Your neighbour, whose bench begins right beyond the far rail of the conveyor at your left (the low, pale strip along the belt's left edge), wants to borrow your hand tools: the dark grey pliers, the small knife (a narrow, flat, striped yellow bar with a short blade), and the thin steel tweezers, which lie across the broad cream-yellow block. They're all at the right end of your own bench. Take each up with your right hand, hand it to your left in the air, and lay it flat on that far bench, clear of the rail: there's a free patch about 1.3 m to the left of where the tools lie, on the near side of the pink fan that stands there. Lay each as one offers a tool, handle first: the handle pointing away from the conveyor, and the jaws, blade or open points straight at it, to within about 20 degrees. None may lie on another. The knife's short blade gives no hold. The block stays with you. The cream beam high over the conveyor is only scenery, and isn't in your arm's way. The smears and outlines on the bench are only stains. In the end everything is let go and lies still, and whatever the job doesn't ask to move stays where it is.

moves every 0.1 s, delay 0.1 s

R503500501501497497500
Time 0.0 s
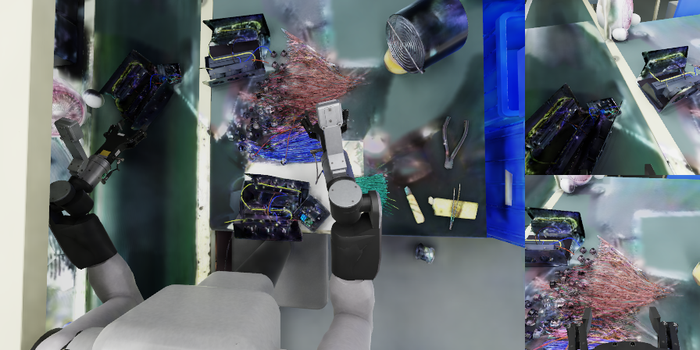C578 R505671297485556581599504516070e522668172 L369675295519560578597501476070e372664169

R505501502503495495500
R511503503505491490500
R515505502506488486500
R520506503507485483500
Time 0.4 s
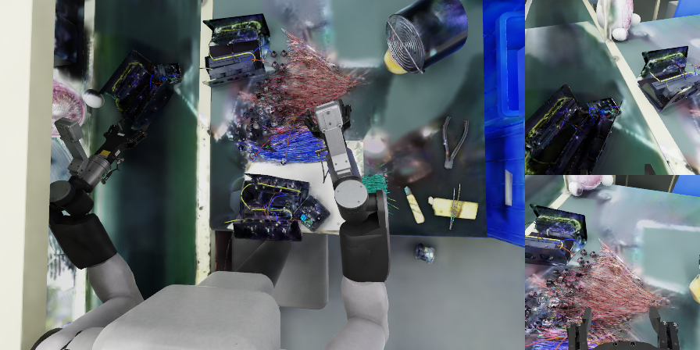C578 R507670299481552584596493526070e531665170 L369675295519560578597501476070e372664169

R521507503507483482500
R524508504508484481500
R523507504508484481500
R523508503507484481500
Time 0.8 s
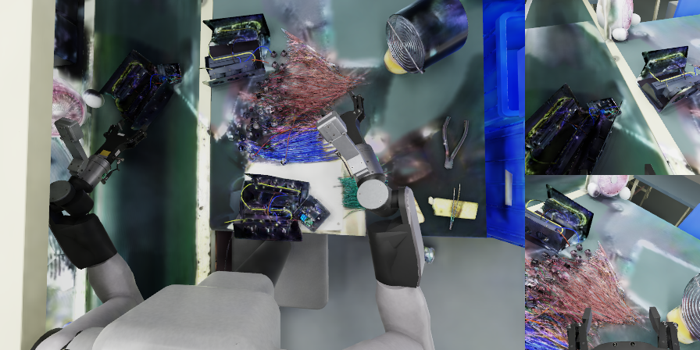C578 R514671302472545585582465545070e549655168 L369675295519560578597501476070e372664169

R523507504508484481500
R522507504508484482500
R522507505508484482500
R523506505508483481500
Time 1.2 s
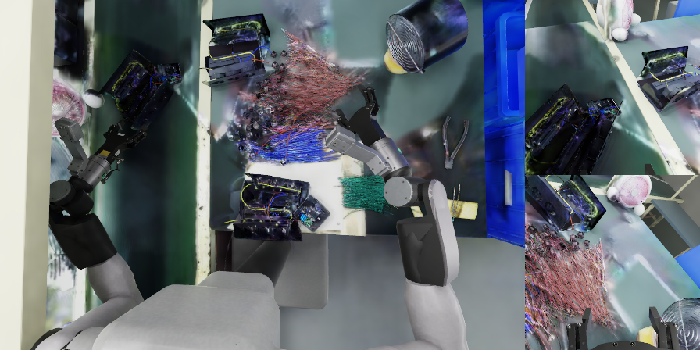C578 R522672304463541583557439555070e560646169 L369675295519560578597501476070e372664169

R522505505508483482500
R523504506508484482500
R522504507508484482500
R522503507509484482500
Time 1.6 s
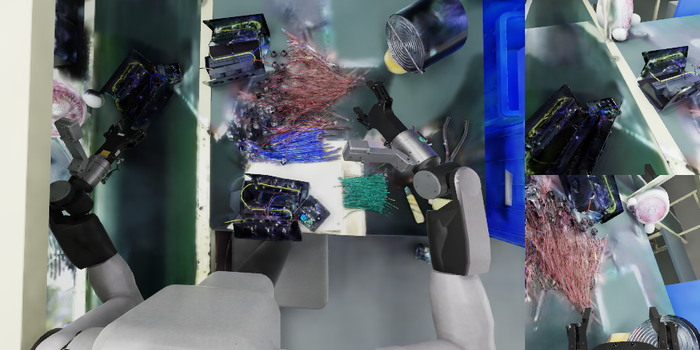C578 R529674306452540578524420556070e566639175 L369675295519560578597501476070e372664169

R523501508509484482500
R524502506508484482500
R526502506507484482500
R528504502504484482500
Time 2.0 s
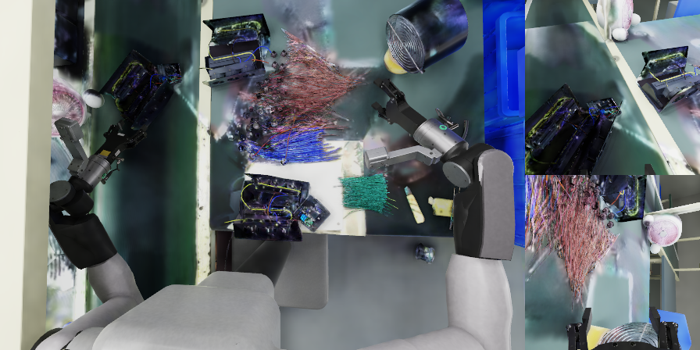C578 R538677308444544570488412546070e568635183 L369675295519560578597501476070e372664169

R530503500503484481500
R533505496501485481500
R534506493498486481500
R536508489495487480500e508478518
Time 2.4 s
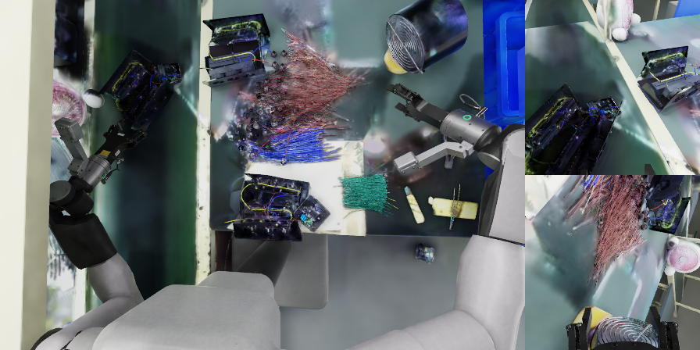C578 R550681306443559557452420536070e569631192 L369675295519560578597501476070e372664169

R537508487494488480500e514463515
R541512481491489478500
R543513478489490478500
R541512478488491478500
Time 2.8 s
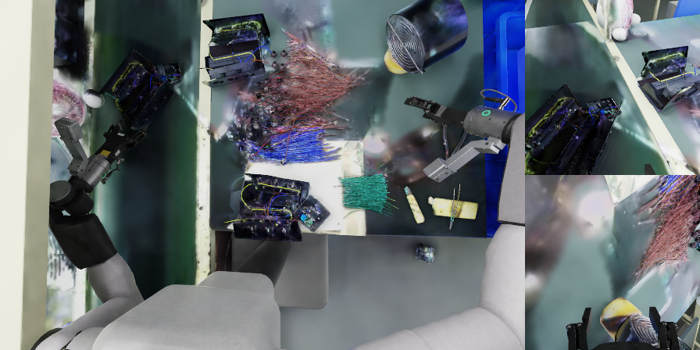C578 R565688299456580540425442532070e573619199 L369675295519560578597501476070e372664169

R542511478488492478500
R540510478489491479500
R540512478488491479500
R533511481490493482500
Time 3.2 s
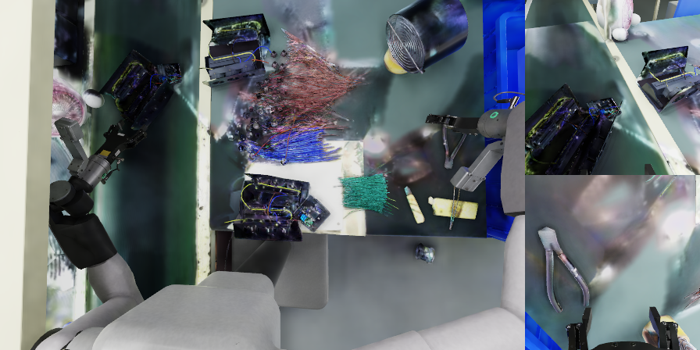C578 R582695289481596520407476528070e574609204 L369675295519560578597501476070e372664169

R526509485492493485500
R517507489494495490500
R509505493495497494500
R505502497498498496500
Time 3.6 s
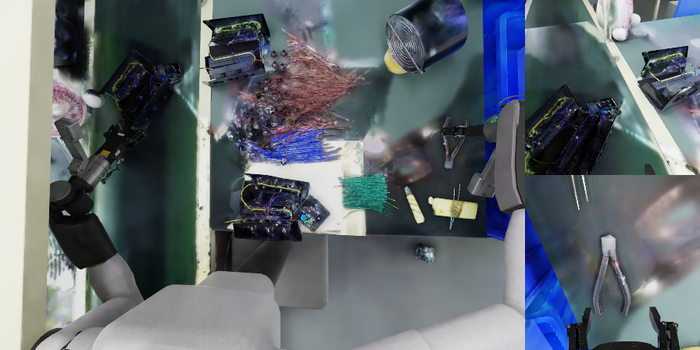C578 R593699283499600510402497521070e573607206 L369675295519560578597501476070e372664169

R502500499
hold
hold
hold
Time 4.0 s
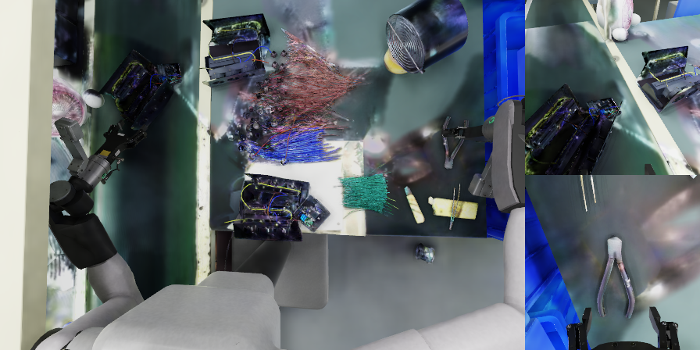C578 R593699283502600509402500520070e573606207 L369675295519560578597501476070e372664169

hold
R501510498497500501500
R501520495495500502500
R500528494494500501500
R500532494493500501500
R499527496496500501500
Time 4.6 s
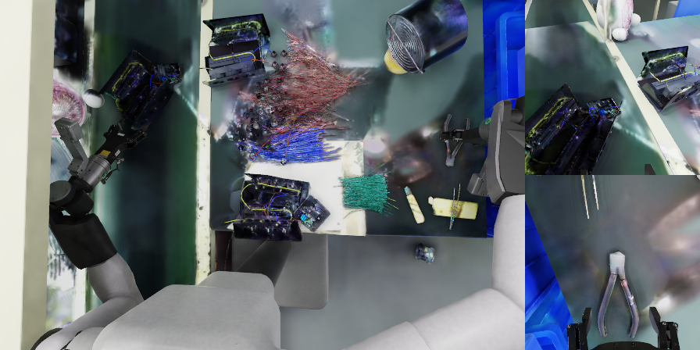C578 R594707281500600502402499520070e570609212 L369675295519560578597501476070e372664169

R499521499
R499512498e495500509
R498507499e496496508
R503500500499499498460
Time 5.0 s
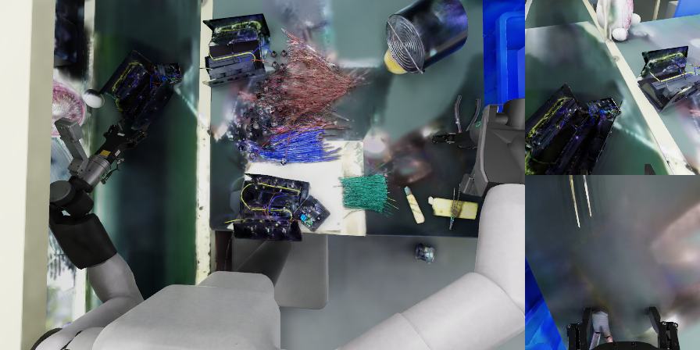C578 R594715280499600500402499521070e567612216 L369675295519560578597501476070e372664169

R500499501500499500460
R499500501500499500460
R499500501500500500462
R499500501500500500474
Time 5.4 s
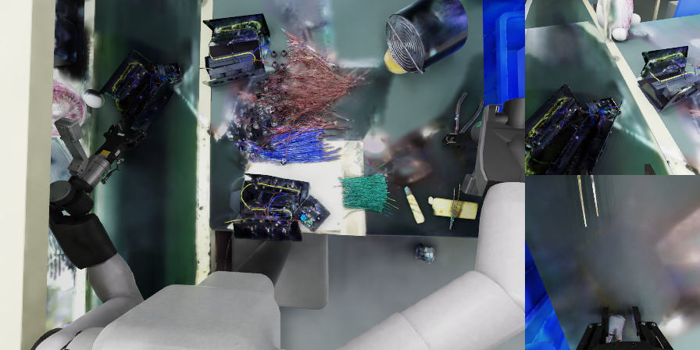C578 R595715280500600500402500520022e566611217 L369675295519560578597501476070e372664169

R499500501500500500484
R499500500500500500484
R499500500500500500484
hold
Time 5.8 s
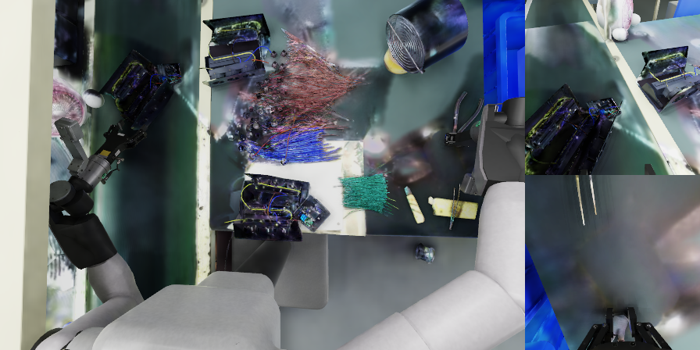C578 R594715280500600500402500520017e566611217 L369675295519560578597501476070e372664169

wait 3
R501500499500500500518
R501500500500500500518
R501500503500504500514
R502500505501508499500
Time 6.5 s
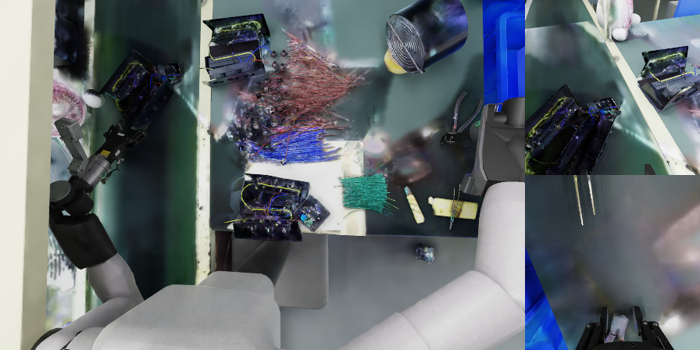C578 R594714280500600500402500521032e566611217 L369675295519560578597501476070e372664169

R502501509503512499500
R502501510503514499500
R502501507502511499500e496501505
R499502506501507500500e497498506
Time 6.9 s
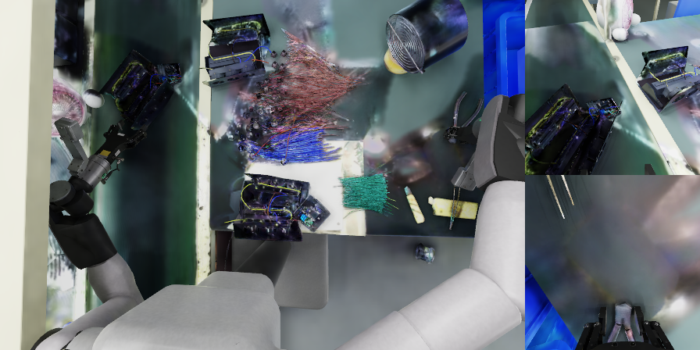C578 R595714284501600504408500538033e566613218 L369675295519560578597501476070e372664169

R503500502500503499467
R501499502501500499467
R492499493500501500480
R484499485500502500482
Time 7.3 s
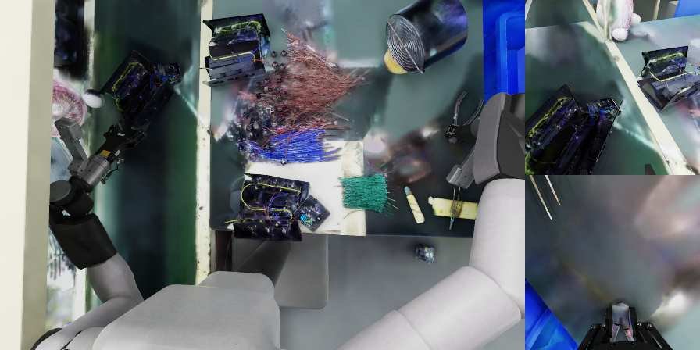C578 R595714284502600504409500542019e566612217 L369675295519560578597501476070e372664169

R479499477501503500482
R475499472500503500483
R473500470500503501490e514486469
R472501472500503501490
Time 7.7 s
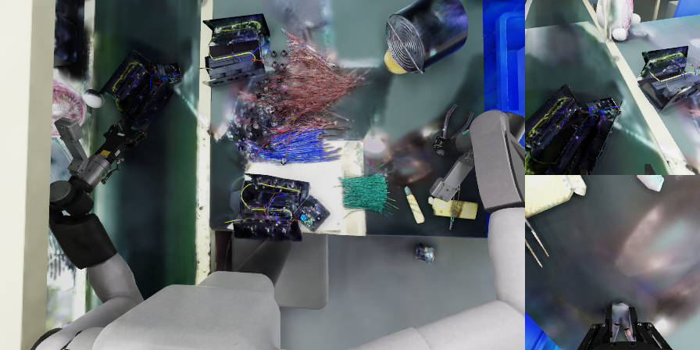C578 R586714275502600505412500547019e573608206 L369675295519560578597501476070e372664169

R480500476
R484500484500502500490
R492500492
R498501496
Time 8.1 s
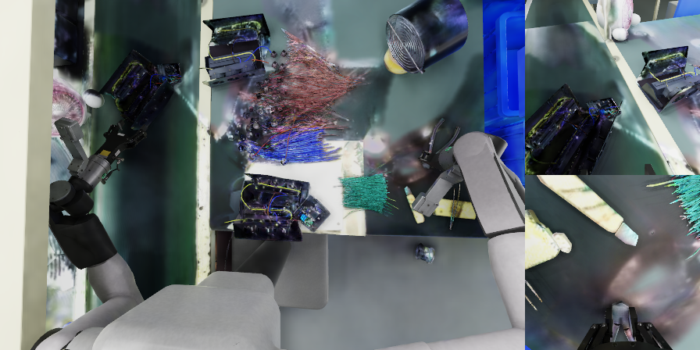C578 R578714267502600504413500550019e576604198 L369675295519560578597501476070e372664169

R501501499
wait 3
R501501499500500500540
R501500500500500500540
R500500500500500500540
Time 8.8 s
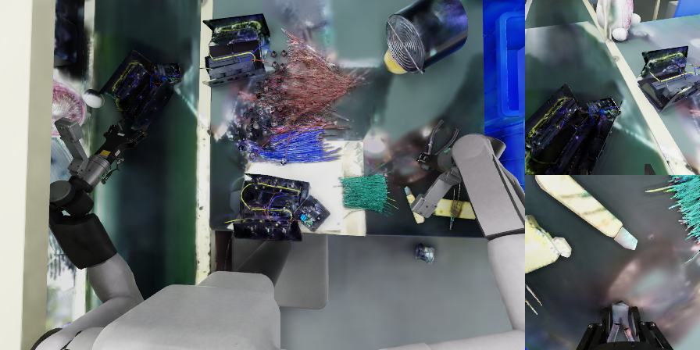C578 R578714266502600504413500550035e577604197 L369675295519560578597501476070e372664169

R500500500500500500525
R500500500500500500512
R500500500500500500504
hold
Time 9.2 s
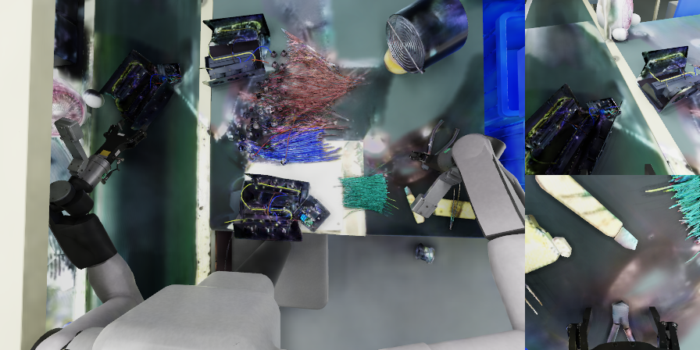C578 R578714266502600504413500550070e576604198 L369675295519560578597501476070e372664169

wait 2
R505499509
R510498518499500501500
R513497527499499501500
R515497532499499501500
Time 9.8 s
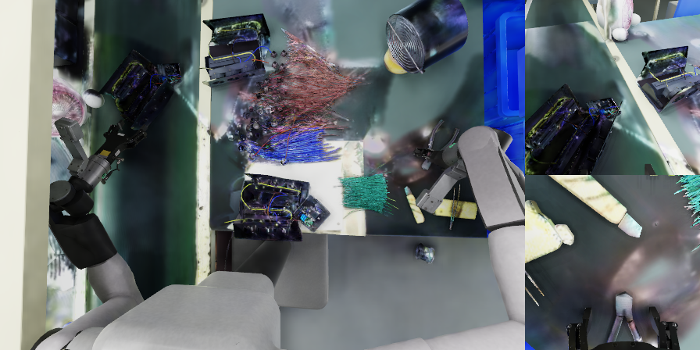C578 R581714270501600503413500550070e575606202 L369675295519560578597501476070e372664169

R514499531
R512500530499500501500
R509501524
R508502520
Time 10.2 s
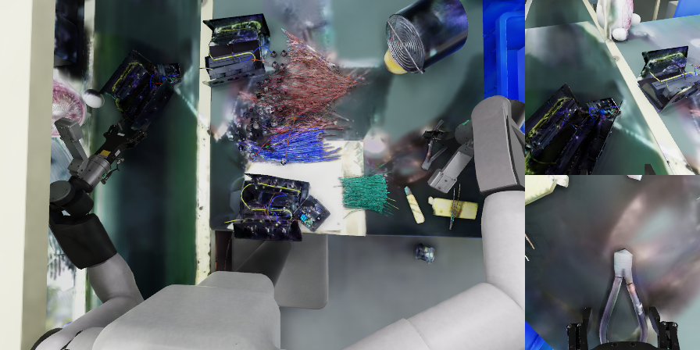C578 R586714281500600501413500549070e569610214 L369675295519560578597501476070e372664169

R503502510499500500479
R500501503499500500479e494501509
R498501501499500501487
R499501500500499500488
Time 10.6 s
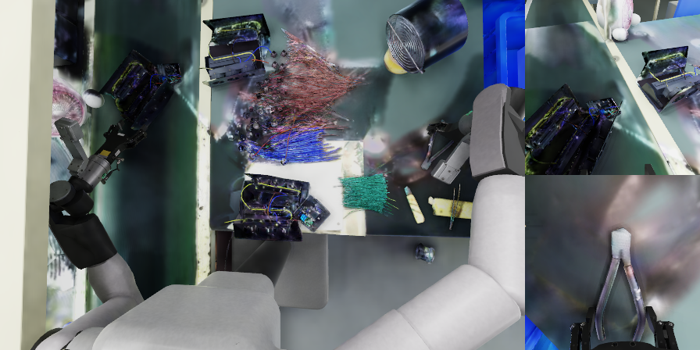C578 R588714285500600500413500550062e565611220 L369675295519560578597501476070e372664169

R499501500500499500488
R499491500
R499481500
R499475502
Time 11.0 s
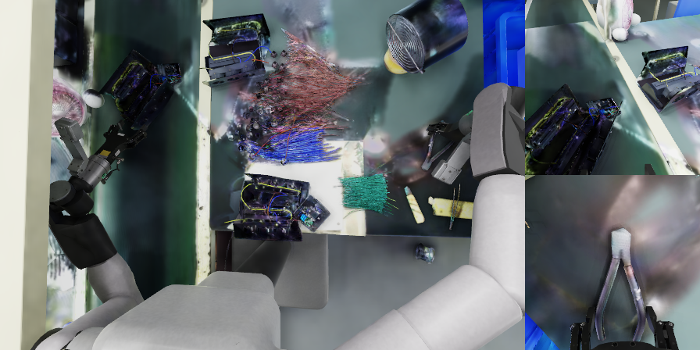C578 R588713284500600499413500549062e565610219 L369675295519560578597501476070e372664169

R500474503
R499483503
R500492503
R499498501
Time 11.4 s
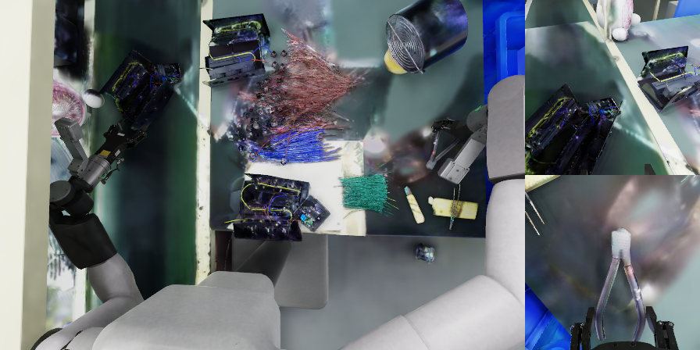C578 R588705285500600500413500549062e567606217 L369675295519560578597501476070e372664169

hold
Re500495502
Re500495502
R501498501
R499499502
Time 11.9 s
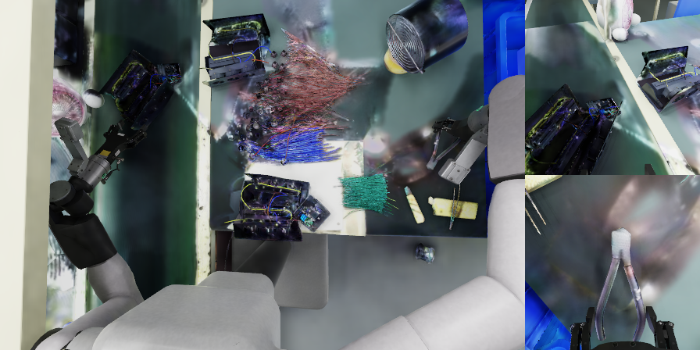C578 R588705285500600500413500549062e568605217 L369675295519560578597501476070e372664169

hold
hold
hold
hold
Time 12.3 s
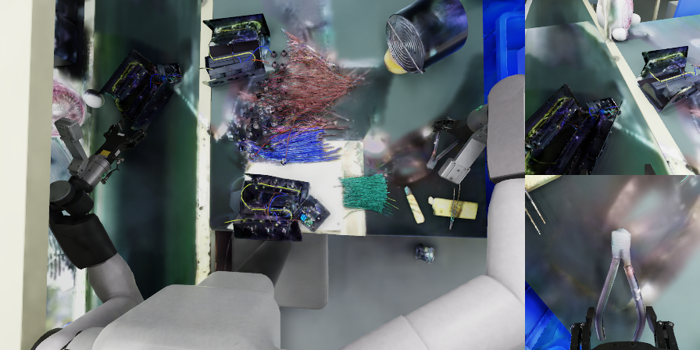C578 R588705285500600500413500549062e567605217 L369675295519560578597501476070e372664169

hold
hold
hold
R492494502502501502490 L503499499502501502500
R484489504504501504490 L507498498504503505500
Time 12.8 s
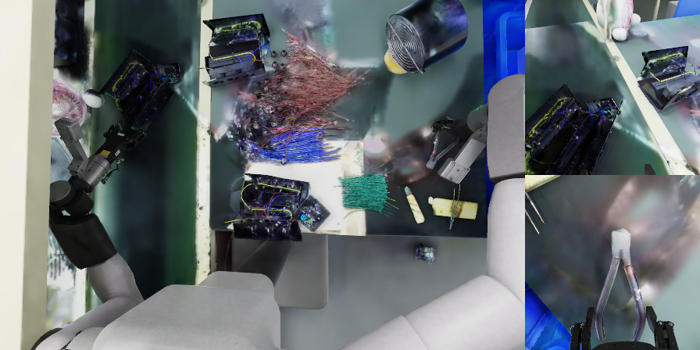C578 R587704285499600500413499549062e568605216 L369675295518560578597502475070e373664169

R473478507507501507490 L514499496507505508500
R464471510509502509490 L518498495510506510500
R454465513511502511490 L523499493511508513472
R449463514512502512490 L526498492513509515472
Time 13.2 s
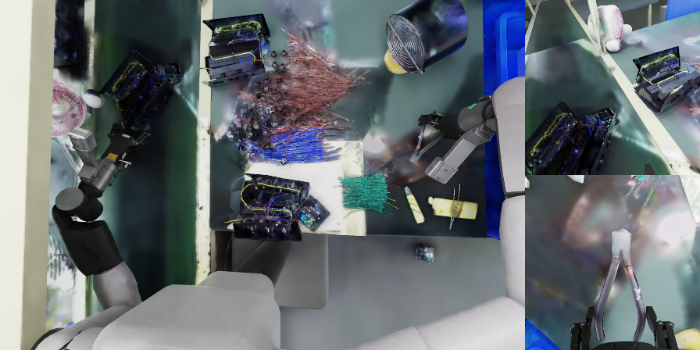C578 R573695288487599510415484551062e572601209 L374673295516552584593519470065e374663162

R446464514513502513490 L528498491513510515482
R444467514514503514490 L528499490513510515500
R442471514514503515490 L527499491514510515500
R440474514514502515490 L527499491513509515500
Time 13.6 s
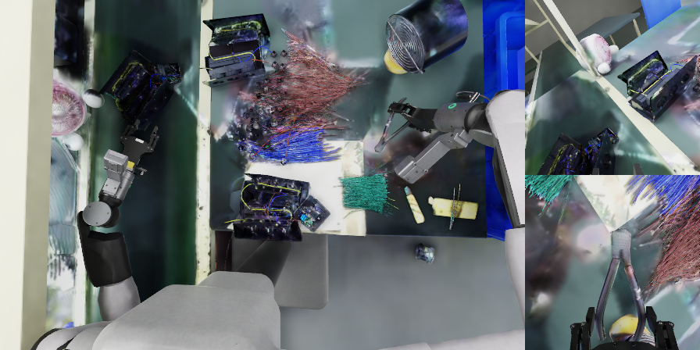C578 R549681294468590529424457549062e576599200 L384670293517538591580548465042e375660153

R439478514514502515490 L527499491513509515500
R438482512513502515490 L528498492513510515500
R437486511513503515490 L527500492513510516500
R436489512513503515490 L527499492514510516500
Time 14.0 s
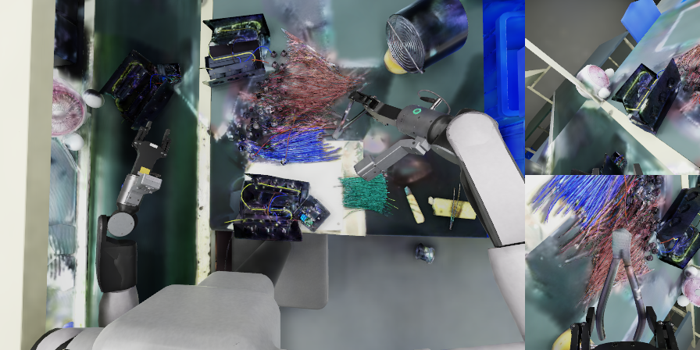C578 R523671301450572548439431540062e577599196 L395667291522523595561573468042e372657148

R435493511513502515490 L527499492513510515500
R433496511513501515490 L526499492513509515500
R432497510513501515490e491522522 L526498492514509515500
R431498510513501515490e488529527 L527498492513510515500
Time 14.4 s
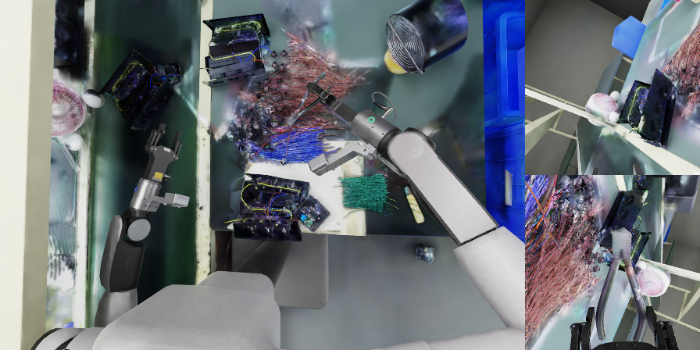C578 R497665307439547564459412525062e575603202 L406665288531510595537591479042e368655147

R430498510512501516490 L526497493513510516500
R430499510512501516490 L526495494515510516500
R434496512513502516490 L527496498514509514500
R436498511512502515490 L527496501512508513500
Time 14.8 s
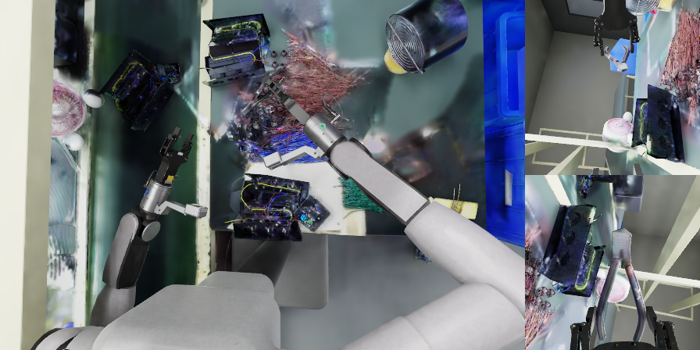C578 R470662313434517573483402507062e567615214 L417664286543500590511599495042e364655151

R446499508509501512490 L525495510508506509500
R457499506507500509490 L522496518505504505500
R475500505505501505490e480522507 L514497516503502502500
R486501502502500503490e489515501 L507498510
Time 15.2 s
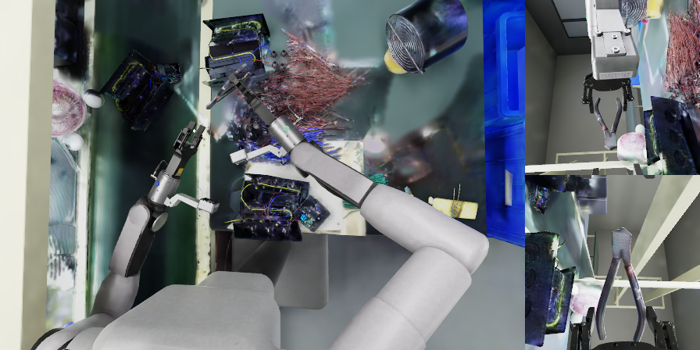C578 R450660315434496575499400494062e554627224 L426662291550497587499600504042e363657159

R497502501 L503500504
hold
hold
hold
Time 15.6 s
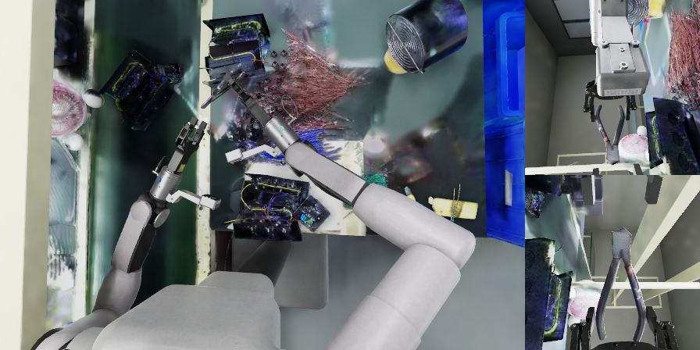C578 R448660316434494575501400493062e552631224 L427662292550496587499600505042e365659162

hold
L505500508
L510499516
L513497521
L514497523
L509497516
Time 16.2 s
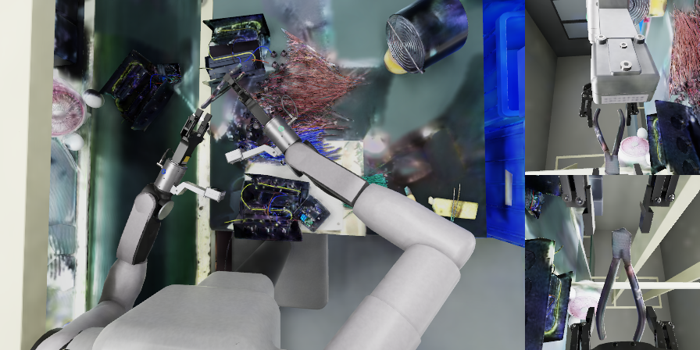C578 R448660316434494575501400493062e552631224 L431662299550497586499600504042e367661167

L505497508
L502500503499499500460
L500500501499499500460
L500499500500500500472
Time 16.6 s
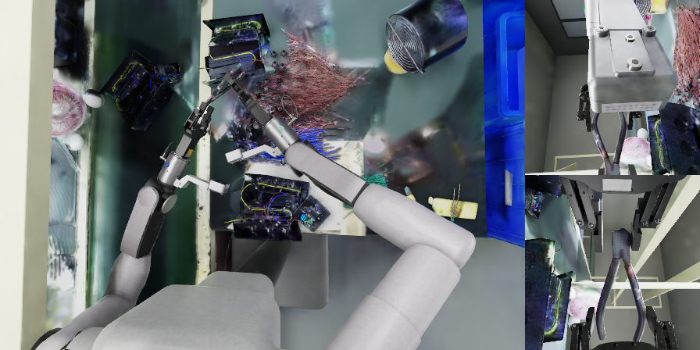C578 R448660316434494575501400493062e552631224 L433661302550497587499600504023e369663171

L500501500500500500482
L500501500500500500483
L499501500500500500483
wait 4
R500500500500501500514
R500500500500501500509
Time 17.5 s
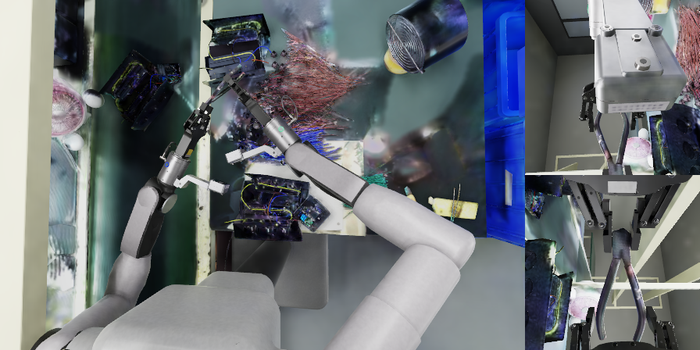C578 R448660316434494575501400493063e552631224 L433661302550497587499600505018e369663171

R500500500500500500507
hold
hold
hold
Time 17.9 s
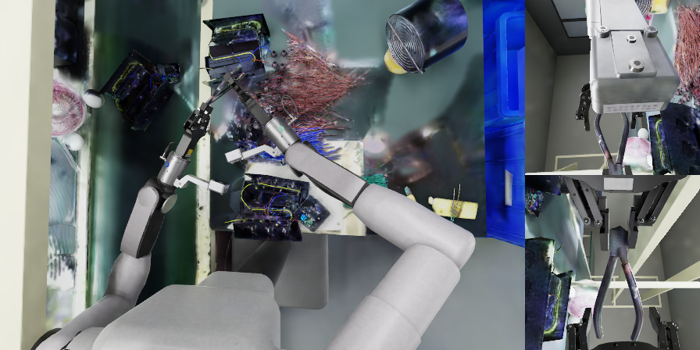C578 R448660316435494576501400493070e552631223 L432661302550497587499600504018e369662170

hold
R505502493 L495500491
R511502486 L490500483
R526505481497503501500 L476502475501497497490
R537508478493505502500 L464501471502494493490
R550511479487508505500 L456505480503488488490
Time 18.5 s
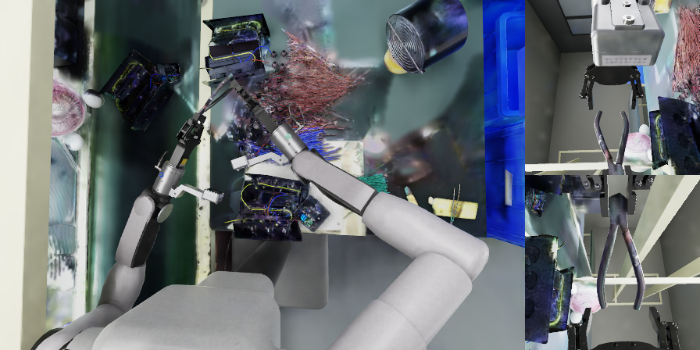C578 R455660310436495577503400496070e558629219 L426661295547493588502600506018e367660163

R559512482483512508500 L452505492504483484490
R562513482482513508469 L451507496504482481490
R562513482482512507469 L451506497505482481490
R562512482482512507480 L451507497505482482490
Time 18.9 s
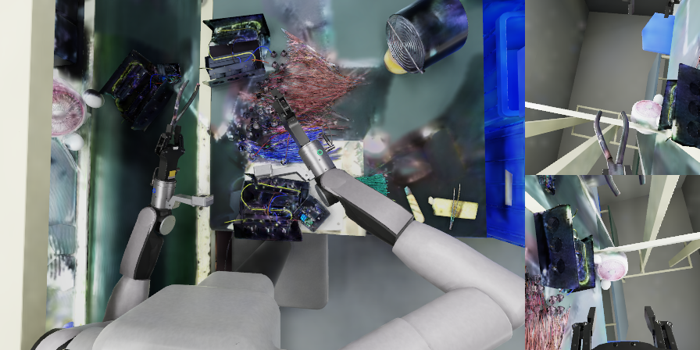C578 R478665304449509586515403519052e569621205 L406662290522478595523596517018e372659152

R562512482483512508495e518473461 L452506496505482482490
R562512482483512508500e515471462 L453506495505482481490
R563513482481512507500 L453506495506482481490
R561512480481512507500 L454506494506482482490
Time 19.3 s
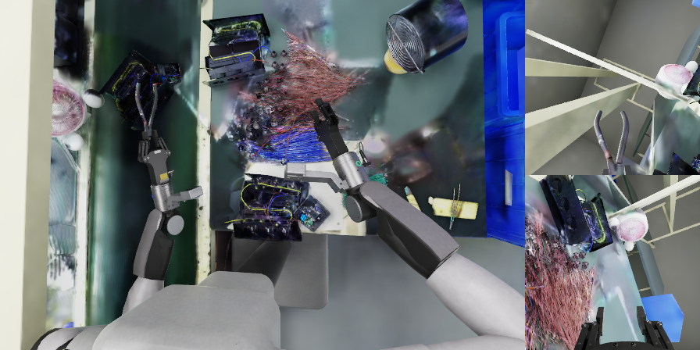C578 R504670299462528588531414540039e577610191 L386665287490468594542584534018e383662150

R560511479482513506500 L455505494506482482490
R556512476482513505500 L455506492506482481490
R553512474482513505500 L455506491506482481490e511505510
R548512472481513505500 L456507490506482482490e505505512
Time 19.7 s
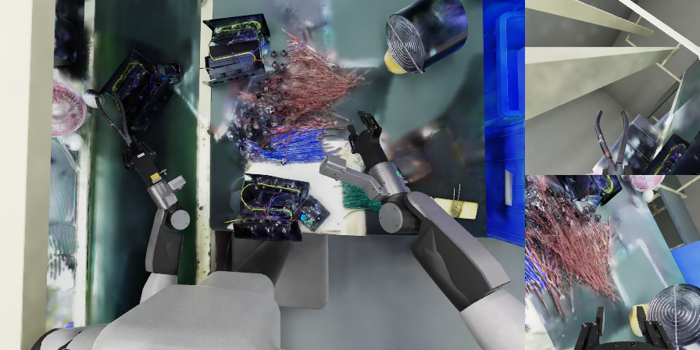C578 R530677289477553582550434557039e579596178 L364669282452468581552565556018e393665154

R545512470481514504500 L460507491506484483490
R540512468481514503500 L459509489507483482490
R536513465481513503500 L456510487507482482490
R532513463481513502500 L456512485506482481490e499504515
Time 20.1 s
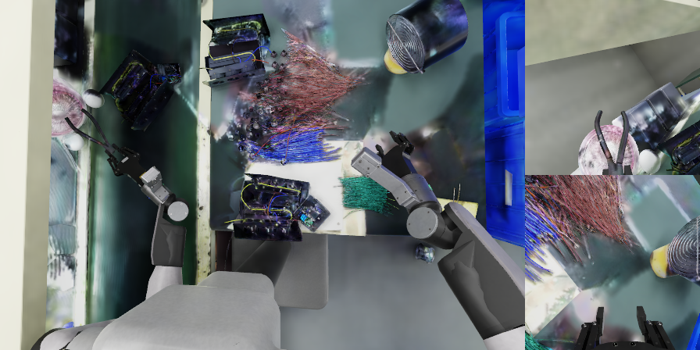C578 R545683277487572568563453561039e579588172 L349673277429475566551548572018e397666158

R529514461480513501500 L456512483506482482490e493503515
R523515459480512501500e497486496 L459510485507484484490
R521515458480512501500e497488499 L457513482507482482490
R521519454479512501500 L456516479506481482490
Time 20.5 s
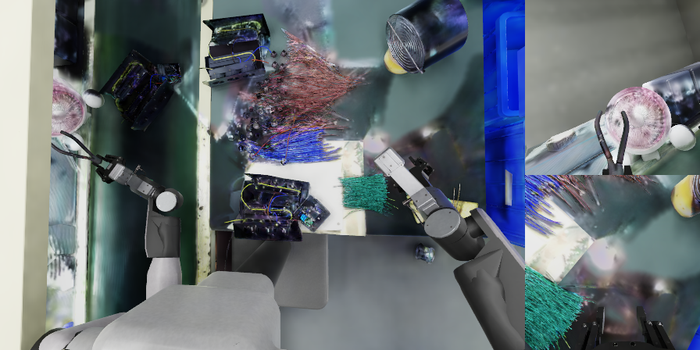C578 R557689261497589546576472559039e578583168 L331680269410493544540527587018e398668164

R521518455479513500500 L456516479506481482490e495503518
R521517455479513500500 L456517478507482482490e489502519
R518517456480512501500 L455513481507483484490
R516517461482511501500 L459514480505483485490
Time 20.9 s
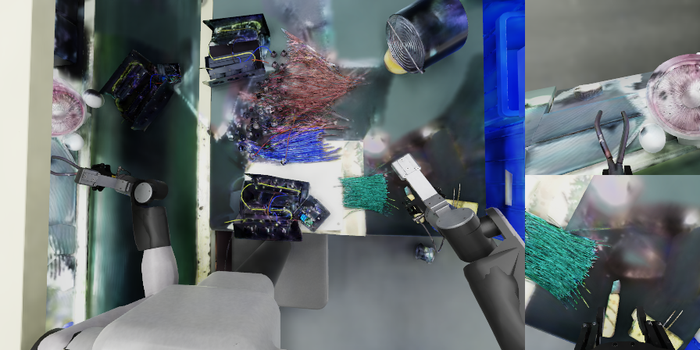C578 R566696242503599516586489550039e577582169 L313689259403516519521510597018e398669171

R514515465484510501500 L463513482505484485490
R510511474488507501500 L472509486504488489490
R507508482491505501500 L479504490503491493490e491500512
R503505490495503501500 L489503495502496496490e492500505
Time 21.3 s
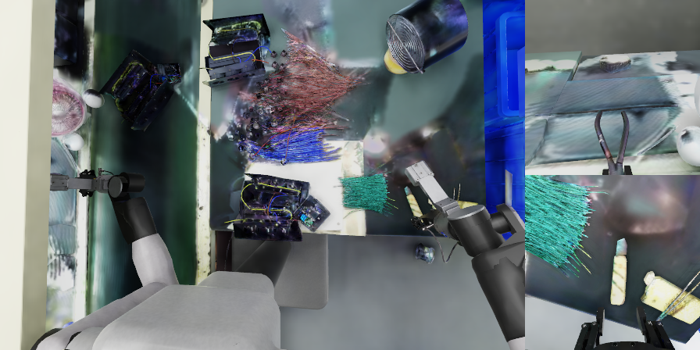C578 R572702230504600495592498540039e578584171 L300695251406534502502501600018e397669179

R501502496 L495498499
R500501498
hold
hold
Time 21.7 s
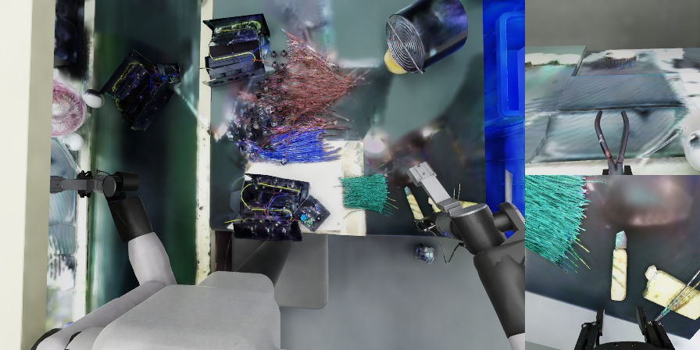C578 R573702228503600493592500538039e578585172 L298695251407535501500499600018e394669180

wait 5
R500506500502500500500 L491505501
R500511500504500501500 L482509503
R500517498504500502500 L469514505
R501520498505500502500 L461517507
R501520498503501501500 L458520506
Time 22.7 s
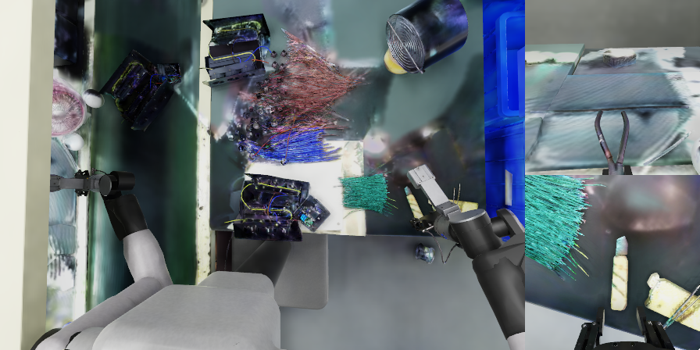C578 R573708229501600499592500539039e578585172 L290700252407536501501499600018e390668183

R501518497 L460521507
R500513499 L470521505
R499509499 L480521503
R500505500 L491515502
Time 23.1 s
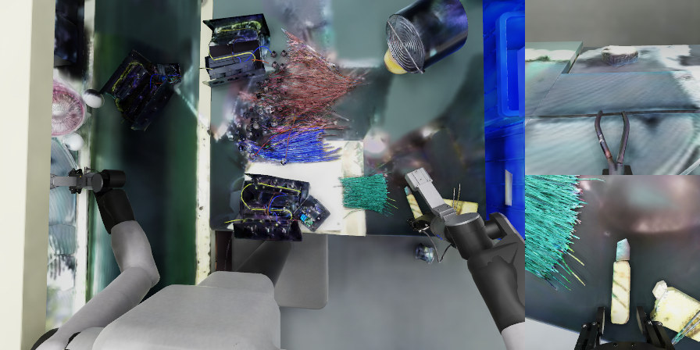C578 R573714228500600500592500538039e579588174 L276709253406535501501499600018e381666190

R500503500 L496507501
R500502500500500500461 L498502501500500500518
R500501500500500500461 L499500501500500500518
R500500500500500500476 L499499501500500500514
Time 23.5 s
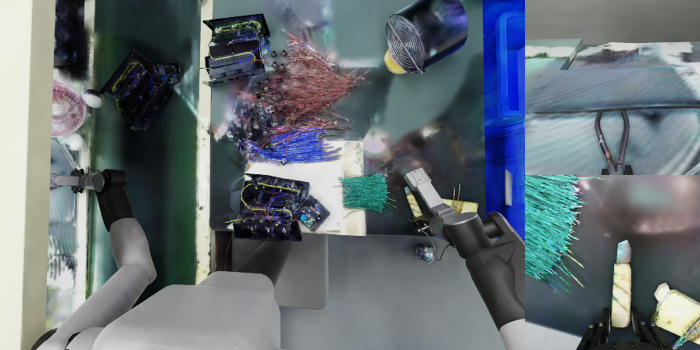C578 R573715228500600500592500538024e579589175 L274712253407536500500500600026e379665192

R501500500500500500479 L499499501
R501500500500500500479
R501500500500500500479
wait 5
R500491500 L504491500
R500483500 L508482500
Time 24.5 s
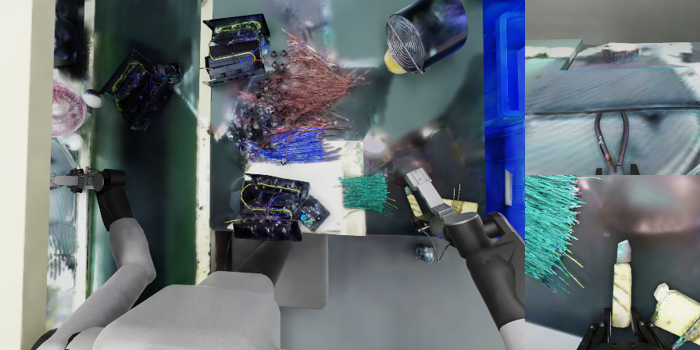C578 R573715228500600500592500538023e579588174 L274711254407536500500500600034e380665192

R498469506503498499490 L521471503500503504500
R496460512506497499490 L532466505498507507500
R490464529513493499490 L548471512497512512507
R484472542518489498490 L557474516496515517507
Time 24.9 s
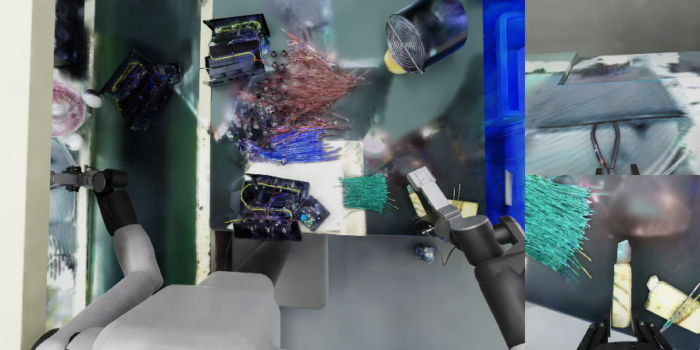C578 R571703232500600506591497542023e578582170 L283698257404528506507502600036e384667185

R479477546520487498490 L564480518494517517505
R479479547520487498490 L563479518495518517500
R480480546520488498490 L563479518495518517500
R479480546520488498490 L563479517495517517500
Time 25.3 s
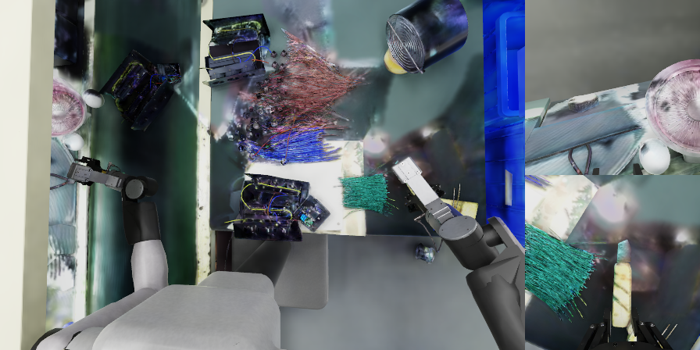C578 R563694251499594535581481555023e577580167 L307687266404504529529514595041e390668173

R476481544520487499490 L562480518495517517500
R474481544520487499490 L562480517495517518500
R472483541519488498490 L559481516495518518500
R468483541519487497490 L557483515495518518500
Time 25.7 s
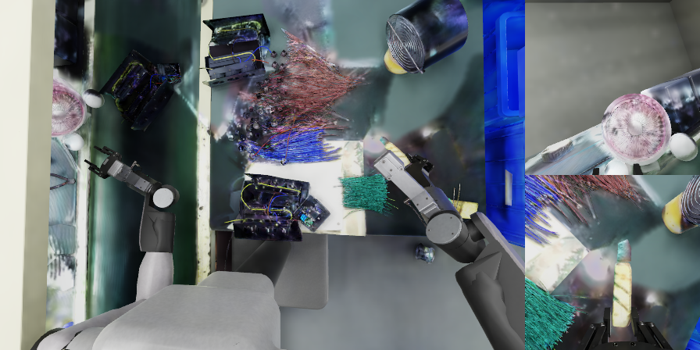C578 R554685269492579560570461560023e578583169 L332677275416483552545532583041e389667166

R462484538519487497490 L554485514495518519500
R459484536519487497490 L552487513495518519500
R454486532518487496490 L549489511494518518500
R450486530518487496490 L547491510494518518500e485494490
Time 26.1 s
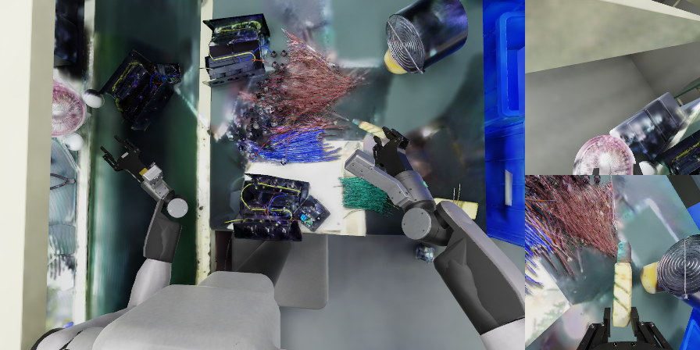C578 R538678285482559578555440558023e579591175 L354670282440467573553552567041e383665161

R445488527518487496490 L545492508495518519500e483493492
R443489524517487495490 L542494506495517518500
R440491520516488494490 L543494505495517519500
R440490518516489494490 L543494504495518519500
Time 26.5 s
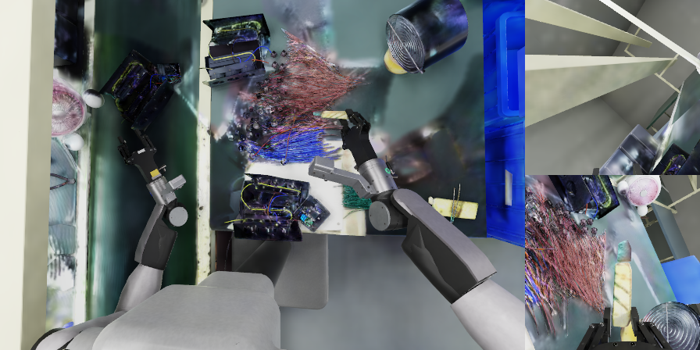C578 R516672295470539587538421548023e579603185 L373666287471462588551572548041e375662158

R438492515514489494490 L543495502495518519500
R439491515514489494490 L543495500496518519500
R438489516516489494490e482543524 L543496498495518518500
R439489517516490494490e478542524 L543496497495518519500
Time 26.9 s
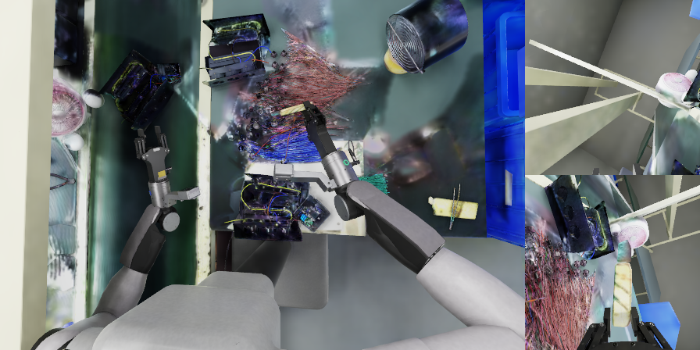C578 R491668301458521588522408533023e574618196 L391664289505467594538588529041e363657158

R440493515514490495490 L543495494496518519500
R439491515514490494490 L543496493496518518500
R440489517515490494490 L543496493496518518500
R440488516515489494490 L543495493496518519500
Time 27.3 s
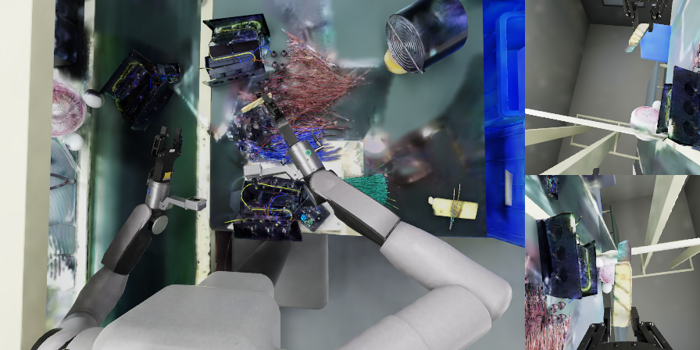C578 R466665306446506584510401513023e563632206 L408663288537481591518597513041e352650162

R449490514513491495490 L541494502497515515500
R457490513511493496490 L540493511498512512500
R470492509508495497490 L530493514500507506500
R479493506505496498490 L519492514501502501500
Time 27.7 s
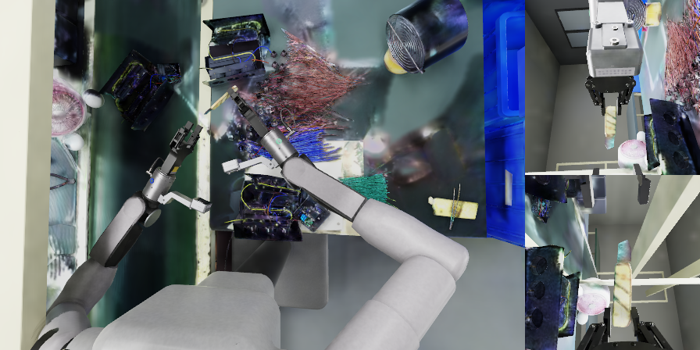C578 R446662310437496577502400496023e553638217 L424663291556496583499600506041e347647169

R490496503502498499490e493505503 L509499508
R497497502e497504499 L504499502
hold
hold
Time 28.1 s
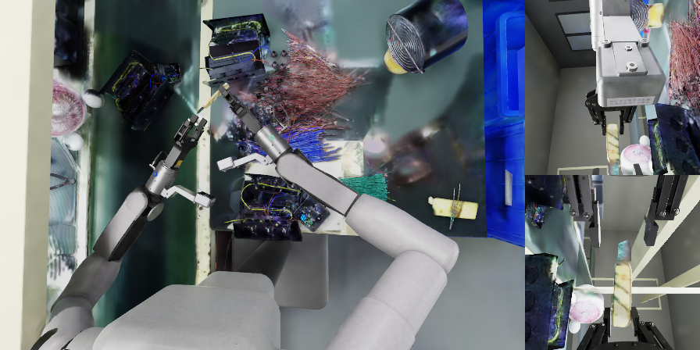C578 R443661311434494575501400493023e550639218 L427661294557496582499600506041e349649173

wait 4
L506499507
L512499514
L515497519501499500500
L517498521
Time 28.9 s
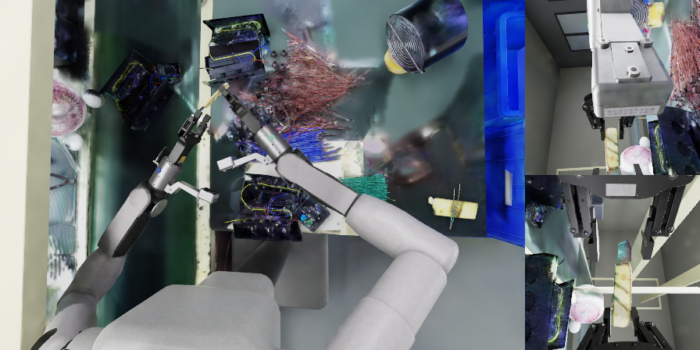C578 R443660311435494575501400493023e550639218 L430662298556496583498600506041e351652176

L512498514
L506498507501499499500
L502500503500499500460
L501500501500500500460
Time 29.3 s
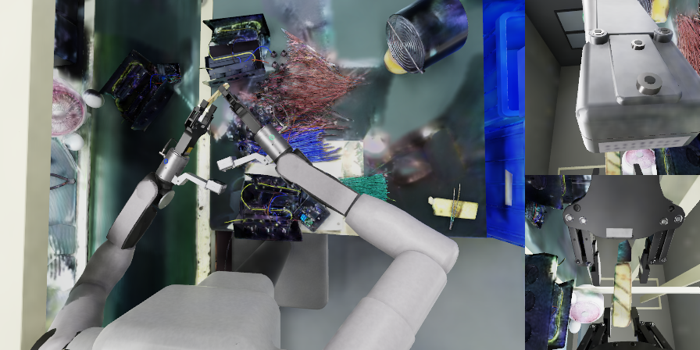C578 R443660311435494575501400493023e550639218 L434661303555496583498600506035e355655180

L500499500500500500472
L500500500500500500483
L500500500500500500483
L500500500500500500483
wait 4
R500499500501500500517
R500499500501500500517
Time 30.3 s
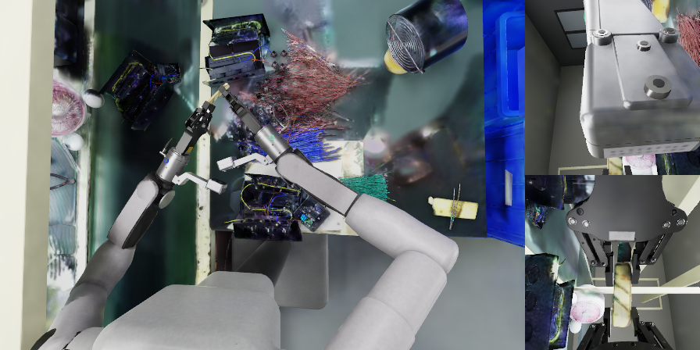C578 R443661311434494575501400493024e550639218 L434661303555495583498600507018e355655180

R500500500500500500514
hold
hold
hold
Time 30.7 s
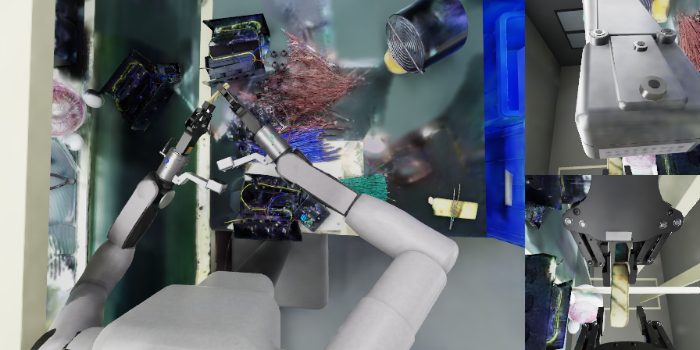C578 R443660311434494575501400493039e550639218 L434661303555495583498600507018e355655180

hold
R506502492 L494501492
R512502484 L489501485
R530506479496503502500 L478502477500498498490
R544508478493506505500 L469501472501496496490
R558511481489509508500 L460504478502491490490
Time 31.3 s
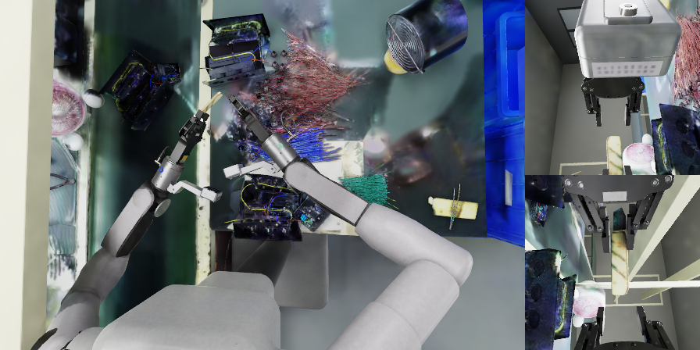C578 R451661305437495577504400496039e556637213 L429661296554493584501600508018e352652174

R565512484485511510500 L454505486503486485490
R568512485485512510490 L453508490503484483490
R567511484485512510490 L453507492504484483490
R567512484485512511493 L453507492504483483490
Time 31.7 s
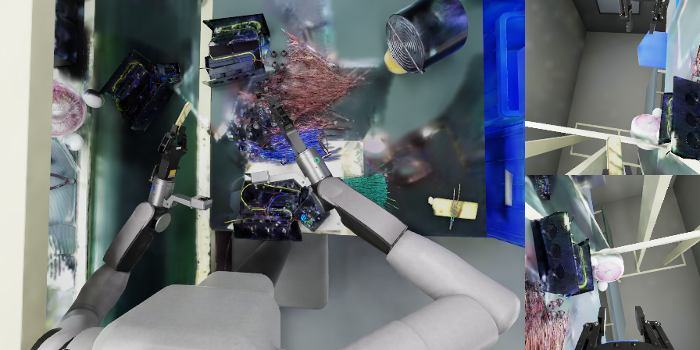C578 R477665301450504587520403516033e568629199 L410661289534478591520597516018e354651162

R567510485486512511500 L453506492503483483490
R567511485485511510500 L455506491503484482490
R567510485485511509500 L455506490504484482490
R569509485485512509500 L455507489504483483490
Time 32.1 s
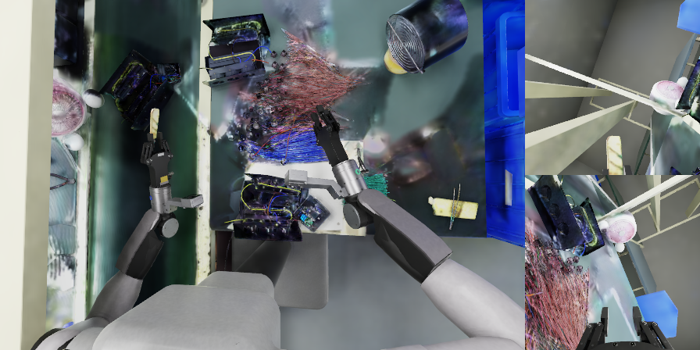C578 R504670296464518591540414533029e576614188 L391663285504466594539587530018e362655155

R568510485485512510500 L455507489504483483490
R567510484485512509500 L456507488504484482490
R568510482484513509500 L457507487505484482490
R566511478483514509500 L458507486505483483490
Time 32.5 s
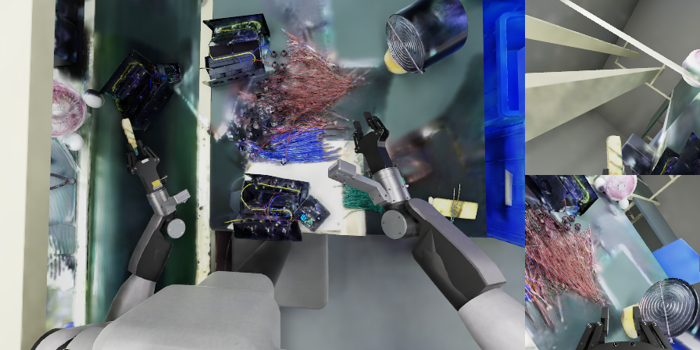C578 R532674291476536590559432543029e579597180 L373666279472462588551573547018e372659152

R563512476483515509500 L458508485504483483490
R555512473483516509500e494462494 L457508484505484483490
R550511471482516508500e493464497 L457508483505484483490
R541515465480514507500 L458509482505483483490e529506498
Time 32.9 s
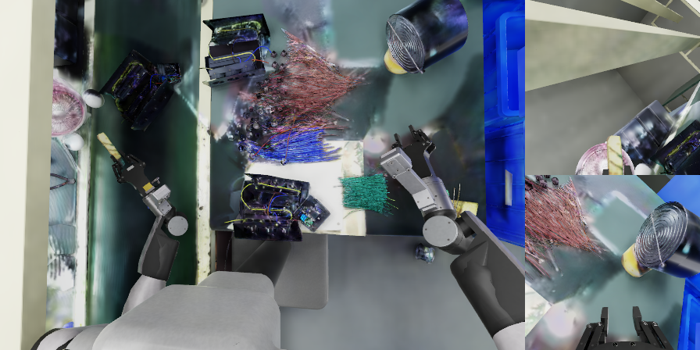C578 R556679282489556582578454542029e578583176 L356670272444467576554555564018e381662151

R539514464481515506500 L458508481505483482490e529506500
R533512464482516505500 L457512480505483482490
R528513462481516505500 L458511479506483483490
R522512461481515506500 L458512477505483483490
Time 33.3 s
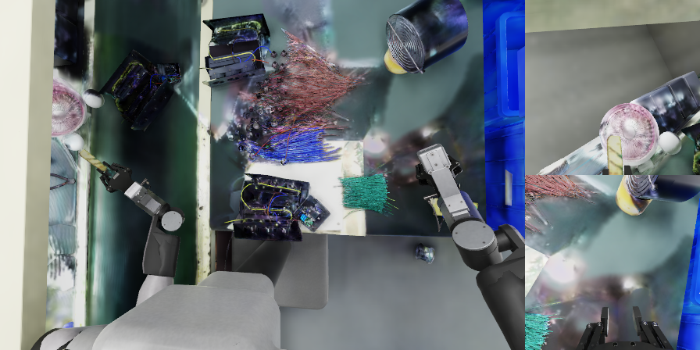C578 R571687267500578563591473533029e575573174 L339676263420481557548536580018e391664151

R521511461482515505500 L458512476505483483490
R522512461481516505500 L458514475505483483490
R521513460481516505500e500502496 L458514475506484483490e501503508
R521512461481516505500e502506497 L458514475506484484490e496503509
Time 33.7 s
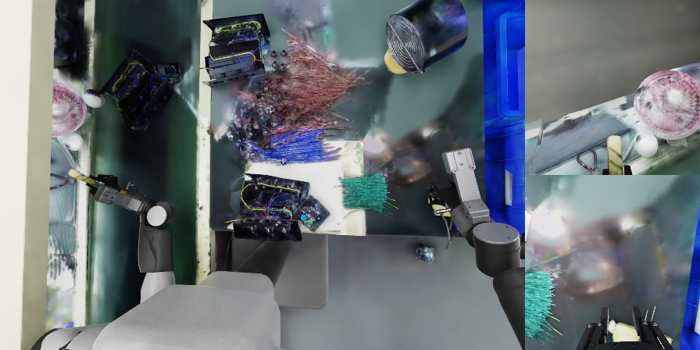C578 R580693250505593537598489516029e574570173 L322684252406501535535518592018e396665154

R519513463482516506500 L457512475505484485490
R519513465483515505500 L459513476505484484490
R519514463482515505500 L461512476505484485490
R515511469485513505500 L468509481504487488490
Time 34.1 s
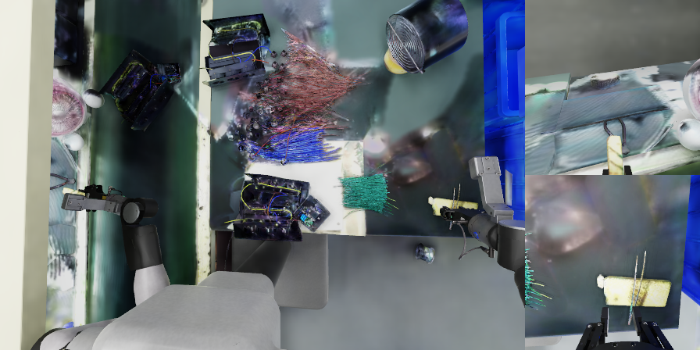C578 R588698233503600508600497495029e575573174 L306691241403522514515505599018e395666158

R513509476488510504500 L474506485503490491490e492502511
R508507485493506502500 L484503490502493494490e491501506
R504505492496504501500 L489499495501496498490
R502502495 L495500498
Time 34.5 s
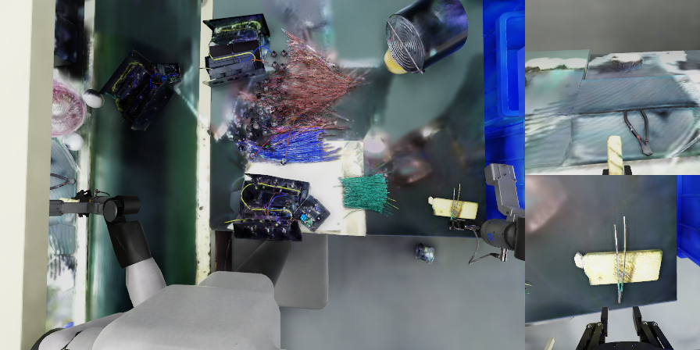C578 R592701225499600493598500482029e577577176 L298694235406533503503500600018e393667162

R502501499 L498499499
hold
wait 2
R501505500502499499500 L490503500
R500510500504499499500 L480507500
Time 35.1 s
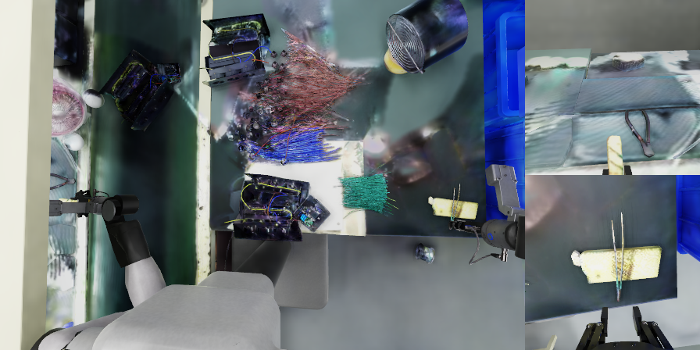C578 R593702224499600492598500481029e577578176 L297695235406534503503500600018e392667163

R499516498504500499500 L467511500
R500519498505500499500 L459514500
R498519498504500500500 L454515499
R498517497 L454516500
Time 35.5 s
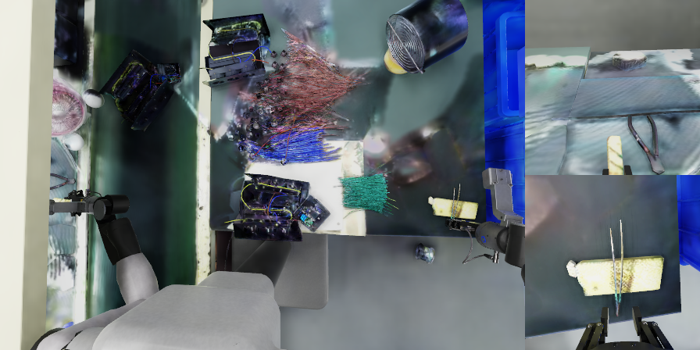C578 R593708225500600500598500482029e577580176 L283700235406534503503499600018e386667167

R499514499 L456517500
R500511499 L458518500
R500507499 L470519499
R501505499 L481519499
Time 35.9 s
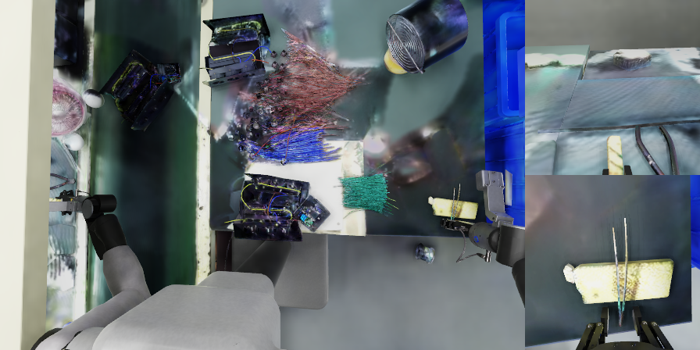C578 R593713224500600500598501482029e578583177 L266708235406534503503500600018e377666173

R501503500 L491514500
L496507501
R500500499500499499472 L499502502500500500517
R501500499500499499472 L501501501500500500517
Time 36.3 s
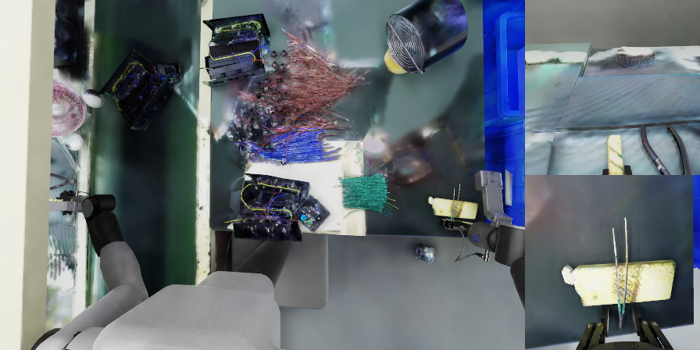C578 R593714224500600500598500482022e578584178 L263712234406534502502500600019e374665176

R500500499500500500485 L501500501500501500513
R501500500500500500495
R500500500500500500495
R500500500500500500495
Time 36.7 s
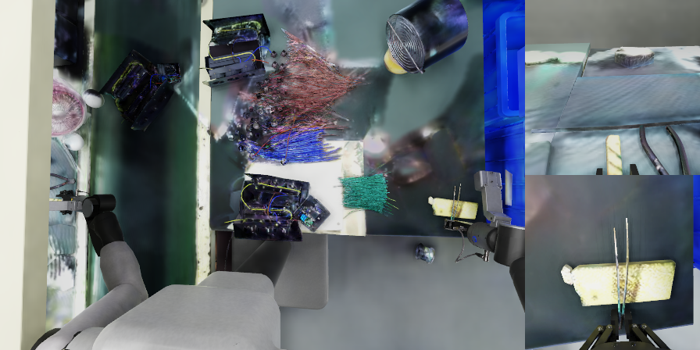C578 R593714224500600500598500482007e578583177 L263712234406533502502499600033e374665176

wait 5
R500490500 L503492500
R500480500 L507483499
R498466510504497498495 L517472502500502503500
R494458519508493497495 L527466505499504505500
R488466532514488495495 L543470512497508509509
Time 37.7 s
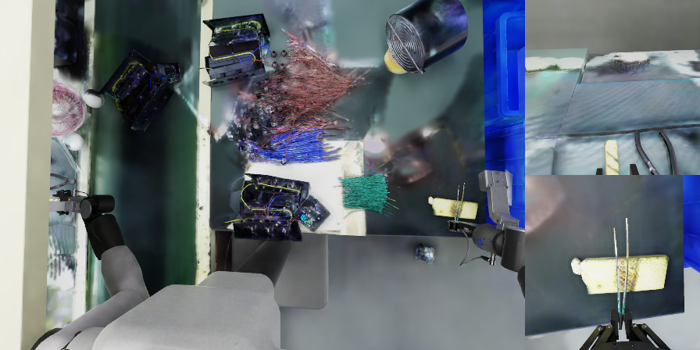C578 R592705226501600503599499485007e577577176 L268704236405532504505500600033e377665171

R484477541518485493495 L553475518497512513509
R478483542519483494495 L559482520496514514505
R479484542519483494495 L559481518496513514500
R480484541518484494495 L559481519496513514500
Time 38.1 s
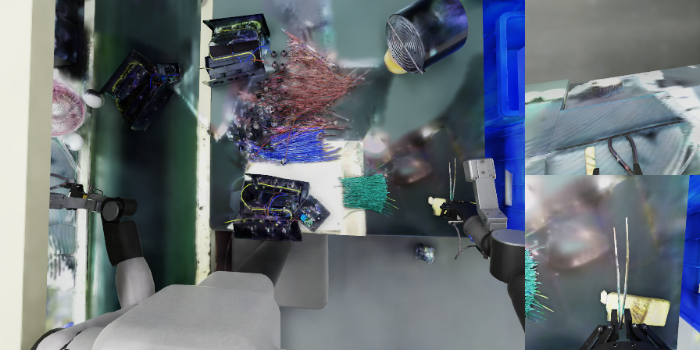C578 R584695243505595530599492507007e574570172 L289692244403513519521509597041e384666162

R479484542518484493495e502507493 L558480520496514514500
R479484542519484493495e504511494 L558480519496514514500
R476484544519483495495 L558480519496513514500
R475485542518483494495 L558481520496514515500
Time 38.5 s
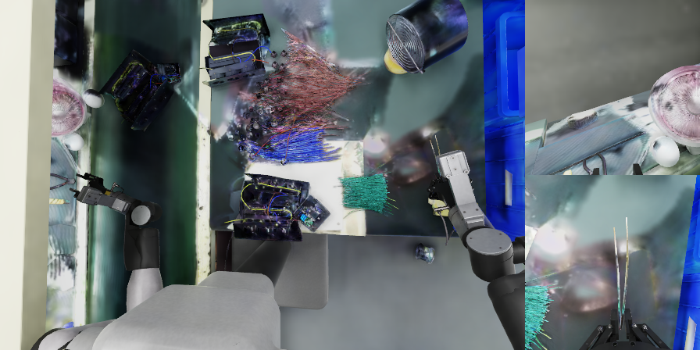C578 R576688260503582557594478527007e575572171 L312683253408494538536522591041e387664155

R474486541519484494495 L558481520496515515500
R468486539519484494495 L558482519495515516500e502497491
R465487537518484493495 L558482519495516517500e501497493
R456487535518484492495 L555486517495516517500
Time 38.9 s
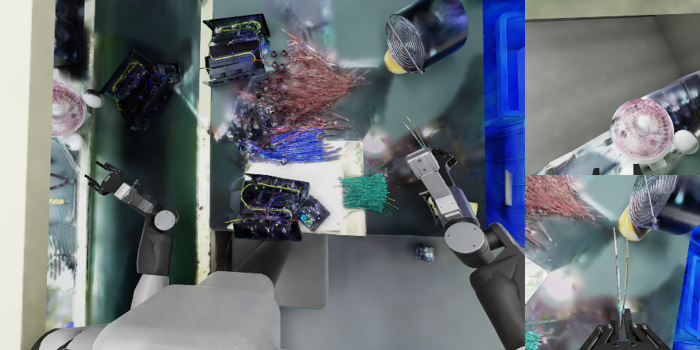C578 R563681277493563577582459541007e577579173 L337674263422477558547539579041e387663151

R452487534518485491495 L552487517495516518500
R443488530517485491495 L549489516495516518500
R438488528517485491495 L547491515495517518500
R434489524516486492495 L545493514495517518500e485495497
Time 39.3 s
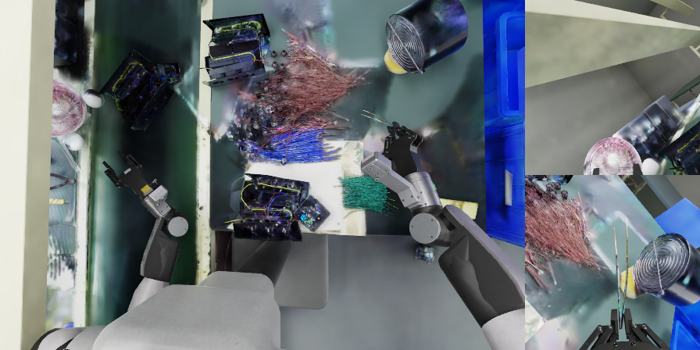C578 R543676289482542589563436543007e579592178 L358668271446465576552558563041e383661149

R433490521515488491495 L543493513495516518500e484494498
R432489519515488491495 L541493510495516518500
R431488518514488492495 L542493509495517519500
R432488518514489491495 L543495507495517519500
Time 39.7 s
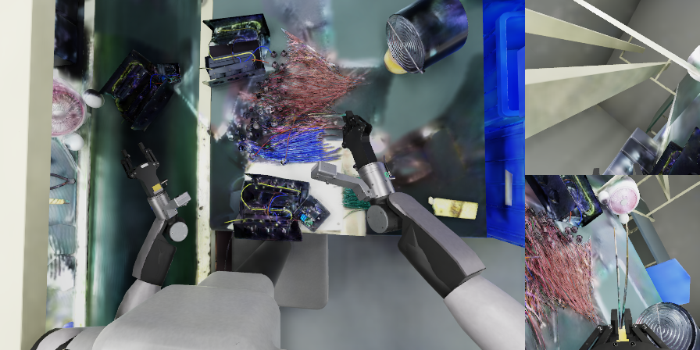C578 R516672296470526592545419537007e578608185 L376666277476462589547576545041e375659149

R432488518515489491495 L543495505496517518500
R432489517514489492495 L543496503496516518500
R433489518514489491495e477544524 L543497502496516519500
R433488518514489491495e473540526 L543497500496517518500
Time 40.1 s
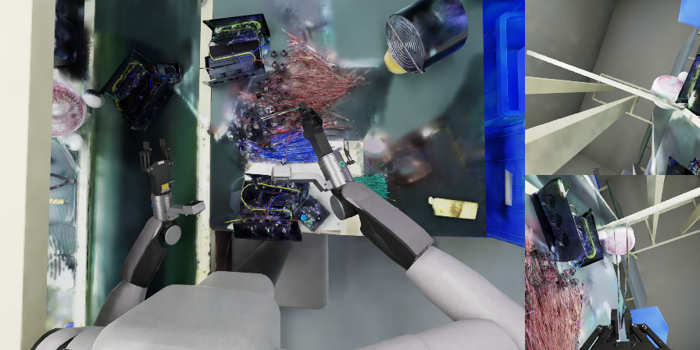C578 R488667302457511590526406524007e571625195 L395664280508468594533590527041e364654150

R435489518514490492495 L542497499496517518500
R434489518514489491495 L542496500496517518500
R435488518514489490495 L542495501496516518500
R444488516512490492495 L538493510498512513500
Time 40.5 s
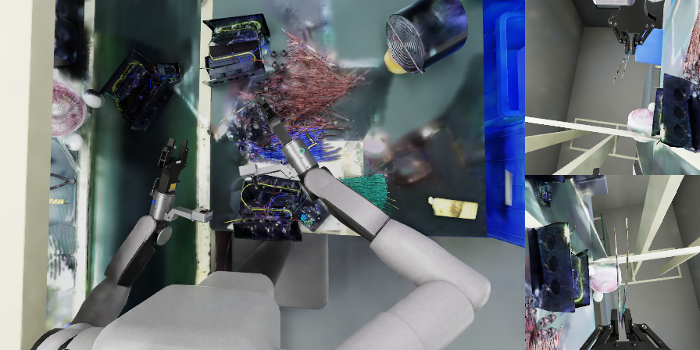C578 R461664307443500582510401506007e560638206 L413665281537483591513598513041e354649155

R453489513510492494495 L533492519500508508500
R469493510507495495495 L521493519501504504500
R480495506504497497495 L511494514
R491497503e493504503 L505497507
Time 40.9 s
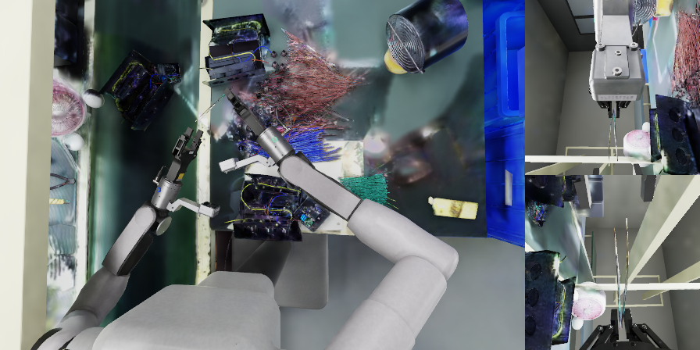C578 R444661310435495576502400494007e550642215 L424663287548490587504599510041e353651162

R496498501e497504499 L502498503
hold
hold
hold
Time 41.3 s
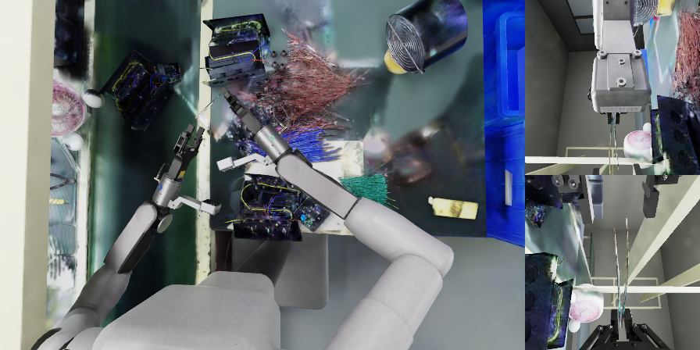C578 R443660311435494576501400493007e549643216 L424663288548489587504599510041e354652164

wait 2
L505499508500501501500
L510498515
L513495521500501500500
L515495523
L510495517500500500500
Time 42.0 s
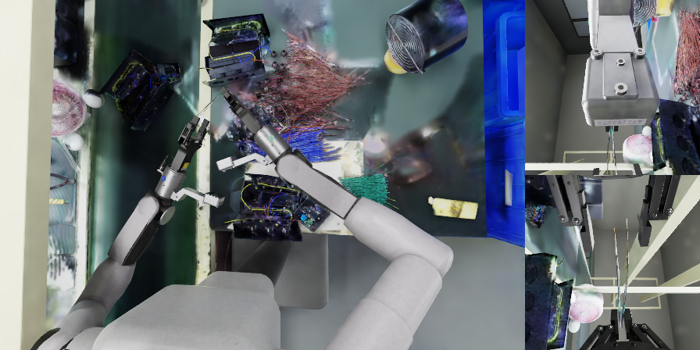C578 R443660311435494576501400493007e549643216 L428662295549491587503600509041e356655169

L506496509
L502499503500500501460
L500500501500500501460
L499499500500500500472
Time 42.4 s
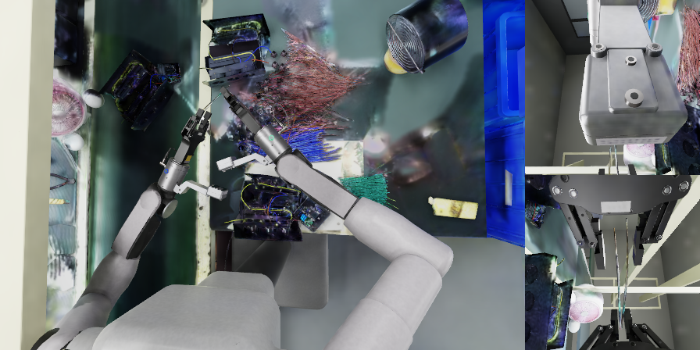C578 R443660311435494576501400493007e549643216 L431661298549491587502600509020e358657173

L499500500500500500488
L499500500500500500488
L499500500500500500489
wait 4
R500500500500500500523
R500500500500500500523
R500500500500500500517
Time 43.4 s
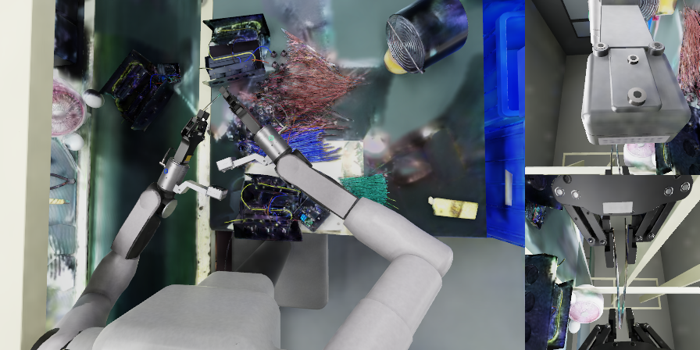C578 R442660311435494575501400493018e549643216 L431661298549491586502600509012e358656173

hold
hold
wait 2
R503501496 L495501492
R506501493 L490502484
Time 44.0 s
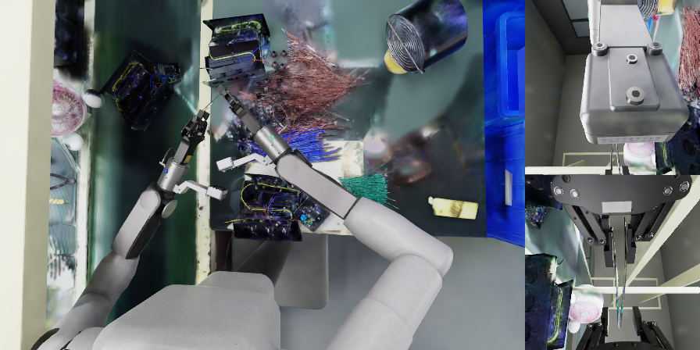C578 R443660311435494575501400493028e549643215 L430661298549491586502600509012e357656171

R512503487 L477503473501497497490
R516503484 L466504467502494494490
R522504485 L458507474502489488490
R526503487 L453506484503484483490
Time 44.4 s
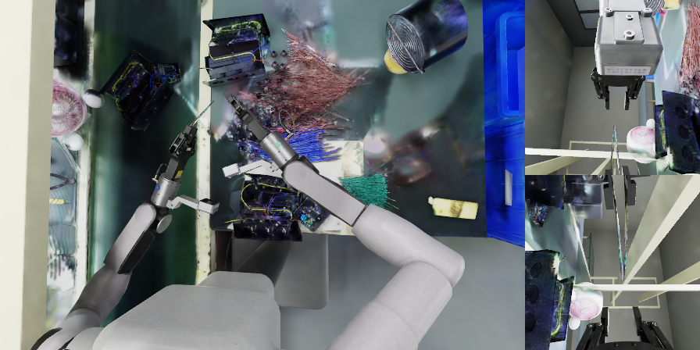C578 R448660306435493575501400493028e554641212 L419661287543484589509599513012e354652161

R530503490499500500540 L452507488503482481490
R531503493500500500540 L453506489503483481490
R531503495500500499529 L453506489504483482490
R530503495499500499511 L453506488504482482490
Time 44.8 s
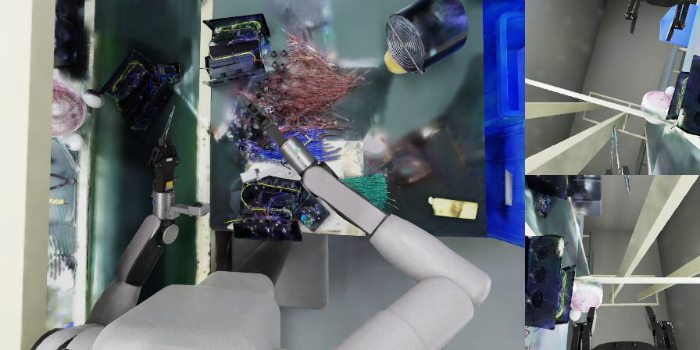C578 R459661303435493575501400492064e561636206 L399662282513470594531592525012e362654151

R526501495 L454507487504482481490
R522501496 L454506486504483481490
R514501497 L455507485504483481490
R510502498 L455507484505482481490
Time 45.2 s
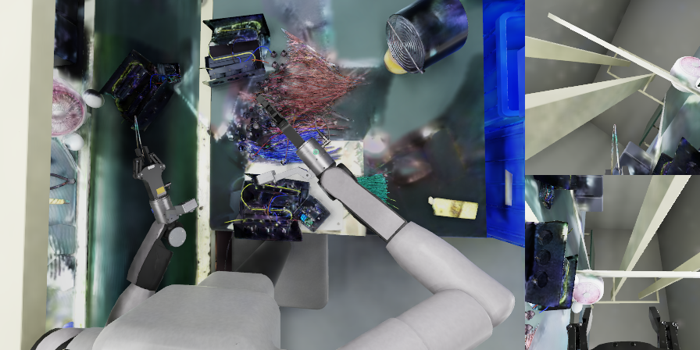C578 R469661302435494575501400493070e566632202 L380665275480464591547578542012e373657147

R505501498 L456508483505482481490
R502501499 L457508482504482482490
L457509481504482482490
L457509480505483481490
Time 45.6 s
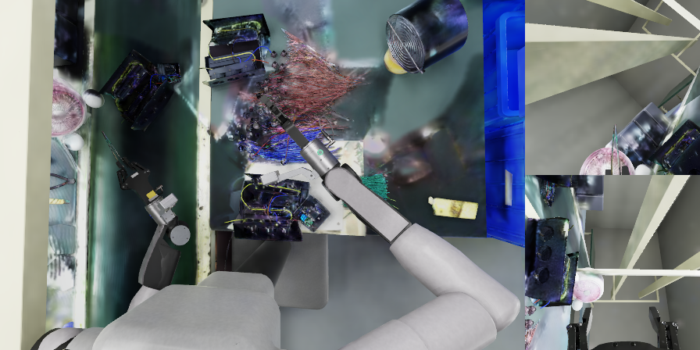C578 R471661302435494575501400493070e567631201 L361668267447468579552560560012e383659145

L457509479506483481490
L457510478506482482490
L457511477505482482490
L457511476506482481490
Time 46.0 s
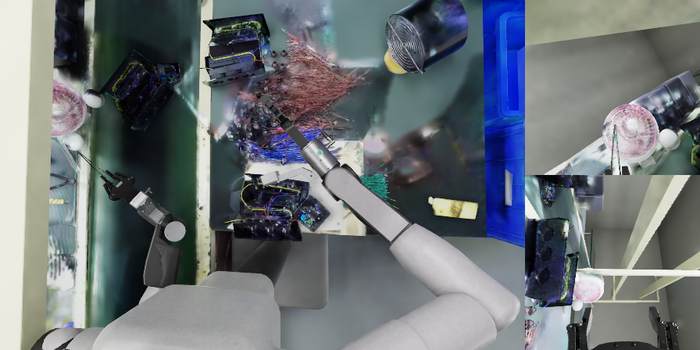C578 R470661302435494575501400493070e567631201 L343674257422481559549540577012e392661145

L457513474506482481490
L458514474505482482490
L457515473505482482490e501503507
L457516472506482482490e496503508
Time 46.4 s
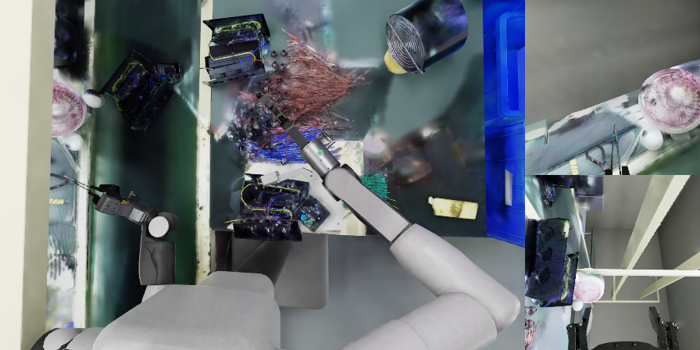C578 R471661302435494575501400493070e567631201 L326682245406502535535521591012e398662147

L457514473506483484490
L457515472506483483490
L459514472505483483490
L460512474505484485490e493506516
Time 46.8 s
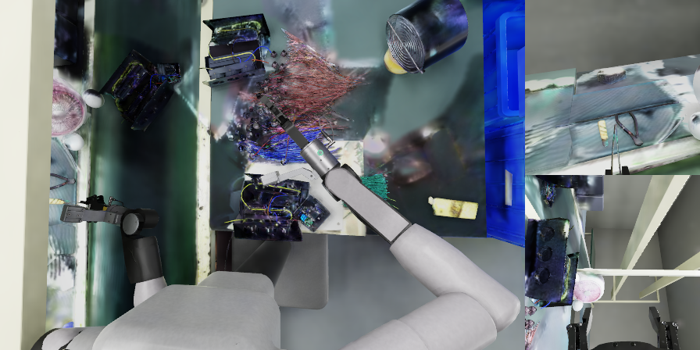C578 R471661302435494575501400493070e567631201 L309691232404526512514507599012e397664151

L469509480504487488490e490504514
L475505485503491492490
L487503493502495495490
L493500497501497498490
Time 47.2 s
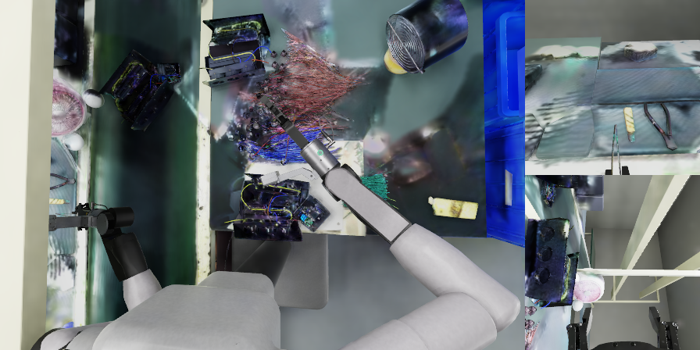C578 R471661302435494575501400493070e567631201 L298695224409541499498500600012e395665155

L498499500
hold
hold
hold
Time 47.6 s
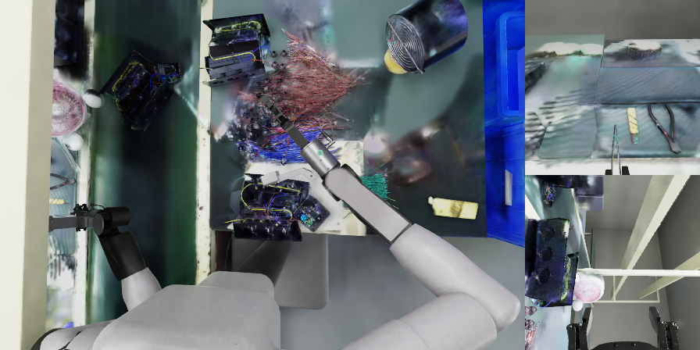C578 R471661302435494575501400493070e567631201 L297695223409542497497499600012e394666157

L491503501
L482507502
L468512502
L459515502
L455516501
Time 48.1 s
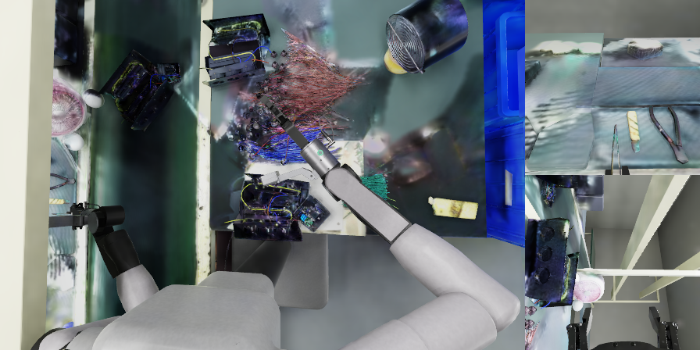C578 R471661302435494575501400493070e567631201 L288699223410543498497499600012e390666159

L455517502
L461519502
L467520501
L480519501
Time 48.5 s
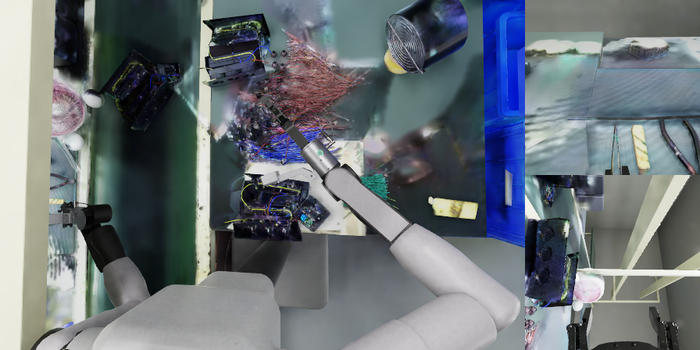C578 R471661302435494575501400493070e567631201 L271707224409542497497499600012e380666165

L490516500
L497509501499500500514
L499503501499501500514
L500500502500501501511
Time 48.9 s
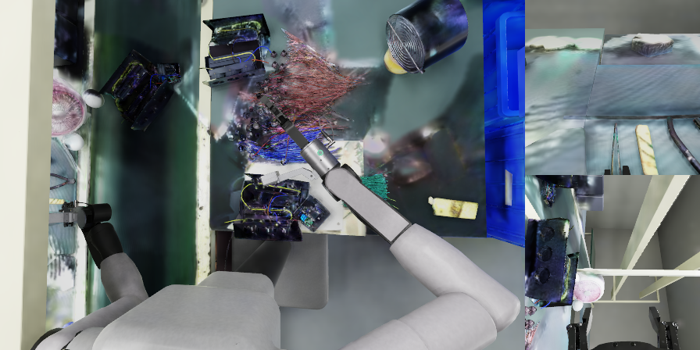C578 R471661302435494575501400493070e567631201 L266712223410542497496499600018e377665168

hold
hold
hold
hold
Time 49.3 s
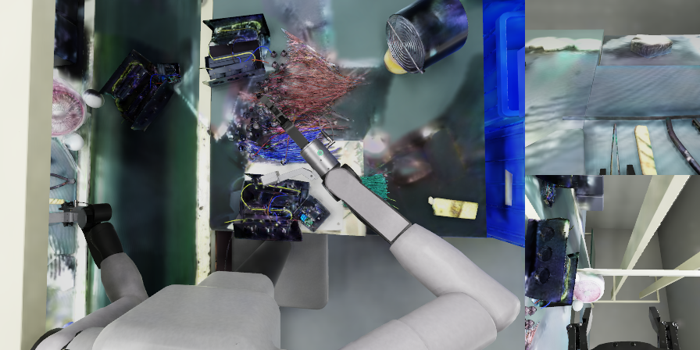C578 R471661302435494575501400493070e567631201 L266712224409542497497499600025e377665168

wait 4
L504491499
L507481500
L518472502
L528468504
L540472508501500500540
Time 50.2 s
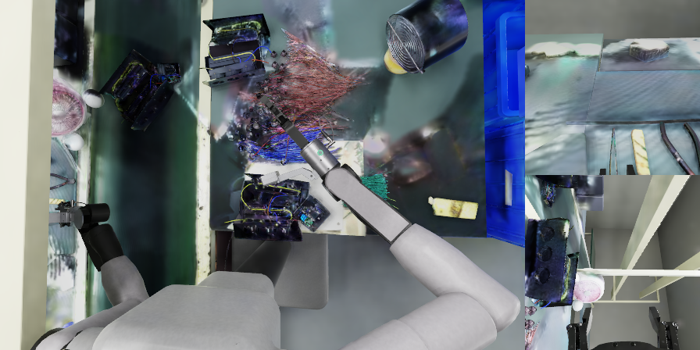C578 R471661302435494575501400493070e567631201 L272704224409542497497500600025e380666165

L546476510501500500540
L548480511500500499532
L546480511501501499513
L537484509501501499505e524503501
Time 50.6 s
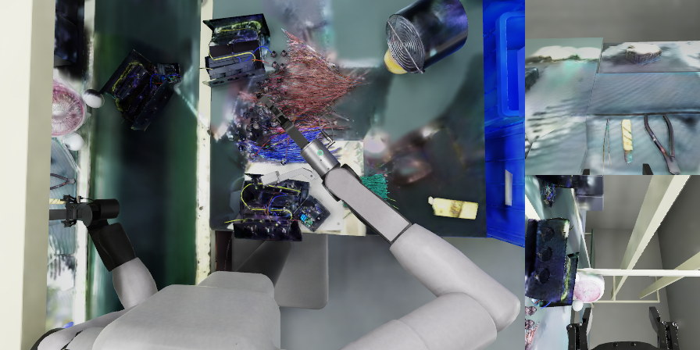C578 R471661302435494575501400493070e567631201 L289694228409542497496500600067e389667163

L527489506e521502503
L515495504
L507497503
L502498500
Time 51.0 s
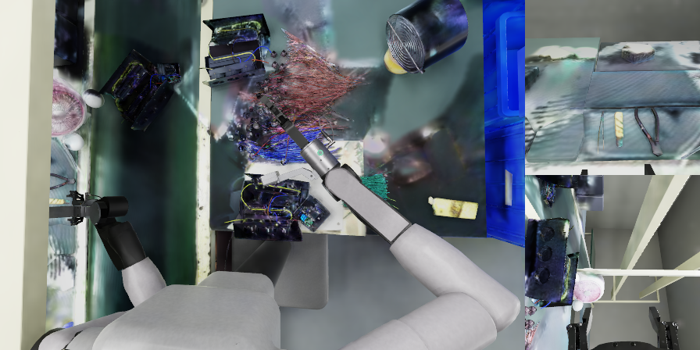C578 R471661302435494575501400493070e567631201 L299690231409542497497500600069e395667163

hold
hold
hold
hold
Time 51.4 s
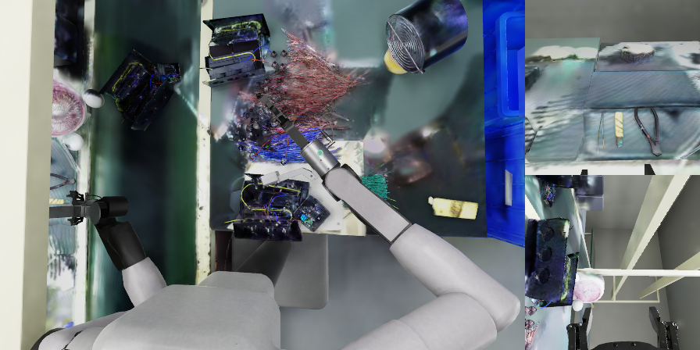C578 R471661302435494575501400493070e567631201 L299690231409542497497500600069e395667163

hold
hold
hold
hold
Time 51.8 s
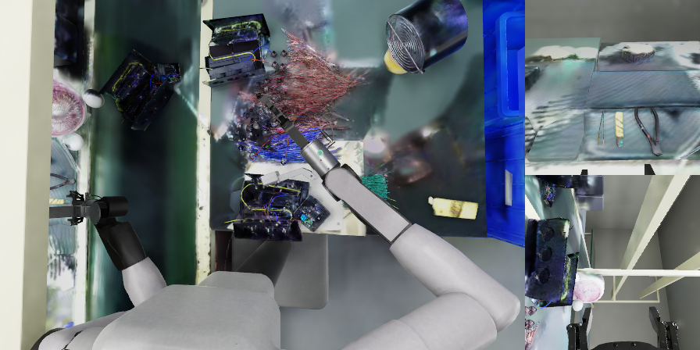C578 R471661302435494575501400493070e567631201 L299690231409542497497500600069e396667164

hold
hold
hold
hold
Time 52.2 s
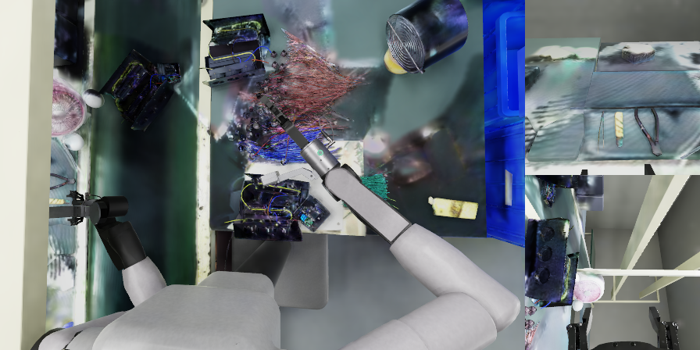C578 R471661302435494575501400493070e567631201 L299690231409542497497500600069e396668164

hold
hold
hold
hold
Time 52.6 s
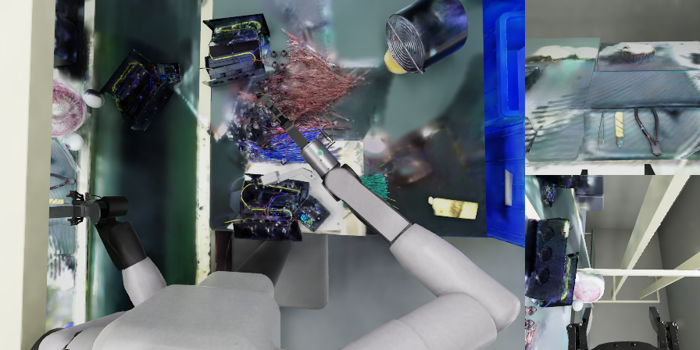C578 R471661302435494575501400493070e567631201 L299690231409542497497500600069e396668164

done
